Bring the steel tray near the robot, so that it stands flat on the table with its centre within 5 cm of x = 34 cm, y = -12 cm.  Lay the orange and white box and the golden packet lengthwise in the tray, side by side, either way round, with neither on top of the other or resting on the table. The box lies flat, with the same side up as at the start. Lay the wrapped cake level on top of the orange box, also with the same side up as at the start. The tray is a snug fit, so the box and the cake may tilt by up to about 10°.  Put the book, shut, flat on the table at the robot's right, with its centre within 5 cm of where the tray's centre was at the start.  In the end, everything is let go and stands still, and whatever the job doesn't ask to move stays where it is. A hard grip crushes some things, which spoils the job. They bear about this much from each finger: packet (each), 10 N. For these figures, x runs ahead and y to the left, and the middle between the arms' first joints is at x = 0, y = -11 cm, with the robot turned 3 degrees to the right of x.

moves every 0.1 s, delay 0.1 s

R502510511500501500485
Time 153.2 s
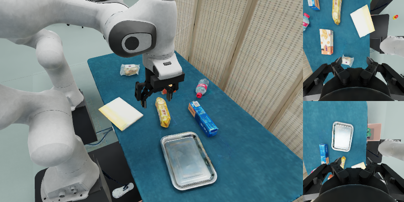C543 R507611366500600500408499462085e398528323 L460612482500600502406501465085e349528438

R504521521500502500485
R506531531500504500488
R504529527500504501500
R503532530500504501500
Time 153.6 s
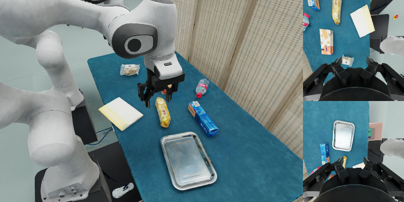C543 R509615371500600499407500463070e401526325 L460612482500600502406501465085e349528438

R504533532501504501500
R504537537501505500500
R502532531501505501500
R502533532501505501500
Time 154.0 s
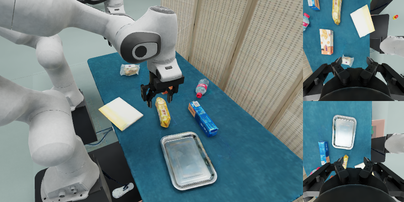C543 R511624379500600499406500465070e409523329 L460612482500600502406501465085e349528438

R504534533501505501500
R505536537501505500500
R503531531501505501500
R504532533501505501500
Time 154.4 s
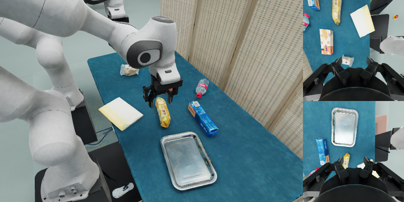C543 R512633387501600499405500468070e417521333 L460612482500600502406501465085e349528438

R506532535502505501500
R507534539502505501500
R505529534501505501500
R506531535501505502500
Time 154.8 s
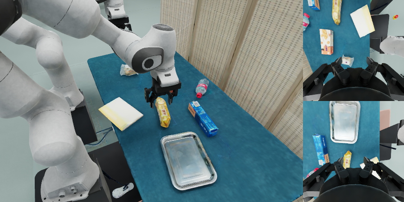C543 R514641395501600499404501471070e427520339 L460612482500600502406501465085e349528438

R507532536501505501500
R508535539501505501500
R507530533500505501500
R507532533500504501500
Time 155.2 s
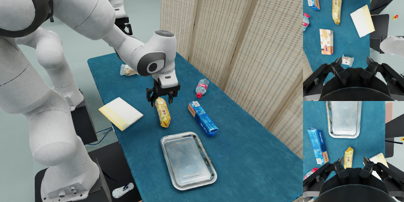C543 R515649404500600500403500475070e437520345 L460612482500600502406501465085e349528438

R509533533500504500500
R509533534500504500500
R507531532500504500500
R506527528500504500500
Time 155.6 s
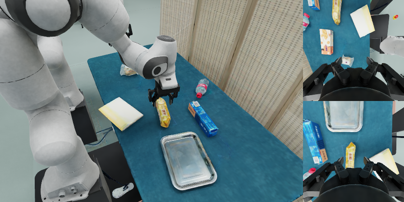C543 R517657412500600500402500478070e447523350 L460612482500600502406501465085e349528438

R506523524500504500500
R505519520500503500500
R505516517
R504513515
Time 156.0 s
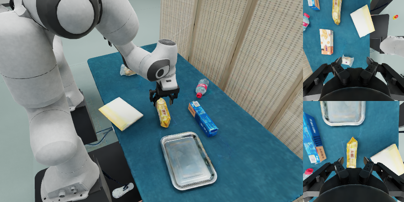C543 R518663418499600500402499480070e454525354 L460612482500600502406501465085e349528438

R503512513
R503511513499502499500
R502511512
R502511512
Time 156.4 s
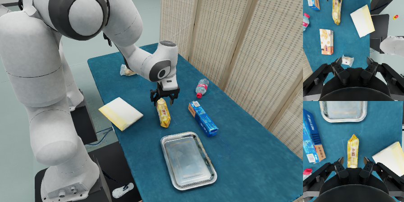C543 R518665420499600500402499481070e457527356 L460612482500600502406501465085e349528438

R502509509
R502507507
R502505505
R502504504
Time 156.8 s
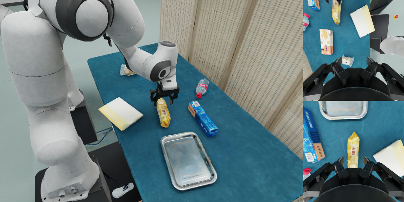C543 R518666422499600500402499481070e458527357 L460612482500600502406501465085e349528438

R502504503
R501504503
R501504502
R501503502
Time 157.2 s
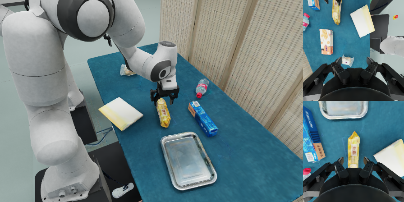C543 R519667422500600500402499482070e459528358 L460612482500600502406501465085e349528438

R501501501
R501500500
hold
hold
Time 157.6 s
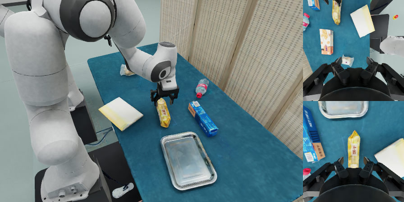C543 R519667423500600500402500482070e460528359 L460612482500600502406501465085e349528438

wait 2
R500508501500501500500
R500517502
R500525503500502500500
R499530504
R500529504
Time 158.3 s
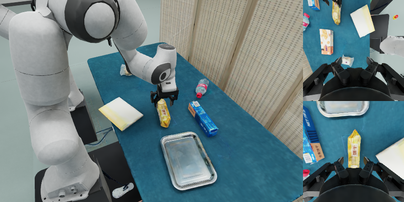C543 R519672423500600500401500484070e462530360 L460612482500600502406501465085e349528438

R501525503
R502518503
R502513502
R502507502
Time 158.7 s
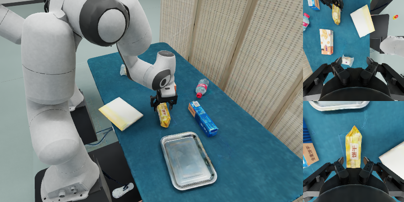C543 R519679423500600499401500484070e466533363 L460612482500600502406501465085e349528438

R501504501
R501501501
hold
R501500501501501500475
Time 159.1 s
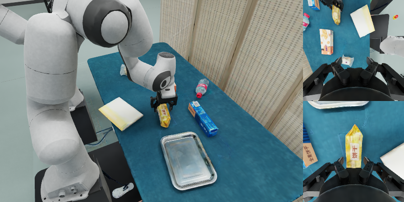C543 R519680424500600499401500484070e467533364 L460612482500600502406501465085e349528438

R501500501501501500475
R500501500500501500479
R500501500500500500489
hold
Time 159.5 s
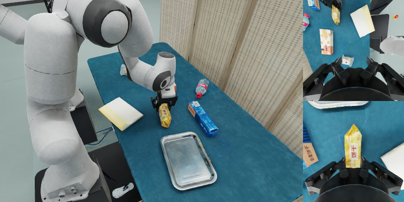C543 R519679424500600500401500485045e467533364 L460612482500600502406501465085e349528438

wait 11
R500485499
R500469499
R500453494
R500438487
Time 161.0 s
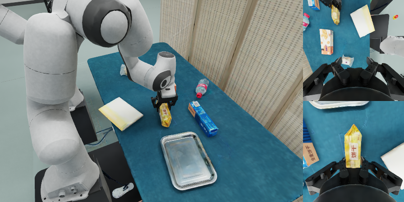C543 R520677424501600500401501485046e465532362 L460612482500600502406501465085e349528438

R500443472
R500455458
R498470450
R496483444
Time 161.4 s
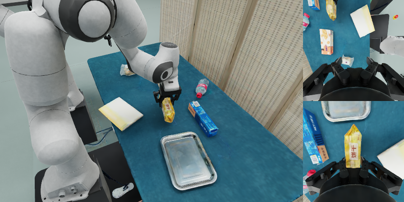C543 R523665418502600500401502485046e459527357 L460612482500600502406501465085e349528438

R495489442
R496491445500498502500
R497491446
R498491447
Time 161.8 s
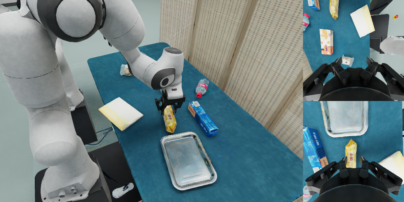C543 R524666402500600498401500484046e455525352 L460612482500600502406501465085e349528438

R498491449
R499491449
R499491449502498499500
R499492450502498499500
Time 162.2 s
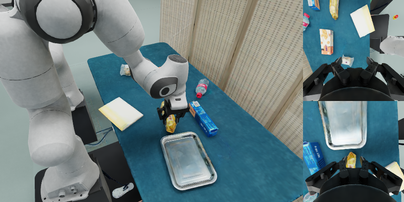C543 R526666388499600498401499484046e453524348 L460612482500600502406501465085e349528438

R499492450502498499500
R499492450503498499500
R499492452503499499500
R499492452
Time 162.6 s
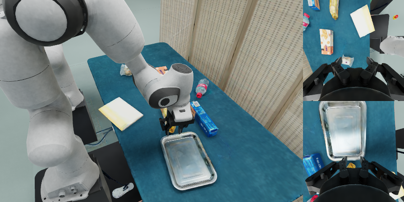C543 R528667373499600498402499483046e452523344 L460612482500600502406501465085e349528438

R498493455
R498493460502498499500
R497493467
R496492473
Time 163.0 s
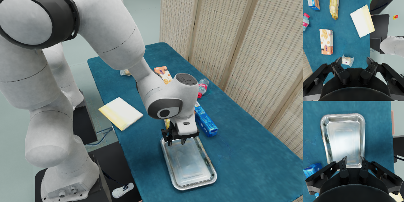C543 R530667361499600498402499482046e451522341 L460612482500600502406501465085e349528438

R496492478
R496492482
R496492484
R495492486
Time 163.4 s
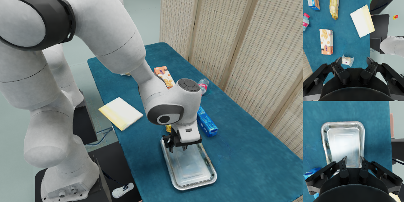C543 R530667355499600498402499482046e451522340 L460612482500600502406501465085e349528438

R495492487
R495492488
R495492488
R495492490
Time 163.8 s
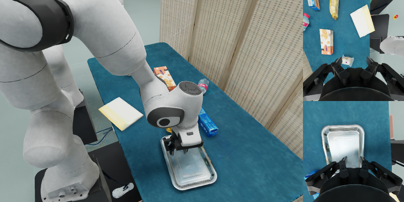C543 R531667352499600498402499482046e451522340 L460612482500600502406501465085e349528438

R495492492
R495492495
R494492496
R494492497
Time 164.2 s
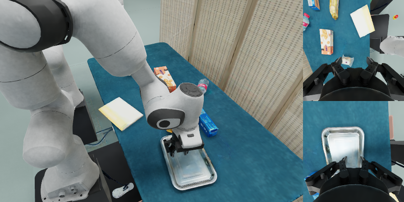C543 R531667351499600498402499482046e451522339 L460612482500600502406501465085e349528438

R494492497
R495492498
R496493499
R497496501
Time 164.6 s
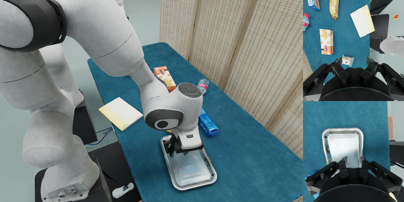C543 R530666350500600499402500481046e449522339 L460612482500600502406501465085e349528438

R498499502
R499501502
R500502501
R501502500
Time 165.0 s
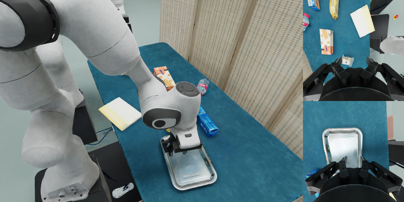C543 R529665350501600500402501481046e447521338 L460612482500600502406501465085e349528438

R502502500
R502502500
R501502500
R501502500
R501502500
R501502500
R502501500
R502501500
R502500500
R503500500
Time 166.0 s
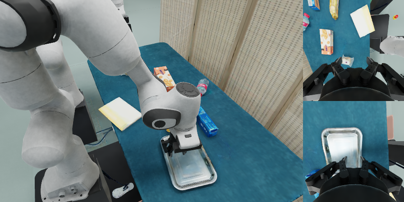C543 R529665350500600500402500481046e447521338 L460612482500600502406501465085e349528438

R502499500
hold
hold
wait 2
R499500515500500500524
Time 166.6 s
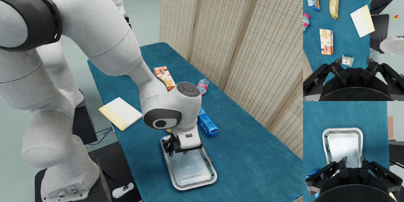C543 R529665350500600500402500481046e448521339 L460612482500600502406501465085e349528438

R498501530500500500524
R497501540500501501521
R497502549500501501512
R497502552
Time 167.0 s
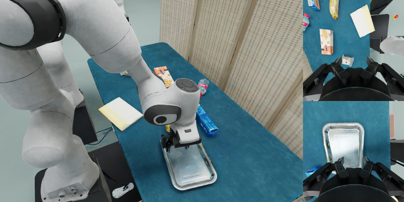C543 R529665358501600500402501480070e448522340 L460612482500600502406501465085e349528438

R496502553
R497502538
R497502538500503501500
R497501539500503501500
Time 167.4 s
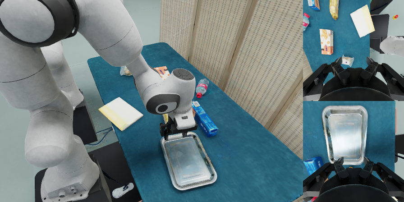C543 R529666372501600500402501479070e450522343 L460612482500600502406501465085e349528438

R496501546500503501500
R496501537
R495501539
R496502541499503501500
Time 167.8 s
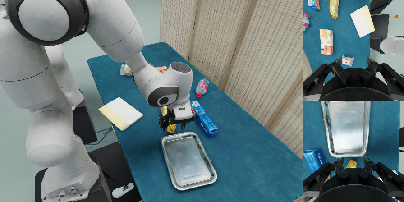C543 R528666383501600501402501480070e453523346 L460612482500600502406501465085e349528438

R496501546499503501500
R496501536498502501500
R496502537
R497502536
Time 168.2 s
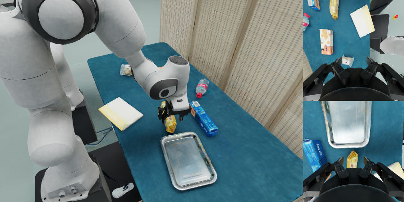C543 R527666395501600502402501481070e455524350 L460612482500600502406501465085e349528438

R498502536
R498501534
R499501523
R499501518
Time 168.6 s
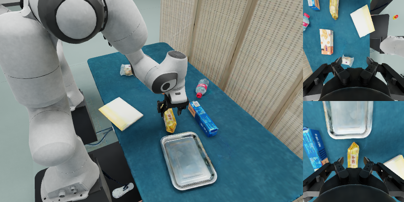C543 R527667405500600502402500482070e457526352 L460612482500600502406501465085e349528438

R499501514498502500500
R499500514498502500500
R498500513
R498500513
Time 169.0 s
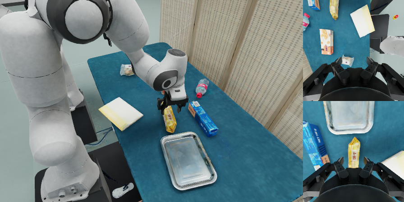C543 R527667409500600503402500483070e459527354 L460612482500600502406501465085e349528438

R497500512497501500500
R497500511497501500500
R498500511497501500500
R498499508
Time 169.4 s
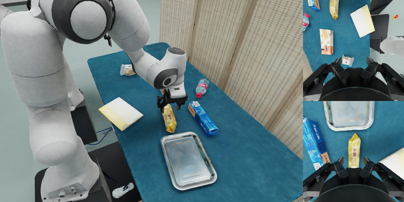C543 R526667413500600502401500483070e460527355 L460612482500600502406501465085e349528438

R498499505
R498499502
hold
hold
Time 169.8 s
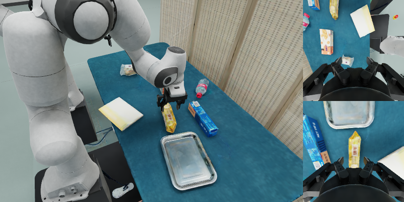C543 R526667414499600502401500483070e460528356 L460612482500600502406501465085e349528438

hold
hold
hold
R501500498
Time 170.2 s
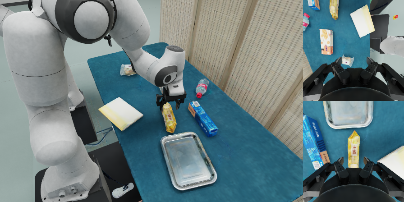C543 R526667414500600500401500483070e460528356 L460612482500600502406501465085e349528438

R502500498
hold
hold
hold
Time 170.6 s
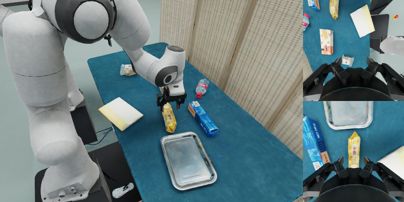C543 R526667414500600500401500484070e460528356 L460612482500600502406501465085e349528438

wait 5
R499509502
R499517505500501500500
R499525505
R501531506
R503530505
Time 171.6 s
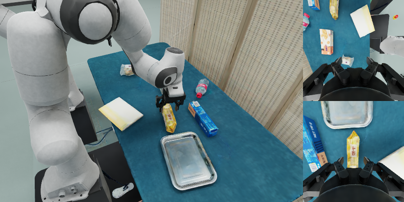C543 R525672414499600498401498484070e463529358 L460612482500600502406501465085e349528438

R504527505502502498500
R504520504502502498500
R504514505502501498500
R504509505502501498500
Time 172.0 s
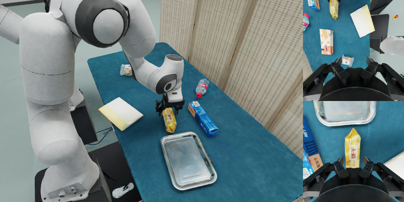C543 R525678414498600498401498485070e467532361 L460612482500600502406501465085e349528438

R504505505502501498500
R504503505502501498500
R503502504502501498500
R503502504502501498475
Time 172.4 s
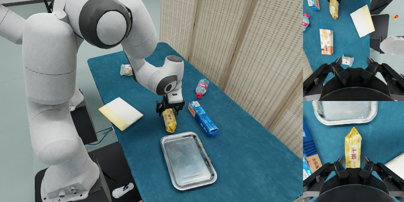C543 R525679414498600498401498485070e468533361 L460612482500600502406501465085e349528438

R502502504502501498475
R501502503502500498478
R500502502501500499488
hold
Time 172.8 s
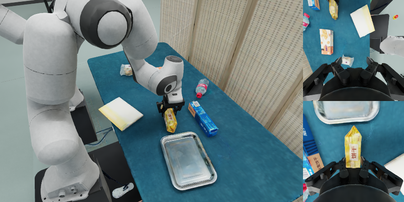C543 R526679415500600499401500485045e468533362 L460612482500600502406501465085e349528438

R499502499
R499502499
R499502499
R499502499
R499502499
R499501499
R499501499
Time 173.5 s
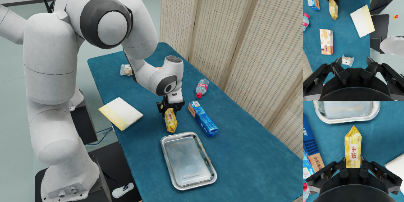C543 R526679415500600500401500485045e467532361 L460612482500600502406501465085e349528438

R499501499
R499501499
R499501499
R499501499
R499501499
R499501499
R499485499
R499469499
R499452492
R499436485
R499441471
R498452458
R496467451501497501500
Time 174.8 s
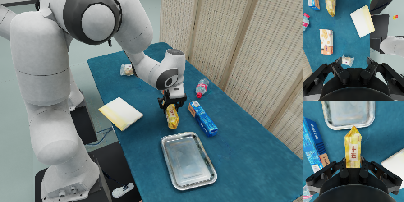C543 R528668411501600499401501486045e461528356 L460612482500600502406501465085e349528438

R496479446501497502500
R496484446501497502500
R498486449501497501500
R499486451502497500500
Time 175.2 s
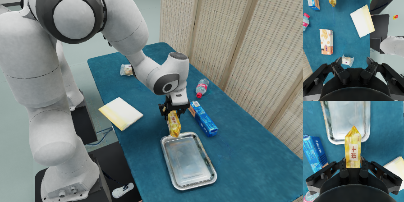C543 R528667395499600498401499486045e456525351 L460612482500600502406501465085e349528438

R500486453502497499500
R500486454503497499500
R501486453503497499500
R501486453503497499500
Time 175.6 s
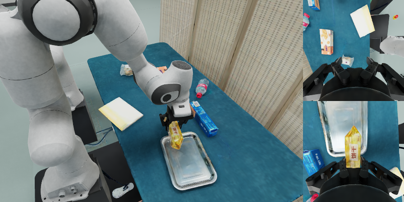C543 R528668380498600498401498485045e454524347 L460612482500600502406501465085e349528438

R502486454503497498500
R502487454503497498500
R502487457503497498500
R501487461503497498500
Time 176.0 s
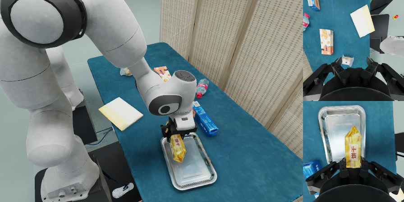C543 R529668365499600498401498484045e453523343 L460612482500600502406501465085e349528438

R502486469503497498500
R501486475502497498500
R502486481502497498500
R502487485502497498500
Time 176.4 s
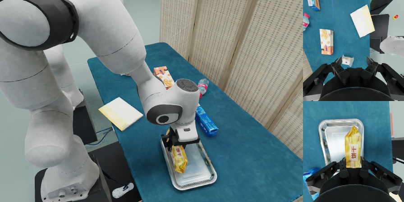C543 R529669356499600498401498483045e452522341 L460612482500600502406501465085e349528438

R502487487502498498500
R502487488502498498500
R502486488502498498500
R502486489502497498500
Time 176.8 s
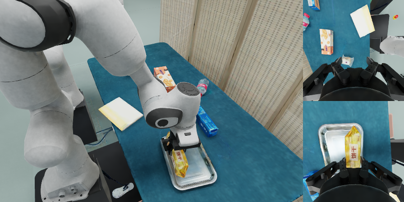C543 R529669353498600498401498483045e452522340 L460612482500600502406501465085e349528438

R502486489502497498500
R502486491502497498500
R502486494502498498500
R502486496502498498500
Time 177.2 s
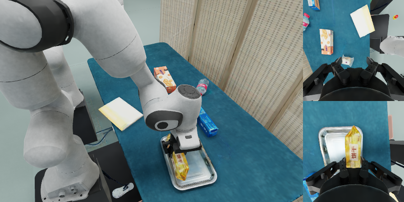C543 R529669350498600498402498482045e452522339 L460612482500600502406501465085e349528438

R502486498502498498500
R502486498502498498500
R502486498502498498500
R501488499502498499500
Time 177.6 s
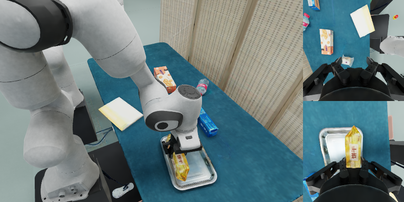C543 R530668350499600499402499482045e450522339 L460612482500600502406501465085e349528438

R499491500
R497495502
R497499502
R497501502
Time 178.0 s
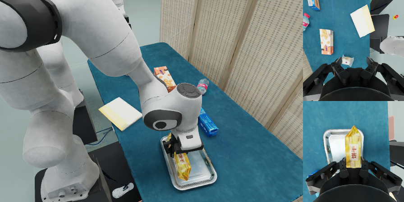C543 R530665349501600500402501480045e448521338 L460612482500600502406501465085e349528438

R499502501
hold
hold
R502501500
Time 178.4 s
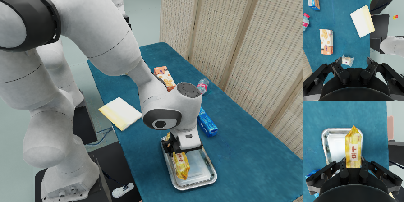C543 R529665350500600500402500480045e447521338 L460612482500600502406501465085e349528438

R502501500
R502501500
R503501500
R503501500
R502501500
R502501500
R502501500
R501501500
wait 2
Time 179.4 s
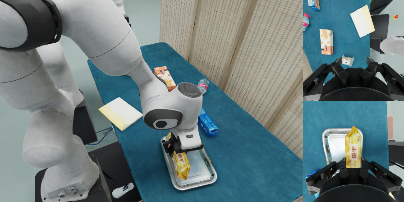C543 R530665350500600500402500480045e448521338 L460612482500600502406501465085e349528438

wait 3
R500509500
R501519500
R502527500500499499500
R504532500
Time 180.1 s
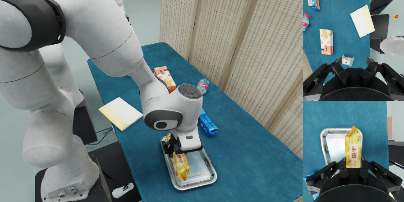C543 R529668349498600500402498480045e451522339 L460612482500600502406501465085e349528438

R504531500
R504527501
R505520501
R506514502
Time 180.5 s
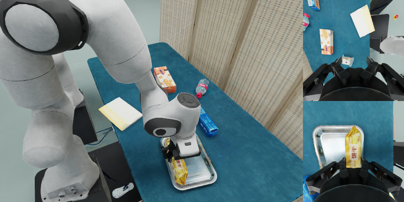C543 R528676349498600500402498480045e458524340 L460612482500600502406501465085e349528438

R506509502
R504506501
R503504501501499498513
R502503501501499498513
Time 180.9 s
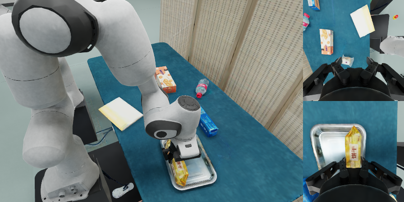C543 R529678349498600500402498480048e461526341 L460612482500600502406501465085e349528438

R502502500500499498510
R502502500
R502502500
hold
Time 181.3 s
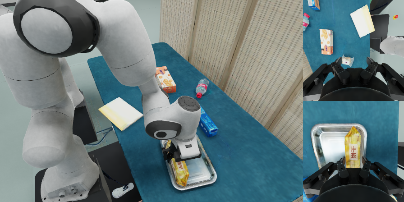C543 R530678349499600500402499480058e462526341 L460612482500600502406501465085e349528438

hold
hold
hold
hold
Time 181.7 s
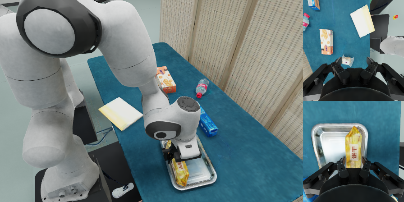C543 R530679349500600500402500479058e462526341 L460612482500600502406501465085e349528438

R498499500
R498499500
hold
hold
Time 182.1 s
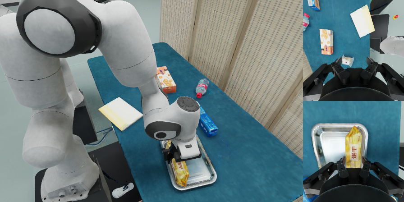C543 R530679349500600500402500479058e462526341 L460612482500600502406501465085e349528438

R499489500
R499480500
R499469500
R497462499
R502465501
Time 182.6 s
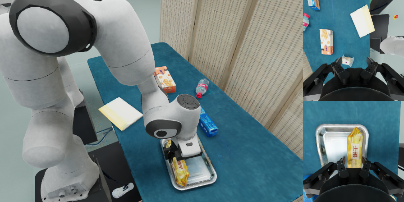C543 R531675350501600500403501477058e458525341 L460612482500600502406501465085e349528438

R508471502
R516478504
R523482506500502502500
R533490510500502502476
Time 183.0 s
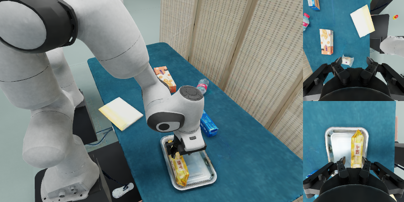C543 R535667351502600500403503477058e454523340 L460612482500600502406501465085e349528438

R541498513500502503476
R537504513500502504480
R539510515500502504490
R538512516500503504500
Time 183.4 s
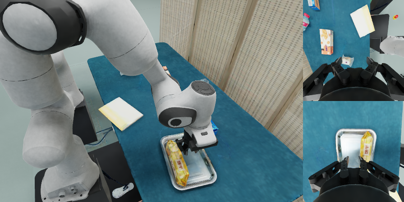C543 R545666353504600500403504476034e459525341 L460612482500600502406501465085e349528438

R537512516500503504500
R533510516500503504500
R524507513500503504500
R519506511500503504500
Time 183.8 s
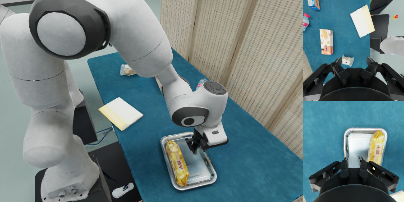C543 R555668355504600500403503476034e466528343 L460612482500600502406501465085e349528438

R516504510501503504500
R515503509501503504500
R514503509501503504500
R513503509501503504500
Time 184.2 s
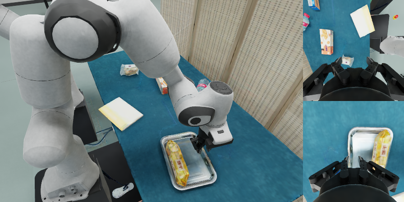C543 R559669356503600499403503476034e470530344 L460612482500600502406501465085e349528438

R512503510501503504500
R511503510501503504500
R510503509501503503500
R507502508501504503500
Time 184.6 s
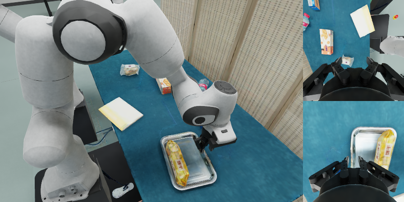C543 R561670357503600499403503476034e472531344 L460612482500600502406501465085e349528438

R505502507501504503500
R503501507501503503500
R502500507501503503500
R502500507501503503500
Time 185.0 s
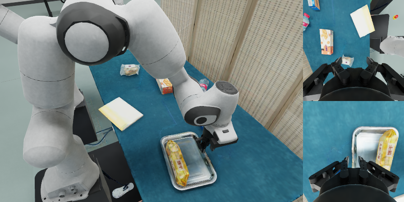C543 R562670357503600499403503476034e473532345 L460612482500600502406501465085e349528438

R501500507501503503500
R502500506501503503500
R501501504
hold
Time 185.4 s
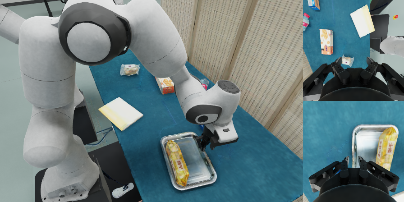C543 R563670359501600500402501479034e474532345 L460612482500600502406501465085e349528438

hold
hold
hold
R500499498
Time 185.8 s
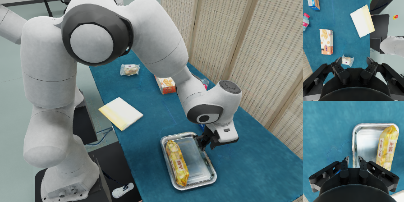C543 R563670359500600500402500479034e474533345 L460612482500600502406501465085e349528438

R500499498
R500499498
R500499498
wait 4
R499507500
R499515500
R498523499
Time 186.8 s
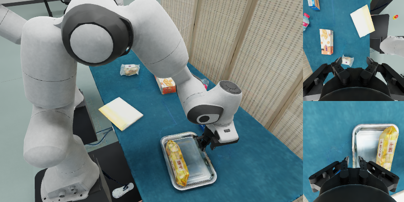C543 R563671359500600500402500480034e475533345 L460612482500600502406501465085e349528438

R499529499
R501529500
R503526500
R504521501
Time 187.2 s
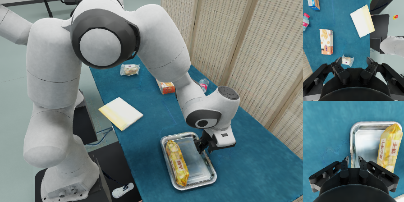C543 R561678358498600499402498480034e478535346 L460612482500600502406501465085e349528438

R505516501
R506511502501499497500
R506508502501499497500
R506505502501499497466
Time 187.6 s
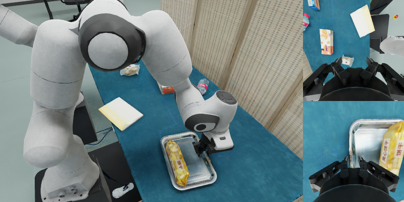C543 R561681358498600499402498480034e480537347 L460612482500600502406501465085e349528438

R506504502501499498466
R505504502501499498470
R505504502501499498479
R503505501501499498486
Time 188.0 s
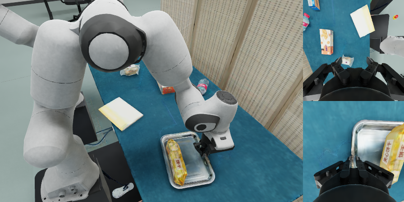C543 R562681358498600499402498480014e480537347 L460612482500600502406501465085e349528438

R503505501501499498486
R503505501501499498486
R501505501
R501505501
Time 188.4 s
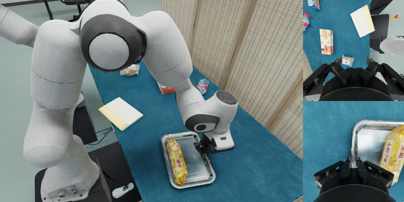C543 R562681359500600500402500480014e480537347 L460612482500600502406501465085e349528438

R500505500
R499505500
R499505500
R499505500
R499505500
R499505500
R499502500500499498490
R499500500501499496490
R498497500501499494490
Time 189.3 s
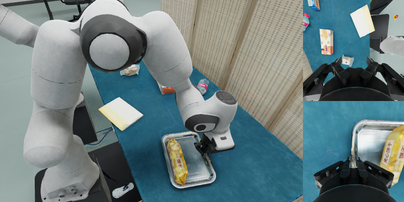C543 R563681359501600500402501479015e480537347 L460612482500600502406501465085e349528438

R496494499501500494490
R494494501501499495490
R492495504501499497490
R492495510501498498490
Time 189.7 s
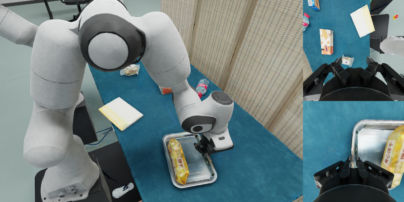C543 R564681359506600501402506479015e480537347 L460612482500600502406501465085e349528438

R491495517501497499490
R489496526500495500490
R487496533500494500490
R485497541500493500490
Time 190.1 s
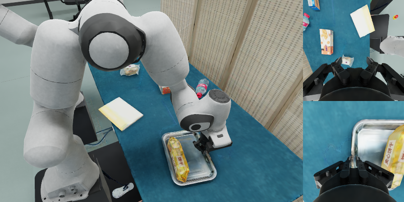C543 R563680364507600502403508476015e479537348 L460612482500600502406501465085e349528438

R484497547499493501490
R487497535499495501490
R487498535499496501490
R488498537499495501490
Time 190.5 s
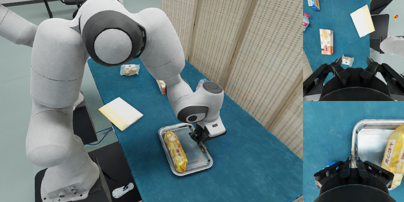C543 R560680377507600504405508468015e478537352 L460612482500600502406501465085e349528438

R489498531498496501490
R489499536498496501490
R489499540498495501490
R491499533498497501490
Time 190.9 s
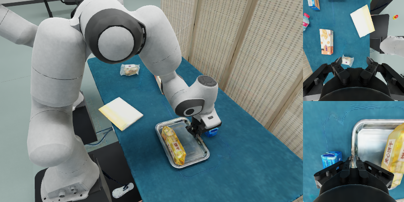C543 R558680387507600505408508462014e478537355 L460612482500600502406501465085e349528438

R489499536498496501490
R488499538497495501490
R490500532497496501490
R488500536497496501490
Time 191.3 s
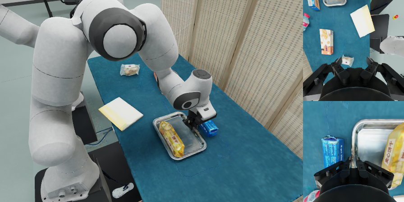C543 R555680398508600505410509457014e477538358 L460612482500600502406501465085e349528438

R487500538497496502490
R488500531497497502490
R486500534497496502490
R484500536497495502490
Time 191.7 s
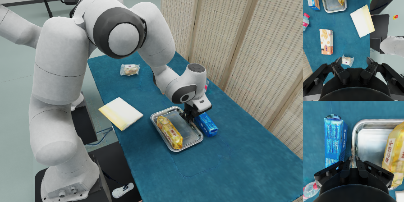C543 R553680409508599507413510452014e477539362 L460612482500600502406501465085e349528438

R486501530496496502490
R484500533496496502490
R482500536496495502490
R484500529496496502490
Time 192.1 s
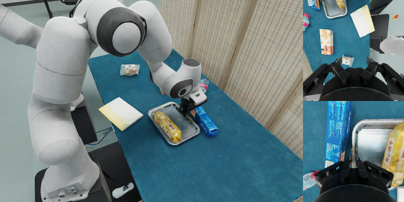C543 R549680420508599507416511446013e476540365 L460612482500600502406501465085e349528438

R482499532496496502490
R480499534496495502490
R484499524496497502490
R484499523496497502490
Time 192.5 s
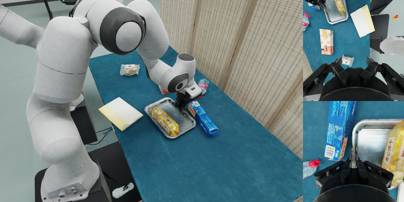C543 R544680430507599508420510441013e475541369 L460612482500600502406501465085e349528438

R484499520496497502490
R486499516495498502490 L508510507499496499460
R488499512495499501490 L517520515498493498460
R490499509495500501490 L524529521497490497460
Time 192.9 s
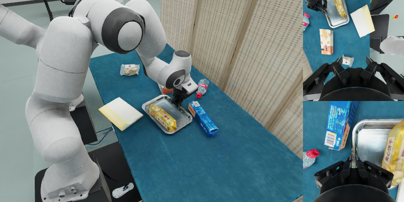C543 R541679436506599508422510438013e474542371 L461613483501600502407502464072e352527439

R492500504495500502490 L529536525495488497462
R495501500495501502490 L531538526494487497470
R496502498495501503490 L533538526494486497479
R496502497495501502490 L527528520496489498488
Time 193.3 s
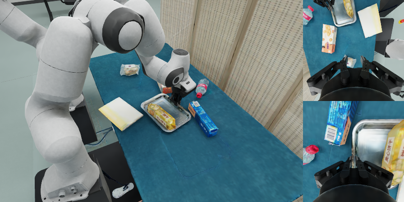C543 R540679438506600508423509437013e474542372 L468624489504600498411503454037e361523443

R497504497494501503490 L529526521496489498500
R497506497494501504490 L532525522496488497500
R497507497493501505490 L535528525496487496500
R497508497494501504490 L528524522497489497500
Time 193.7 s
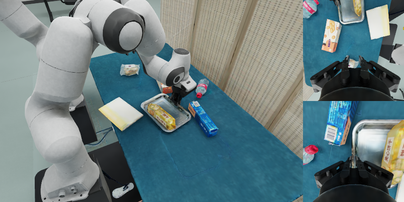C543 R540679438504600506422507437012e474542372 L474632495507600494417503445033e373520448

R497509497494501504490 L529526523497489498500
R497509497494501503490 L531528524496488497500
R497510497494501504490 L534531527496487497500
R497511497495501503490 L529526523497490498500
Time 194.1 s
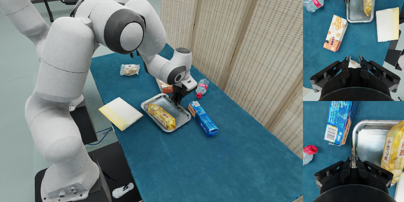C543 R540679438502600504422504437012e475543372 L481639500510599492423503437033e384520454

R497511497495501503524 L530528524497490498500
R497510497496501502524 L532529525496489497500
R496510497496501502524 L535532527496487496500
R498506497496501502514 L529526524497491497500
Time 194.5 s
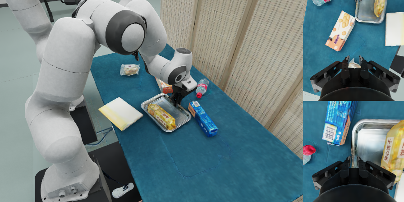C543 R539682438500600503422502437031e476544373 L487647506514598489430502428033e395521460

R500499498497501501505 L530529525497491497500
R500496498497501500500 L531530526497491497500
R499497497 L534533529497490496500
R499497497 L528528526498492497500
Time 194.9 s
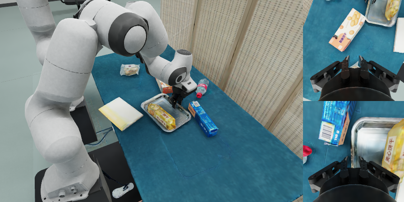C543 R539683438500600501422501438036e476545374 L494655511517598487438500421033e406524465

R499486498 L530530527498492497500
R499476499 L532531527498491497500
R499473499 L529526524498493497500
R498462498 L523519518499496497500
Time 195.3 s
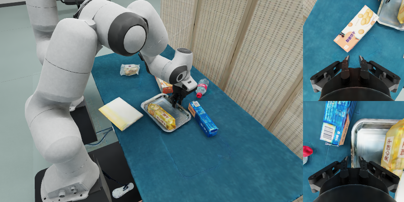C543 R540680438500600500422500438036e475544373 L500663517520597486446499416033e415528470

R497454497 L517512511500498497500
R482462499500500500540 L513505507
R466472501501500500540 L510502505
R452484501501500500540 L509500504
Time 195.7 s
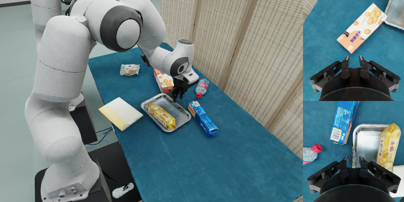C543 R539670440500600500422500438048e471540371 L502665519520597486448499415033e419531472

R443492500500500501532 L508501504
R441494499501500500522 L506501503
R443493499501500499513 L504502503
R458492497 L502502502
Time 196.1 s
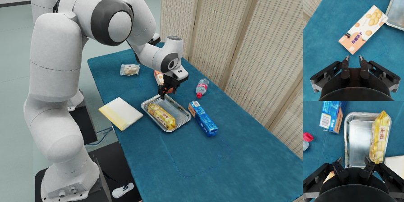C543 R523670442498600498422497437080e466536370 L504665520522597487448500415033e420531472

R459492496503501498500
R459492497503501498500
R454492498503501498500
R461493498503500498500
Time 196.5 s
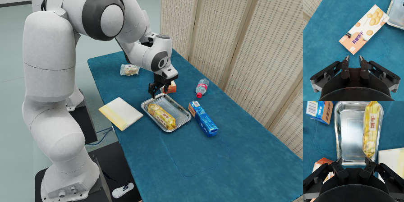C543 R511669444498600497422497438080e461533369 L504666520522597487448500415033e420532473

R459492499503500498500
R457493499503500498500
R453493499503500498500
R462493498503500498500
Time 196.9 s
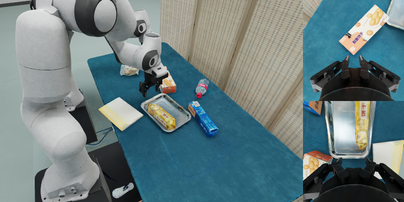C543 R499668446498600497422497437080e456531369 L504666520522597487448500415033e420532473

R460493498503500498500
R459493498503501498500
R455493499503501498500
R463494498503500498500
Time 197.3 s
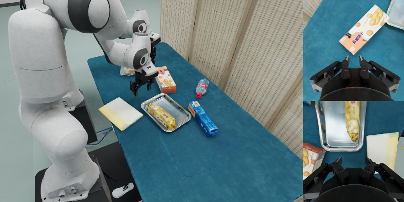C543 R487668447498600497422497438080e452529368 L504666520522597487448500415033e420532473

R461493498503500498500
R460493499504500498500
R456494500504501498500
R464494498504500498500
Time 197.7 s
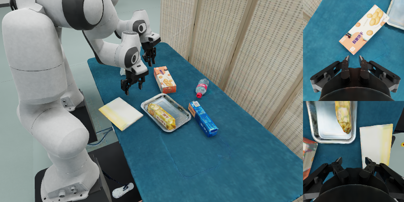C543 R475667449498600497422497437080e448528367 L504666520522597487448500415033e420532473

R463494498503500498500
R461494498503500498500
R457494500503501498500
R465495499503500499500
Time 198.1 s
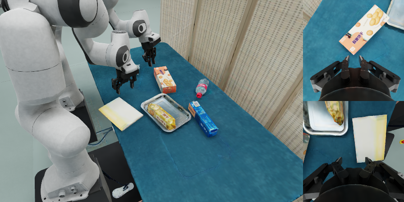C543 R463666451499600497422497438080e444527367 L504666520522597487448500415033e420532473

R465497499503500499500
R467498498503500499500
R468500498503501499500
R470500498503500498500
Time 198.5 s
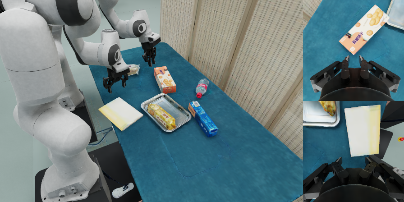C543 R452666453499600497422497438080e441527367 L504666520522597487448500415033e420532473

R476500498504500498500
R481501497504500499500
R486501497504500499500
R489502497503500499500
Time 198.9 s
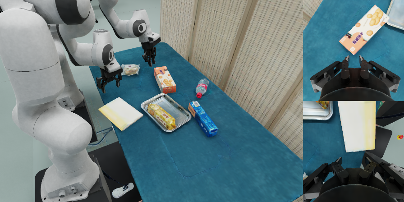C543 R445667453499600497422498438080e439527368 L504665520522597487448500415033e420531473

R490502497503500499500
R490502497503500499500
R490503498503500500500
R493503498503500500500e499499498 Le500500500
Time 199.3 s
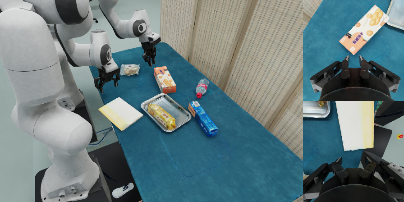C543 R442667453500600497422498438080e439527368 L504665520522597487448500415033e420531473

R493504498503500500500
R495504498503500500500e501499498 Le500500500
R497504497503500500500
R500504497503500500500
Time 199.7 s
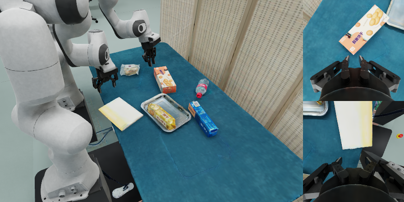C543 R439667454500600497422498438080e439527368 L504666520522597487448500415033e420531473

R502503497503500500500
R502503497503500500500
R502503497503500500500
R501503497
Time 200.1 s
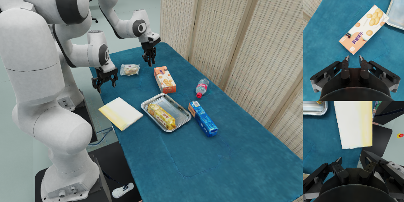C543 R440668454500600499422499438080e439527368 L504665520522597487448500415033e420531473

R501501497
hold
hold
R500498500
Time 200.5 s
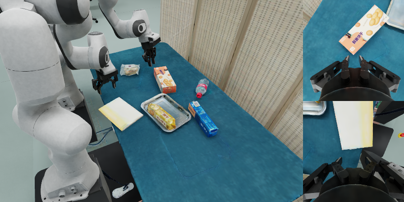C543 R440669453500600500422500438080e439527368 L504665520522597487448500415033e420531473

R500498500
R501498500
R501498500
R501498500
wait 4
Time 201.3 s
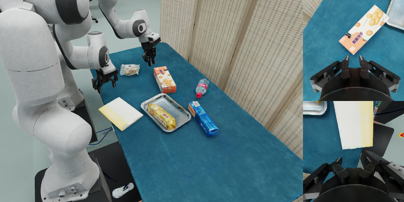C543 R440668453500600500422500438080e439527368 L504665520522597487448500415033e420531473

hold
R500514499
R500528499
R499541500
R498551502
R496547504
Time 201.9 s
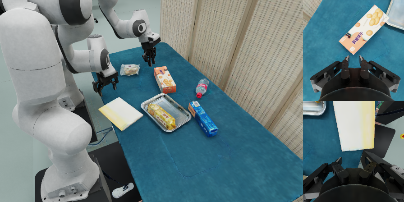C543 R441674452502600500422502437080e441529372 L504665520522597487448500415033e420531473

R496540505
R496528508
R497520510
R498513512
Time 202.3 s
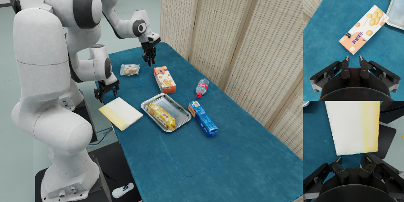C543 R440683450500600499422500437080e444532378 L504665520522597487448500415033e420531473

R498511511
R499509510
R499508509
R500507507
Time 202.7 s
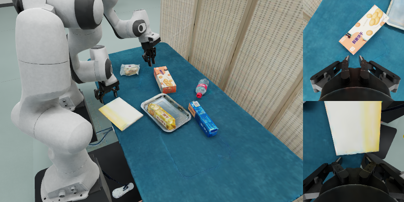C543 R440684451500600500422500437080e444533379 L504665520522597487448500415033e420531473

R502507505
R505505500
R509504494500502500500
R514503487500503501500
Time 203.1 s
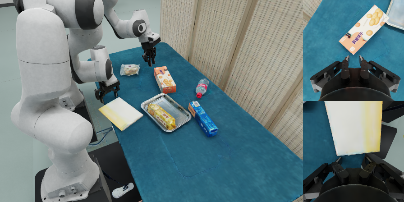C543 R441684451501600500422500438080e445533379 L504665520522597487448500415033e420531473

R518502479500504501500
R522501471500504501500
R526501464499505500500
R526501460499504500500
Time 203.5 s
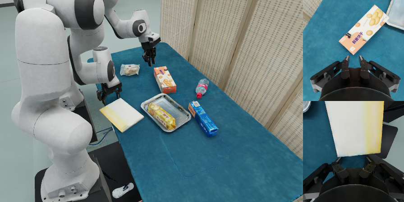C543 R446684447500600501419501441080e446532377 L504665520522597487448500415033e420531473

R525501459499504501500
R523501459
R523501458
R521501457499498501500
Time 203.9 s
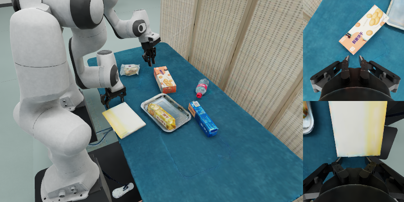C543 R452684438501600501417501444080e447530373 L504665520522597487448500415033e420531473

R520501457499496501500
R519501457499494501500
R519500457499492501500
R519500457499492501500
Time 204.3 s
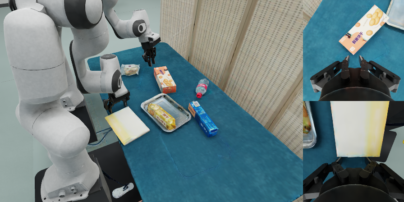C543 R458685428500600501420501441080e448528368 L504665520522597487448500415033e420531473

R519500458499491501500
R520498462500491500500
R520497464501491500500
R521497465501490500500
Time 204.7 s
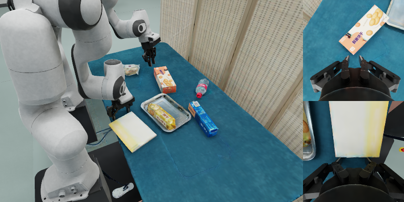C543 R463685418500600499424499435080e449527364 L504665520522597487448500415033e420531473

R522497465501490500500
R523497465500490500500
R523497466500490500500
R523497467501490499500
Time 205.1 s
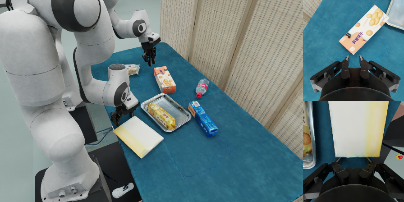C543 R469686408499600499430499428080e450526360 L504665520522597487448500415033e420531473

R524497468501491499500
R525497468501490499500
R526497468500490500500
R527498469501490500500
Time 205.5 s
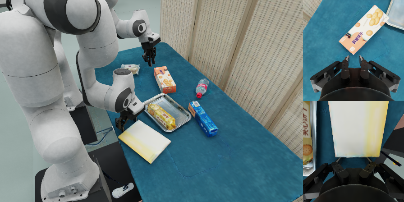C543 R476685400500600499436499423080e451525357 L504665520522597487448500415033e420531473

R527498469501490500500
R527498471501490499500
R526498472501490499500
R527498473500490499500
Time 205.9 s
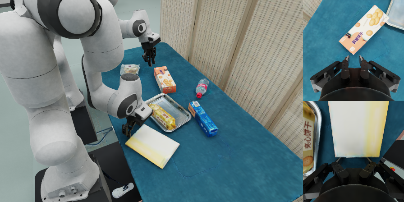C543 R484686392499600500443500418080e454525353 L504665520522597487448500415033e420531473

R528498473500489499500
R530498473500489500500
R532498473500489500500
R533498474500490500500
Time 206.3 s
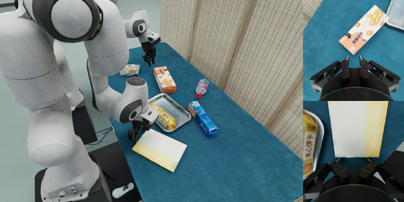C543 R491685384500600500450500413080e456525350 L504665520522597487448500415033e420531473

R533499477500490500500
R533500479500490500500
R533501479500490501500
R534502479499490501500
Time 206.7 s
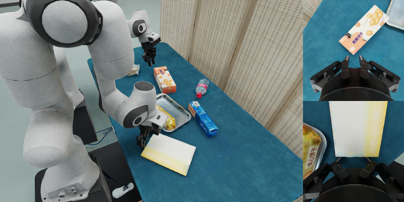C543 R500684378502600501458501409080e458525347 L504665520522597487448500415033e420531473

R534504479499490502500
R533505482499490502500
R532506483499490503500
R527506486499492503500
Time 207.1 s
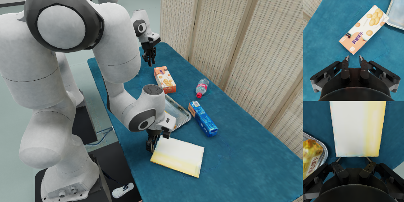C543 R509684372503600501465502406080e460525344 L504665520522597487448500415033e420531473

R523506489499494503500
R515506493499496503500
R509506496499497503500
R503498499499498503500
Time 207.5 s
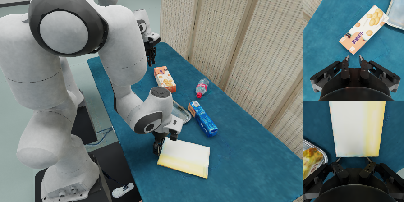C543 R513684370503600500468501405080e462526343 L504665520522597487448500415033e420531473

R500490500500498503500
R499474500500498503500
R498459500499498502500
R497446498498497501500
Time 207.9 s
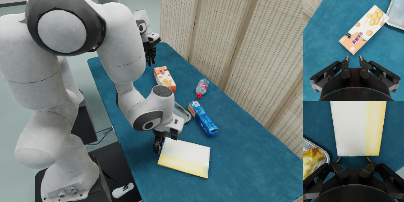C543 R513681372500600502467502405080e456524343 L504665520522597487448500415033e420531473

R495439496498497500500
R500453509498502500460
R504470523499507500460
R506486535500511501460
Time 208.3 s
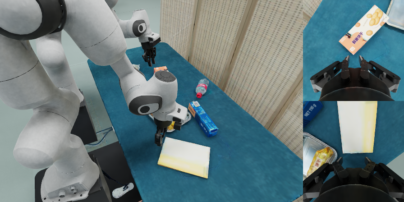C543 R515666373502600500466500406066e442521345 L504665520522597487448500415033e420531473

R509497545501514502468
R513501549501515503477
R516504551501516504487
R513505541501513505500
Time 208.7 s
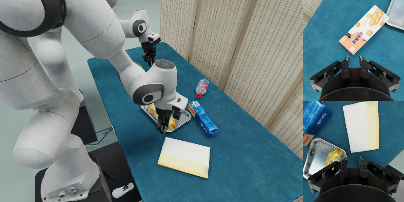C543 R519664385504600499452502412034e443521347 L504665520522597487448500415033e420531473

R514506542501513505500
R515506544501514505500
R516505549501516504500
R513505541500512504500
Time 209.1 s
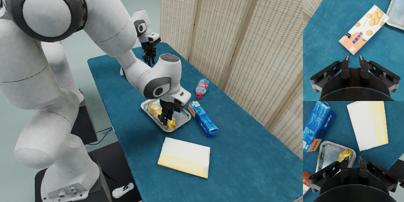C543 R523664394504600500442502419034e450523347 L504665520522597487448500415033e420531473

R513505542500513504500
R515505543500514504500
R518505546500516504500
R515506537500512504500
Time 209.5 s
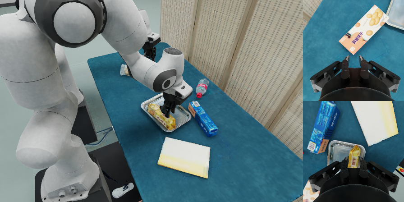C543 R527664408503600501430503429034e459526349 L504665520522597487448500415033e420531473

R516508538499512504500
R518509539499513504500
R517509536499512503500
R518510539499508503500
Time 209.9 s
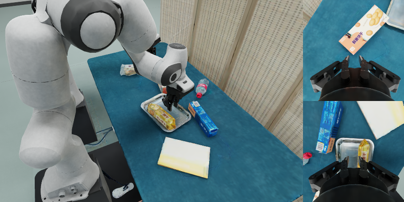C543 R531665418503600501422503438034e466529352 L504665520522597487448500415033e420531473

R517512538499504503500e535524514
R516512536498502503500e533524514
R515512532498501503500
R511511526499501503500
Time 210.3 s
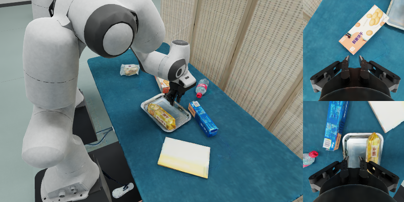C543 R535667428503600501420503440034e473534355 L504665520522597487448500415033e420531473

R509510522499501503500
R508508518498501503500
R507507516498501503500
R507506514
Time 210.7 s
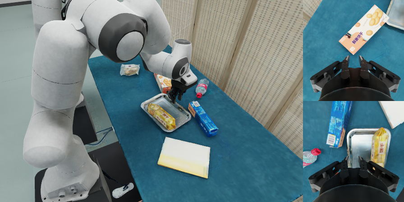C543 R537668433502600502419502441034e477537357 L504665520522597487448500415033e420531473

R506506513
R506507511
R506507511
R505507509
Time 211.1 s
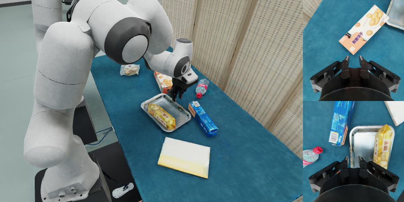C543 R539669437501600502419502441034e479539358 L504665520522597487448500415033e420531473

R504506506
R503505504
R503504502
R502504501
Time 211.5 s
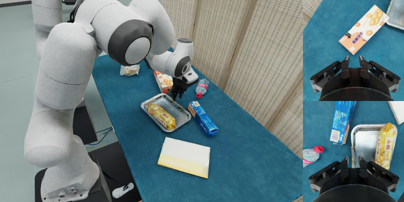C543 R539669438501600501419501441034e480540359 L504665520522597487448500415033e420531473

R502503501
R501503501
hold
hold
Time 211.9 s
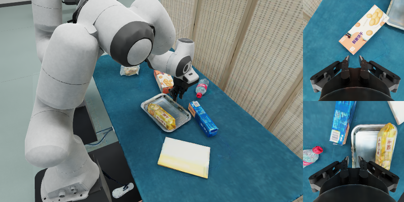C543 R540670438500600500419500441034e481541360 L504665520522597487448500415033e420531473

hold
hold
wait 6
R499507500500499499500
R499515500
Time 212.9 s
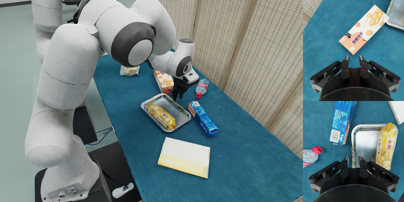C543 R540670438500600500419500441034e481542360 L504665520522597487448500415033e420531473

R499522501500498500500
R498528502
R500528504
R502526506503500499500
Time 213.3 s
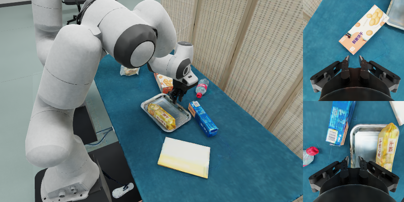C543 R539676437499600497420498440034e483544362 L504665520522597487448500415033e420531473

R503520507503500499500
R503516507503500499500
R503510507503500499500
R504507507503500499500
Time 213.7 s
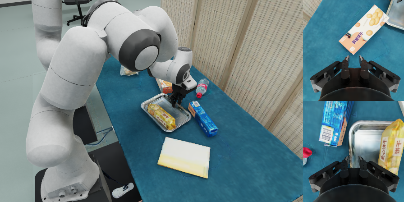C543 R539681437499600497420498440034e485546363 L504665520522597487448500415033e420531473

R504505507503500499466
R504504507503500499466
R503504506503500499469
R502504506503500499479
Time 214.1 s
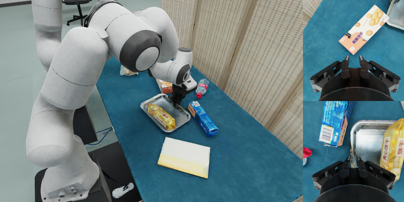C543 R539681437500600498420498440015e485547363 L504665520522597487448500415033e420531473

R501505505502500499485
R500504504502500500485
R500505503502500500485
R500505503
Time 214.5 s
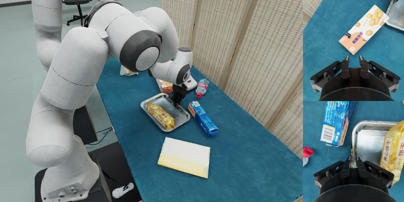C543 R540681438500600499420499439015e485547363 L504665520522597487448500415033e420531473

R500505503
R499504502
R499504501
R499504501
R499504501
R499504501
R499504501
R499502501502500499490
R498499501503500497490
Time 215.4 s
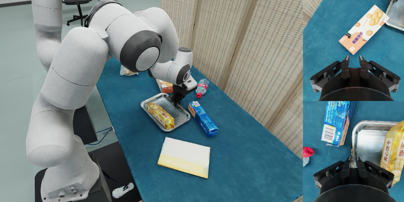C543 R540681438500600500420500440015e485547363 L504665520522597487448500415033e420531473

R498496500504500496490
R496494498504500495490
R493493495503501496490
R491493494501501497490
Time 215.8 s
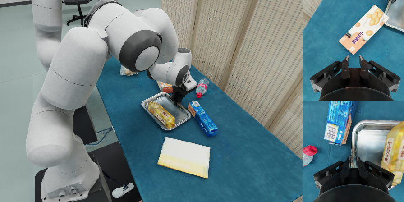C543 R541681440504600504421506439016e485546363 L504665520522597487448500415033e420531473

R485492493500502499490
R480491492
R473491491499504500490
R467491491499505500490
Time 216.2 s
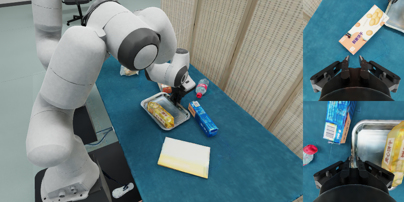C543 R539681440505600505420507440016e483545363 L504665520522597487448500415033e420531473

R460490490499506500490
R456490488499506500490
R452490486498507500490
R450490484498507500490
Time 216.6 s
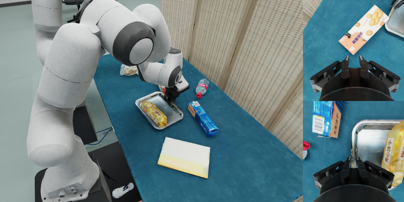C543 R529681440505600506417508445015e480542363 L504665520522597487448500415033e420531473

R449490484498508499490
R449490483498508499490
R451491483498507499490
R454491483498507499490
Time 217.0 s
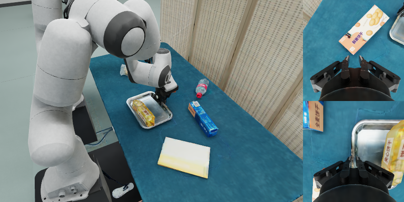C543 R515680440505600506413507451015e474538364 L504665520522597487448500415033e420531473

R461491483497506499490
R466491484497506499490
R474492485498505498490
R480492487498504498490
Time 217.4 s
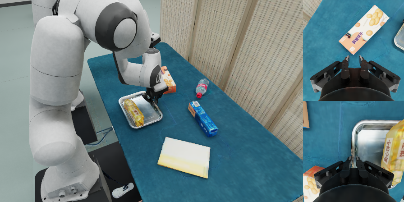C543 R505680439505600505411506455014e469535365 L504665520522597487448500415033e420531473

R487496487498503499490
R493499488497502500490
R496502488496501502490
R497504488496501504490
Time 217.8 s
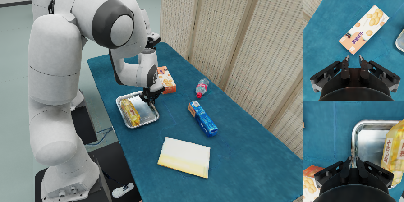C543 R503680439505600505410506457014e468535365 L504665520522597487448500415033e420531473

R498506488495501505490
R498507489495501506490
R498507489495500505522
R497507489495499505522
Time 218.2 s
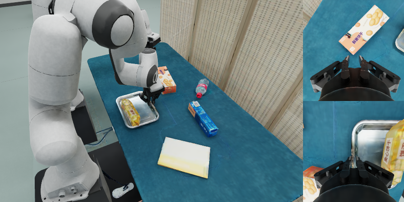C543 R503680439504600504410506458014e468535365 L504665520522597487448500415033e420531473

R497507489495499505522
R497506489495499505520
R499503491496499504510
R501498494497499502500
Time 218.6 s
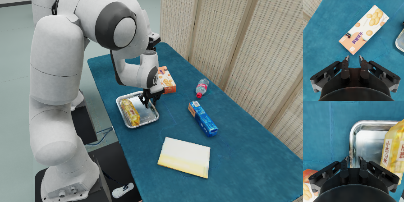C543 R502683437501600501409501458037e470536365 L504665520522597487448500415033e420531473

R501496496
R500496497
R499496498
R499496499
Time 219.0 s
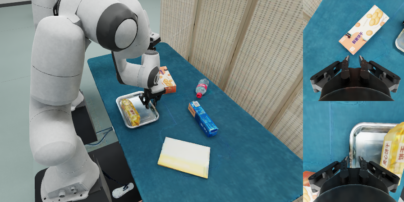C543 R502683436500600500410500457036e470536365 L504665520522597487448500415033e420531473

R500497499
R500497499
R500497499
R500497499
R500497499
R500488498
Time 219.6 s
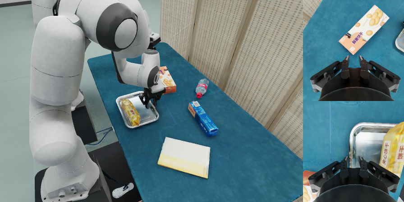C543 R502682436500600500410500457036e470536365 L504665520522597487448500415033e420531473

R500479498
R499468498
R500460497
R511468505502495501500
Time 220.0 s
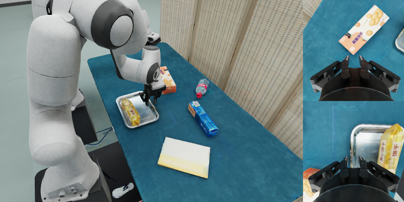C543 R502675438499600500410499457036e467533362 L504665520522597487448500415033e420531473

R522478513503490502500
R530490519504488503500
R536498525505487504500
R538503531506486506500e535522509
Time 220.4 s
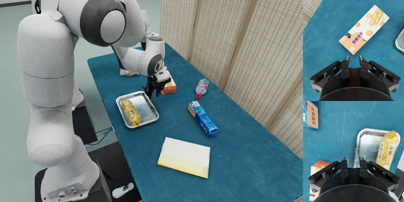C543 R509667441499600502415500448036e466532360 L504665520522597487448500415033e420531473

R539506536506486507500e540528511
R530508530505489506500
R531509530504489506500
R533509531505488506500
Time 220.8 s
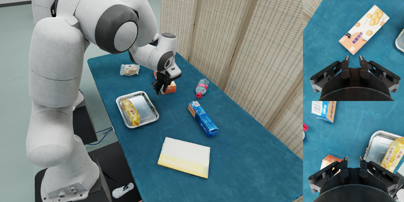C543 R519666448494600507423499437036e473536361 L504665520522597487448500415033e420531473

R538507534505487507500
R531507529505490506500
R533508530505490506500
R533509530505489506500
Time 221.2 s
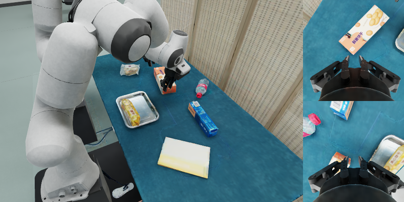C543 R528664455488599509431499428036e480542363 L504665520522597487448500415033e420531473

R533508531505489506500
R531509529505490505500
R523510523504493504500
R520511519503495504500
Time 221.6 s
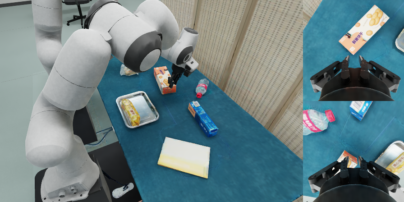C543 R536663462484598512440499420036e486549365 L504665520522597487448500415033e420531473

R517511516502495503500
R516511515502496503500
R515511514502496502500
R514511513502497502500
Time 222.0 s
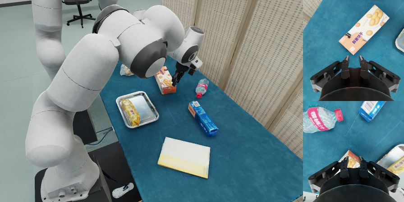C543 R539663465481597513444500417036e490553366 L504665520522597487448500415033e420531473

R513512512501497502500
R512512511501497502500
R512512511501497501500
R511513510
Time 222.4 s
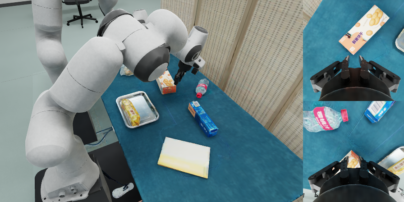C543 R542662467478597514447500415036e491556367 L504665520522597487448500415033e420531473

R508513508
R506513506
R504513505
R504513504
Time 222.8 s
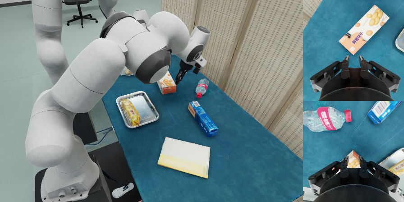C543 R543662468478596515447501415036e492558368 L504665520522597487448500415033e420531473

R504513504
R504512503
R504510501
R504506500
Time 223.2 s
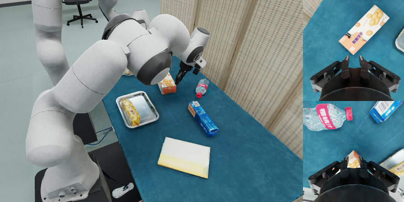C543 R543665469477596515448500415036e493560368 L504665520522597487448500415033e420531473

R503502499
R502499499
R501497499
R500498499
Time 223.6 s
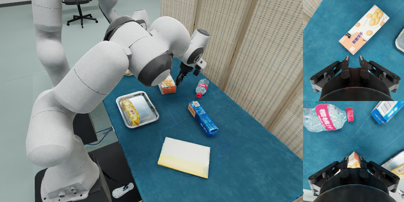C543 R544666469478596514448501415036e494561369 L504665520522597487448500415033e420531473

R499498498
R499499498
R499499498
R499499498
R499499498
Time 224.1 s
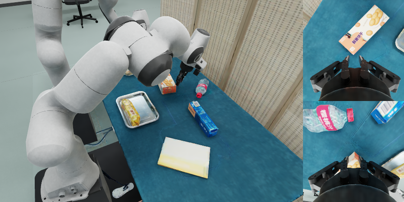C543 R544666469478597514447500415036e494561369 L504665520522597487448500415033e420532473

R499498498
R498509498 L500510500
R498520498 L501521501
R496527499 L503527501
R494531501 L506529502
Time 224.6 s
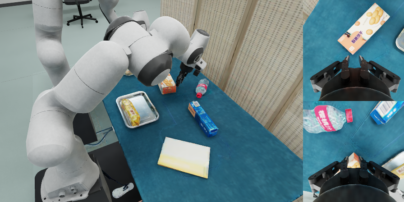C543 R544668468478597512448499415036e494562370 L503669520520597486448498415033e422533473

R493528505 L511524502
R492523506 L514518502
R492516508 L515511502501501497500
R492512509 L515507501501501497500
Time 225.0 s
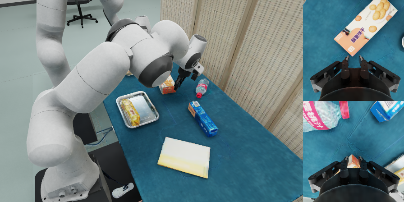C543 R541674468478597511448498415036e494563371 L505675519519597485448497415033e426536475

R494508512 L513504498501500497500
R495507514 L511502494501500497500
R494506517 L510501489501500497500
R494506520 L511501486501499497500
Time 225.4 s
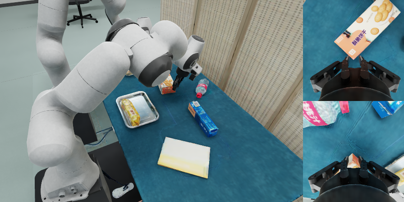C543 R539675469478597511448498415036e494564371 L507676518519597485447498415033e428537476

R497506518 L509501488501499497500
R499506515503500500500 L508501489501499497500
R499506514503501501500 L507501489
R499506514503501501500 L506501489
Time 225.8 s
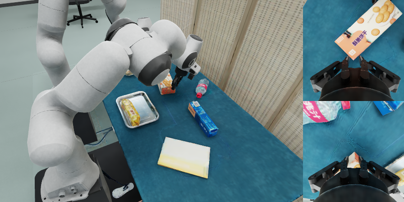C543 R538675470479597510448498415036e493564372 L508676518520597486447498415033e428537475

R499496514503501501500 L506491489
R499487514504501501500 L506481489
R499476514503501501500 L505471489
R497467513503500501500 L504462488
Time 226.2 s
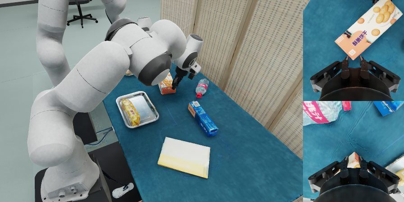C543 R540674471479597511448499415036e493563372 L509674519521597487448500415033e427536475

R492460509503500502500 L499457484
R488457505503500502500 L494456480
R482462496503499503500 L485463469498500501500
R476469486503499504500 L478470459
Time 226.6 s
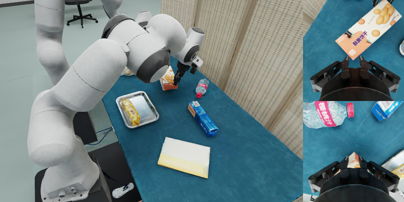C543 R541664471481598510448499414036e491559370 L511664518523597489449502414033e422532471

R469480476503498504500 L471481448498499501500
R465488469504497504500 L467488442
R462492467505496504500 L466492440499499501500
R462493468506496503500 L467493440500498500500
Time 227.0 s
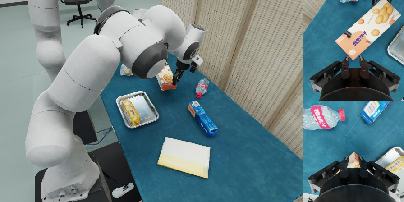C543 R538661462480598508449496414036e489553366 L505661509522597487451500413033e416528467

R462493468506496502500e476463474 L468492441
R463493469506495501500e473464476 L469492442500498499500
R463492469506495501500 L469491442500498498500
R463492469506495500500 L470491443500497498500
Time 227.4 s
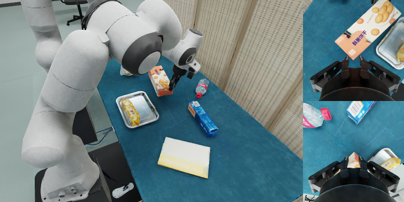C543 R530661449477597507453496412036e484544358 L496662494521597488454499411033e408524461

R463493469506496500500 L470491443500497498500
R463494469506496500500 L471491443500497497500
R463494470505496500500 L471491444500497497500
R464495470505496500500 L472491444500497497500
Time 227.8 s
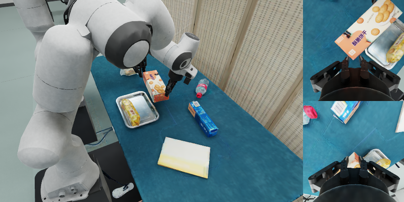C543 R524661437477597507456496411036e477536352 L488662481521597488457499410033e400522456

R464495470505495500500 L472491445500497497500
R466496471505496500500 L473490448501497497500
R472496482505497500500 L480490460501498497500
R474497485505497499500 L482490465501499497500
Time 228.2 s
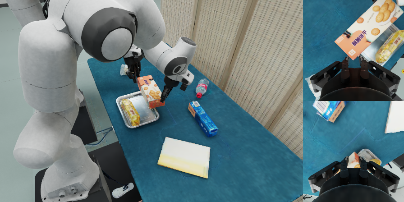C543 R518660425476597507458496409036e470531349 L480662468521597489460498408033e393520452

R476497489505497499500 L485490470500499497500
R477498490505497499500 L487491472500499497500
R479498491504497499500 L489491474501499496500
R483498497504497499500 L493491480501499496500
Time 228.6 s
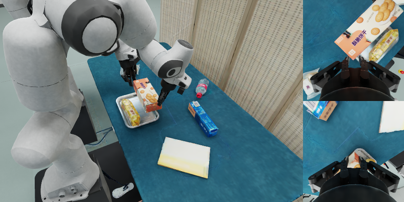C543 R514660420476597507460497409036e464527348 L476662461521597489461498408033e388520450

R485499499504498499500 L495491482501500496500
R486499500504498500500 L496491484501500497500
R486500500504498500500 L496492485501500497500
R486500499504498500500 L496492485501499497500
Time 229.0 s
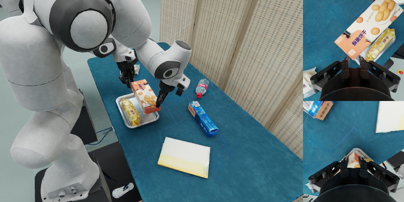C543 R513660417476597507461496408036e460526347 L474661458521597490462498408033e385520449

R486500499504498500500 L496492485501499497500
R486500499504498500500 L496492485501500496500
R488500501504498500500 L497492488501500496500
R489500503504498499500 L499492490500500496500
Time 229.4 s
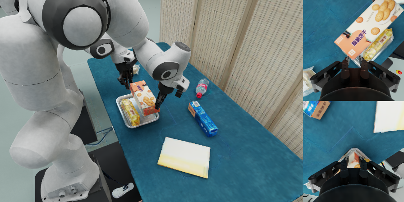C543 R512660414476597507461497408036e458525347 L472662455521597490463498407033e383520448

R490500506504498499500 L501492493500500496500e487501492
R490501507504498500500 L502492494501500496500e488501492
R490501507504498500500 L502492496501501497500
R490501508504499500500 L503492498501502497500
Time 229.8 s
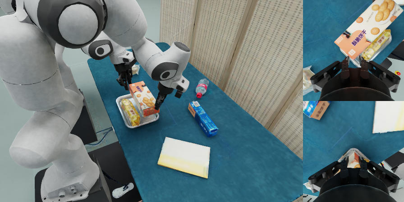C543 R511659414476597507462497408036e457525347 L471661454521597490464498407033e382520447

R490501509503499500500 L504492499501502497500
R491501508503499500500 L504493498501502497500
R491501508503499501500 L504493498501502497500
R491501508503499501500 L504494498
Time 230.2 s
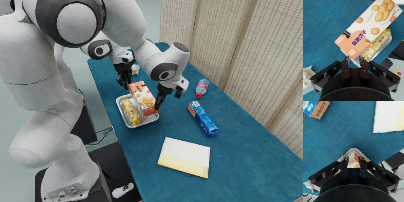C543 R511659414477597507462498407036e456525347 L471661454522597490464499407033e381520446

R492501508503499501500 L504494498
R492501509 L504494498
R492501509 L504494498
R492501509 L504494498
R492501509 L504494498
R492501509 L504494498
R492501509 L504495498
R492501509 L504495498
R490507511 L502498500
R489513514 L500501502
R489521514 L500508502
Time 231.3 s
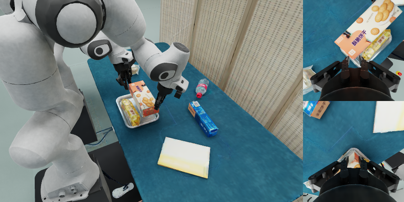C543 R511660414477597508462498407036e457525347 L471661455523597490464499407033e381520447

R489527513 L500515500
R490529511 L500521498
R490530510 L499524497
R490528509 L500525496
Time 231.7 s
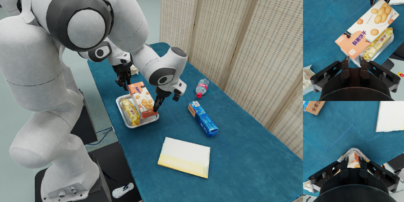C543 R509666415477597508464499407036e461526347 L469665455525596490464500407033e386520448

R491527508 L502523497
R490524507 L504520497
R490522506 L504518497
R490519506 L505515497
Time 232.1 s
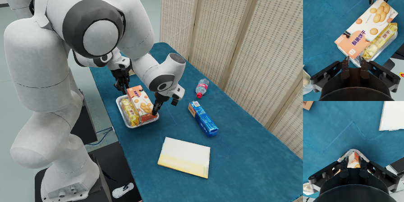C543 R508672414476597509463500407036e466529347 L467671454524597490464500407033e395520449

R491516506 L505513497
R492513507 L507509497
R493512507 L508507497
R500509503501500500512 L509506498500501500514
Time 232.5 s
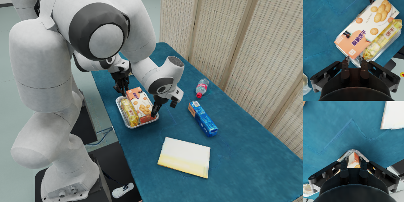C543 R507674414476597509463500407036e468529347 L466674454524597491464500407033e400521448

R505508500501500500512 L509507499499500500514
R507505498501500500509 L506504501499500500511
R509502496 L500502506
R511496495 L496496508
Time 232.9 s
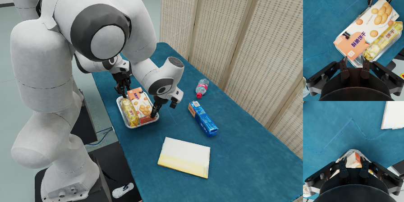C543 R507674414476597509463500407048e469530347 L468674453524597491464500407048e402522448

R511490494 L493490509
R510477492 L492476510
R507464489 L489464511
R507459484 L487468526499495501537e431493497
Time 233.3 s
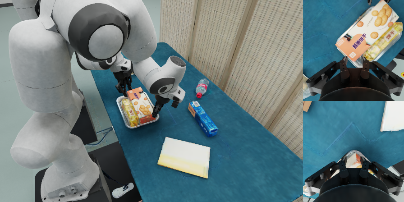C543 R509671414476596511462501408048e466528346 L470671454523597491462500407048e397521448

R508458479 L486476540500491502537e447496494
R508462475498498499500 L485486550501489504534
R509467473498498500537 L485496553501488506525
R509472472499499500537 L487501552500488507517
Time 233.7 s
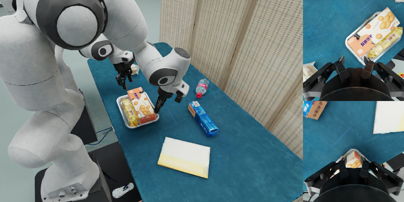C543 R512660410477597510462501408051e455524347 L469664466523597493471500404076e387520449

R510474472499499500534 L490503552500488507509
R507481477499499500524 L493503539499491506500
R507484478498503499515 L496504539499491506500
R508486478498507498506 L497505541499490507500
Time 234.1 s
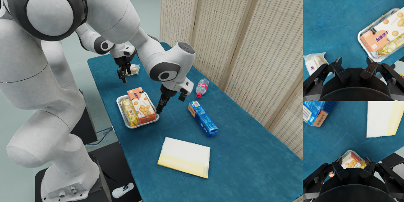C543 R515654405478597509461500408085e448522348 L467664479519598496480500402084e387520449

R509487475497510497500 L497506547499489508500
R506491477497509498500 L497507539499491507500
R506491473496511497500 L497508540499490507500
R507491471495513497500 L496508542499490507500
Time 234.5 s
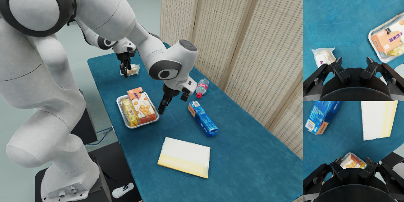C543 R518651401482598510453501412085e443521349 L467664491515599498490500401084e391520452

R510489468495515496500 L496508547499489508500
R508491472495512497500 L496507539498491507500
R509491472495512497500 L496507542498490507500
R509491471495513496500 L496508544499489507500
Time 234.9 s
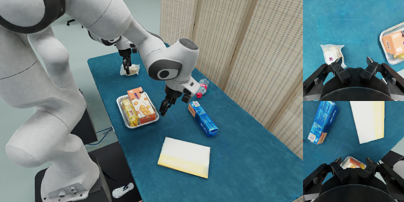C543 R522648395487599508443499418085e439521349 L468664502510599500499500400084e395521457

R511490468495515496500 L495508550499488508500
R508492472496512496500 L495508541499491507500
R510492470495512496500 L495508539498491507500
R510492470495513496500e486500501 L495508535498492506500
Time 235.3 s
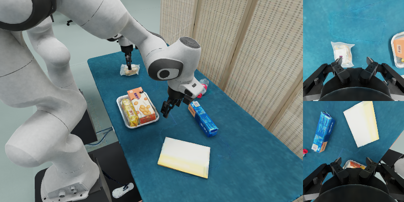C543 R526645389491599507434499425085e435521350 L468665514506600501509500400084e399522463

R511492470495513496500 L494508534499492506500
R510493472495511496500 L494507531499493506500
R508495475495509496500 L493507522499495505500
R506496478495508496500 L493507515499497504500
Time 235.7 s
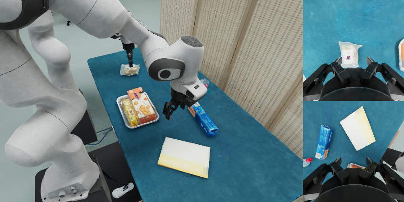C543 R529643383495600505425500433085e433521350 L469665521503600501515500401084e401523467

R505497479495507497500 L492506509499498503500
R505498480496506497500 L491506507499499503500
R506498480496506497500 L491505506499499503500
R506498480496506497500 L491504506499499503500
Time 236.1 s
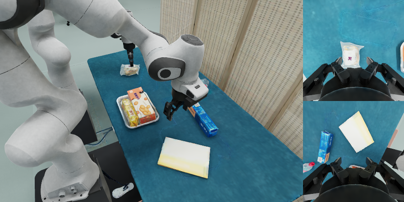C543 R530641381497600504422500438085e432521351 L469666522502600500516500401084e402524468

R506498480496506497500 L492504506
R505499483496504497500 L495503504
R503500485497503497500 L498502502
R502501487497502498500
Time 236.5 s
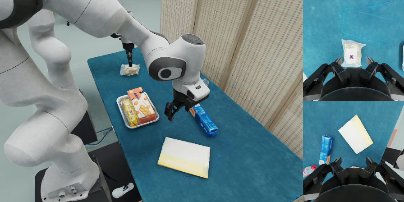C543 R532640379498600502419500441085e431521351 L466667524500600500517500401084e403524469

R501502488497501498500
R501502488497501498500
R501502489497501498500
R501502490
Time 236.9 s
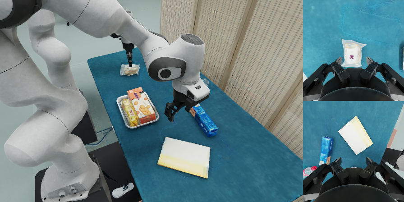C543 R532641377500600501419500441085e431521351 L467667524500600500517500401084e403524470

R500501493
R500500497
hold
hold
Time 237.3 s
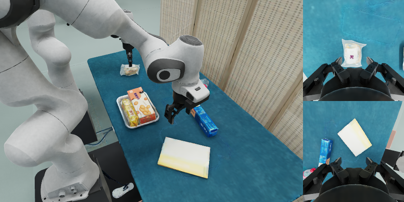C543 R532641375500600500419500442085e430521352 L467667524500600500517500401084e403524470

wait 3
L500511502
L500522506500498500500
L500533506
L502542508
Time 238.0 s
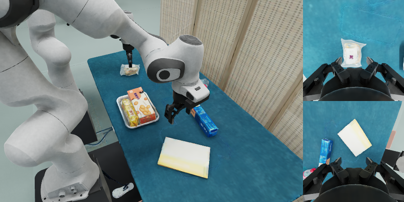C543 R532641375501600499419500442085e430521352 L466670523499600499518499402084e405525472

L503539508
L503533507
L504524507
L504517507
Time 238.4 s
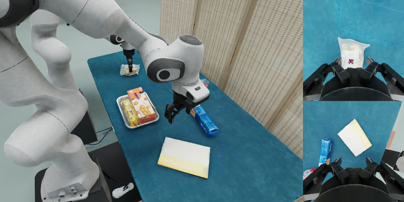C543 R532641375501600499419500442085e430521352 L466679523498600498518498402084e410528478

L504511507502500498500
L504507506502500498500
L503505506502500498500
L503504505502500498500
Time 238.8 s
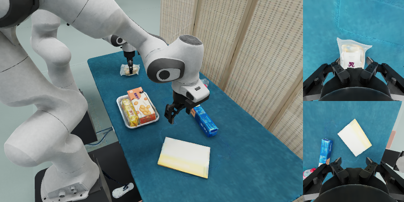C543 R532641375501600499419500442085e430521352 L466681524498600498518498402084e412530480

L503504505502500498485
L502504504502500499485
L500503503501500499489
L500502501
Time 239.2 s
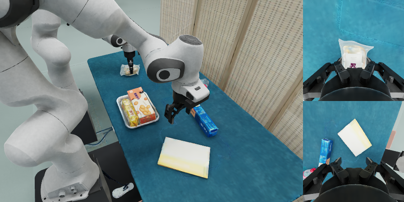C543 R532641375501600499419500442085e430521352 L467682525500600500518500402069e412530480

L500502501
hold
hold
hold
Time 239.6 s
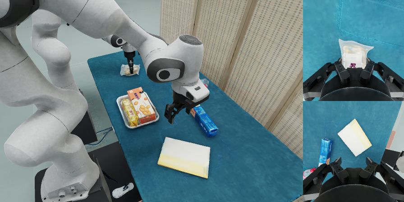C543 R532641376501600499419500442085e430521352 L467682525500600500518500402070e412530480

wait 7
L499485500
L499470500
L499452498
L499437495
L501435486500502500500
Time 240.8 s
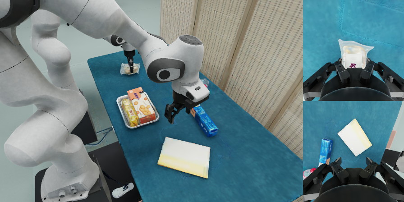C543 R532641376501600500419500442085e430521352 L467677526500600500519500402070e409528477

L502440476500504500500
L502456466499512500500
L501470458499519500500
L501481451499522501500
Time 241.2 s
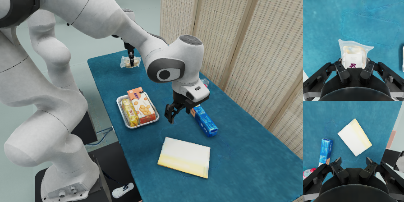C543 R532641376500600500419500442085e430521352 L470664521500600501511501401070e403524468

L502486446499523501500
L500487454499519501500
L501487454499519500500
L501486454499520500500
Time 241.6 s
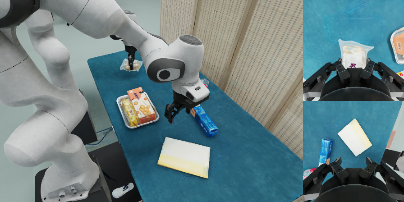C543 R532641376500600500419500442085e430521352 L472664508500600501490501400070e401522463

L500486461499517500500
L501486457500518500500
L502487454500520500500
L500487460500517500500
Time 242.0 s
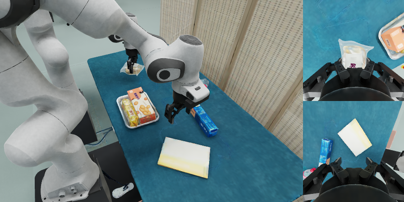C543 R532641376500600500419500442085e430521352 L475664497500600500472500404070e399522459

L501487458500518500500
L501488456500519500500
L500488463500517500500
L500488459500518500500
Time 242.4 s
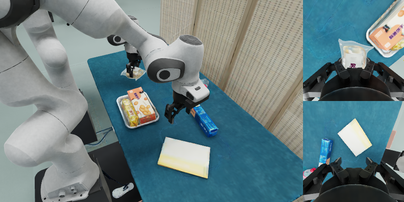C543 R532641376500600500419500442085e430521352 L477663486500600500456500410070e398521456

L501488457500520500500
L499488463500517500500
L500488460500518500500
L500489458500519500500
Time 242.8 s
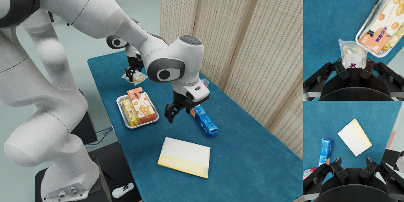C543 R532641376500600500419500442085e430521352 L480663475500600500441500419070e398521453

L499489464500517500500
L500489461500518500500
L501489458500520500500
L500489465500517500500
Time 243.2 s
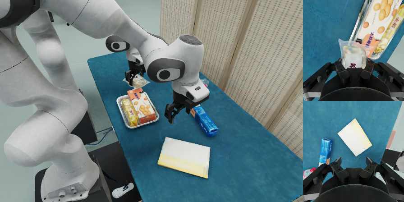C543 R532641376500600500419500442085e430521352 L482663463500600500427500431070e398521451

L501489464500517500500
L502488466500516500500
L503488468500515500500
L502489474500512500500
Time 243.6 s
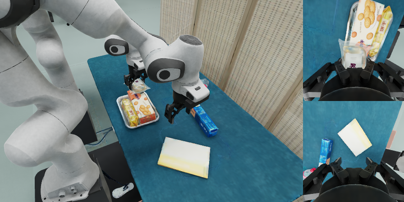C543 R532641376501600500419500442085e430521352 L483663453500600500417500444070e398521449

L502490478500511500500
L501490482500510501500
L501491483500509501500
L500491485500507501500
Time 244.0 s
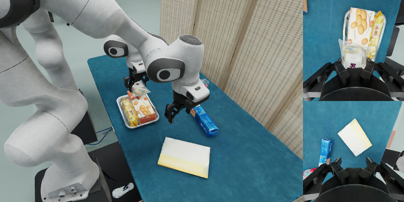C543 R532641376501600500419500442085e430521352 L484662448501600500413501452070e398521448

L500492486500507501500
L500493487500506502500
L500493487500506502500
L500493487500506502500
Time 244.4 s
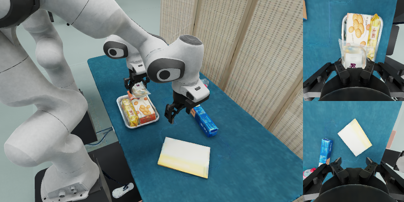C543 R532641376501600500419500442085e430521352 L485662444501600500410501456070e398521448

L499494490500505502500
L498494493500504502500
L498494495500503502500
L497493496500503502500
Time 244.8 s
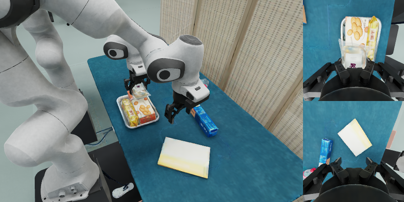C543 R532641376501600500419500442085e430521352 L485662443501600500409501458070e398521448

L498493496500503502500
L498493496
L498493497
L498494498
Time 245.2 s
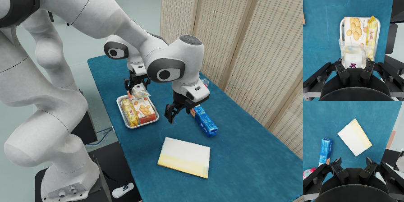C543 R532641376501600500419500442085e430521352 L485661442500600499408500460070e398521448

L498495499
L498496500
L498498501
L498499501
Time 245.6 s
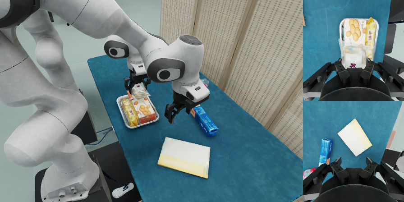C543 R532641376501600500419500442085e430521352 L485660441499600499408499460070e397521447

L498500501
L498501501
L498502501
L498502501
L499501501
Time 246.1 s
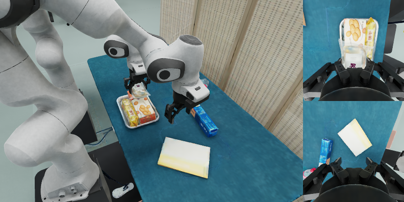C543 R532641376501600500419500442085e430521352 L484660442499600499408499460070e397521447

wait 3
L505500491
L509501482
L512505476501501499500
L516509472500501499500
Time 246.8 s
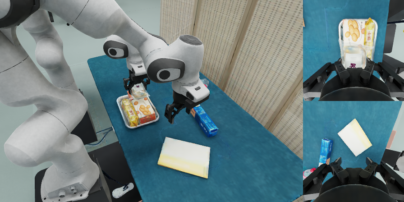C543 R532641376501600500419500442085e430521352 L484660439499600500408499462070e397521447

L515515479
L514520487
L512521494
L510519497
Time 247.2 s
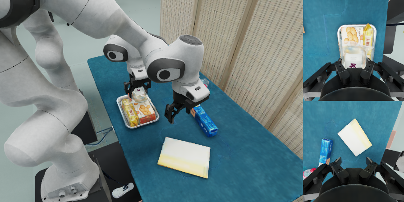C543 R532641376501600500419500442085e430521352 L486662434500600500407500463070e400521447

L510515498
L511511500
L511507500501499499515
L511506501501499499515
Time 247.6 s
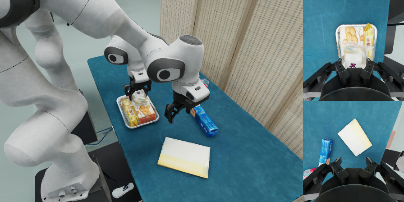C543 R532641376501600500419500442085e430521352 L485665434499600500407499464073e403522448

L511505501501498499512
L510506501
L508506500
L505506500
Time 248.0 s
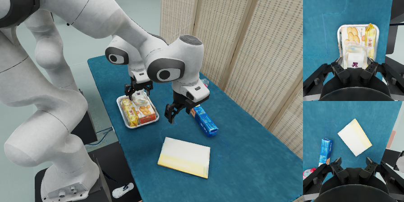C543 R532641376501600500419500442085e430521351 L487665434500600501407500462085e405523449

L503504500
L502501500
hold
L501498501
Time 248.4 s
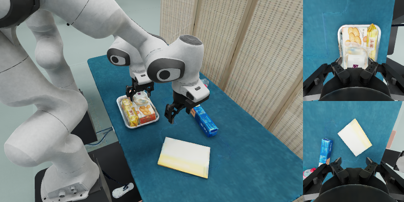C543 R532641376501600500419500442085e430521351 L488667433500600500408500462085e407523449

L500498501
L499498501
L499499501
L498484500
L498470500
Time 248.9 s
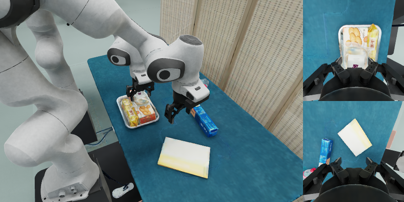C543 R532641376501600500419500442085e430521351 L489666434500600500408500462085e405523449

L496455502
L492445504
L482442514
L471444524
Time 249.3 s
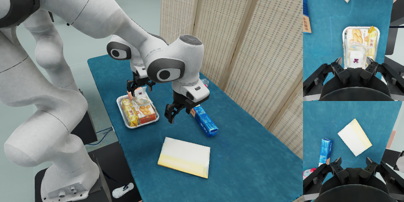C543 R532641376501600500419500442085e430521351 L490655436501600501408502460085e396521446

L464455531499502501500
L460465533498502501500
L460475529498502501500
L465483520498503501500
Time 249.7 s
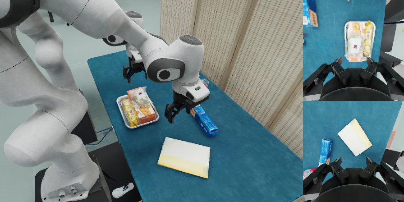C543 R532641376501600500419500442085e430521351 L484643447501600502408502460085e382520443

L469486514497503501500
L473489510497502502500
L476490508497502502500
L479491506497502501500
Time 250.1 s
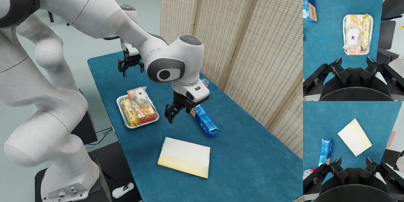C543 R532641376501600500419500442085e430521351 L478639453501600503408502460085e373521441

L481492504497502501500
L482493503497502501500
L482494503497502501500
L483494503497502501500
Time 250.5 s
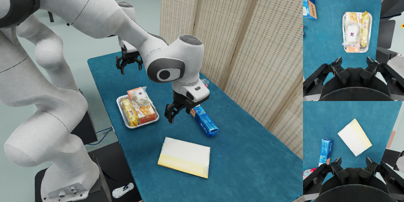C543 R532641376501600500419500442085e430521351 L476638456501600503408502460085e370521441

L483494503497502501500
L484495501497503502500
L486496498497503502500
L488498496497503501500
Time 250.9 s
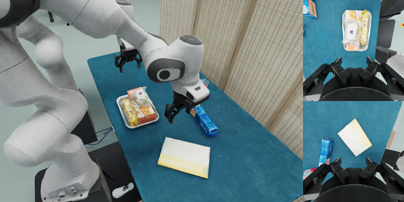C543 R532641376501600500419500442085e430521351 L475637457501600503408502460085e368522440

L489498495497502501500
L489499495497502501500
L489499495497502501500
L491499495497502501500
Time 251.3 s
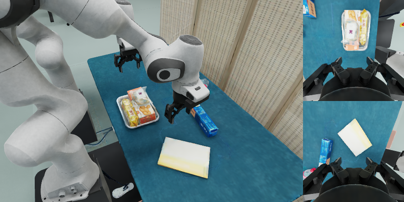C543 R532641376501600500419500442085e430521351 L474636457500600502408501461085e367522440

L493499497
L496499498
hold
hold
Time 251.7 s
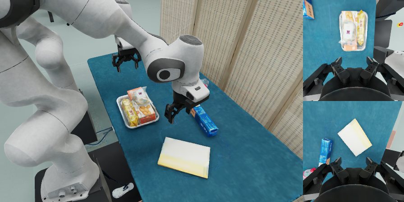C543 R532641376501600500419500442085e430521351 L472636457500600501407500463085e365523439

hold
L502501499
L502501499
L502501499
L502501499
L502501499
hold
L502501499
hold
L502500499
L502499499
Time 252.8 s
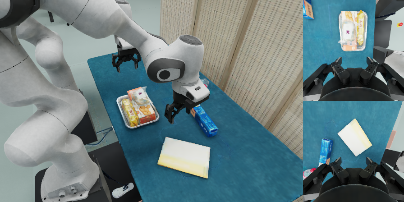C543 R532641376501600500419500442085e430521351 L471636457500600500407500463085e365523439

L502499499
L502499500
hold
hold
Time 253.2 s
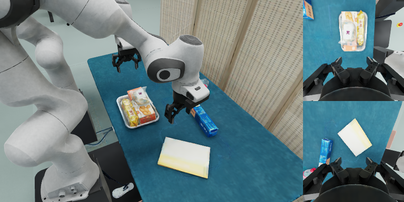C543 R532641376500600500419500442085e430521351 L472636456500600500407500463085e365523440

hold
hold
hold
hold
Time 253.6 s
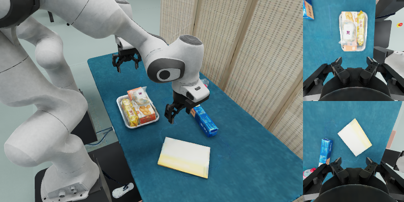C543 R532641376500600500419500442085e430521351 L472636456500600500407500463085e365523440

done
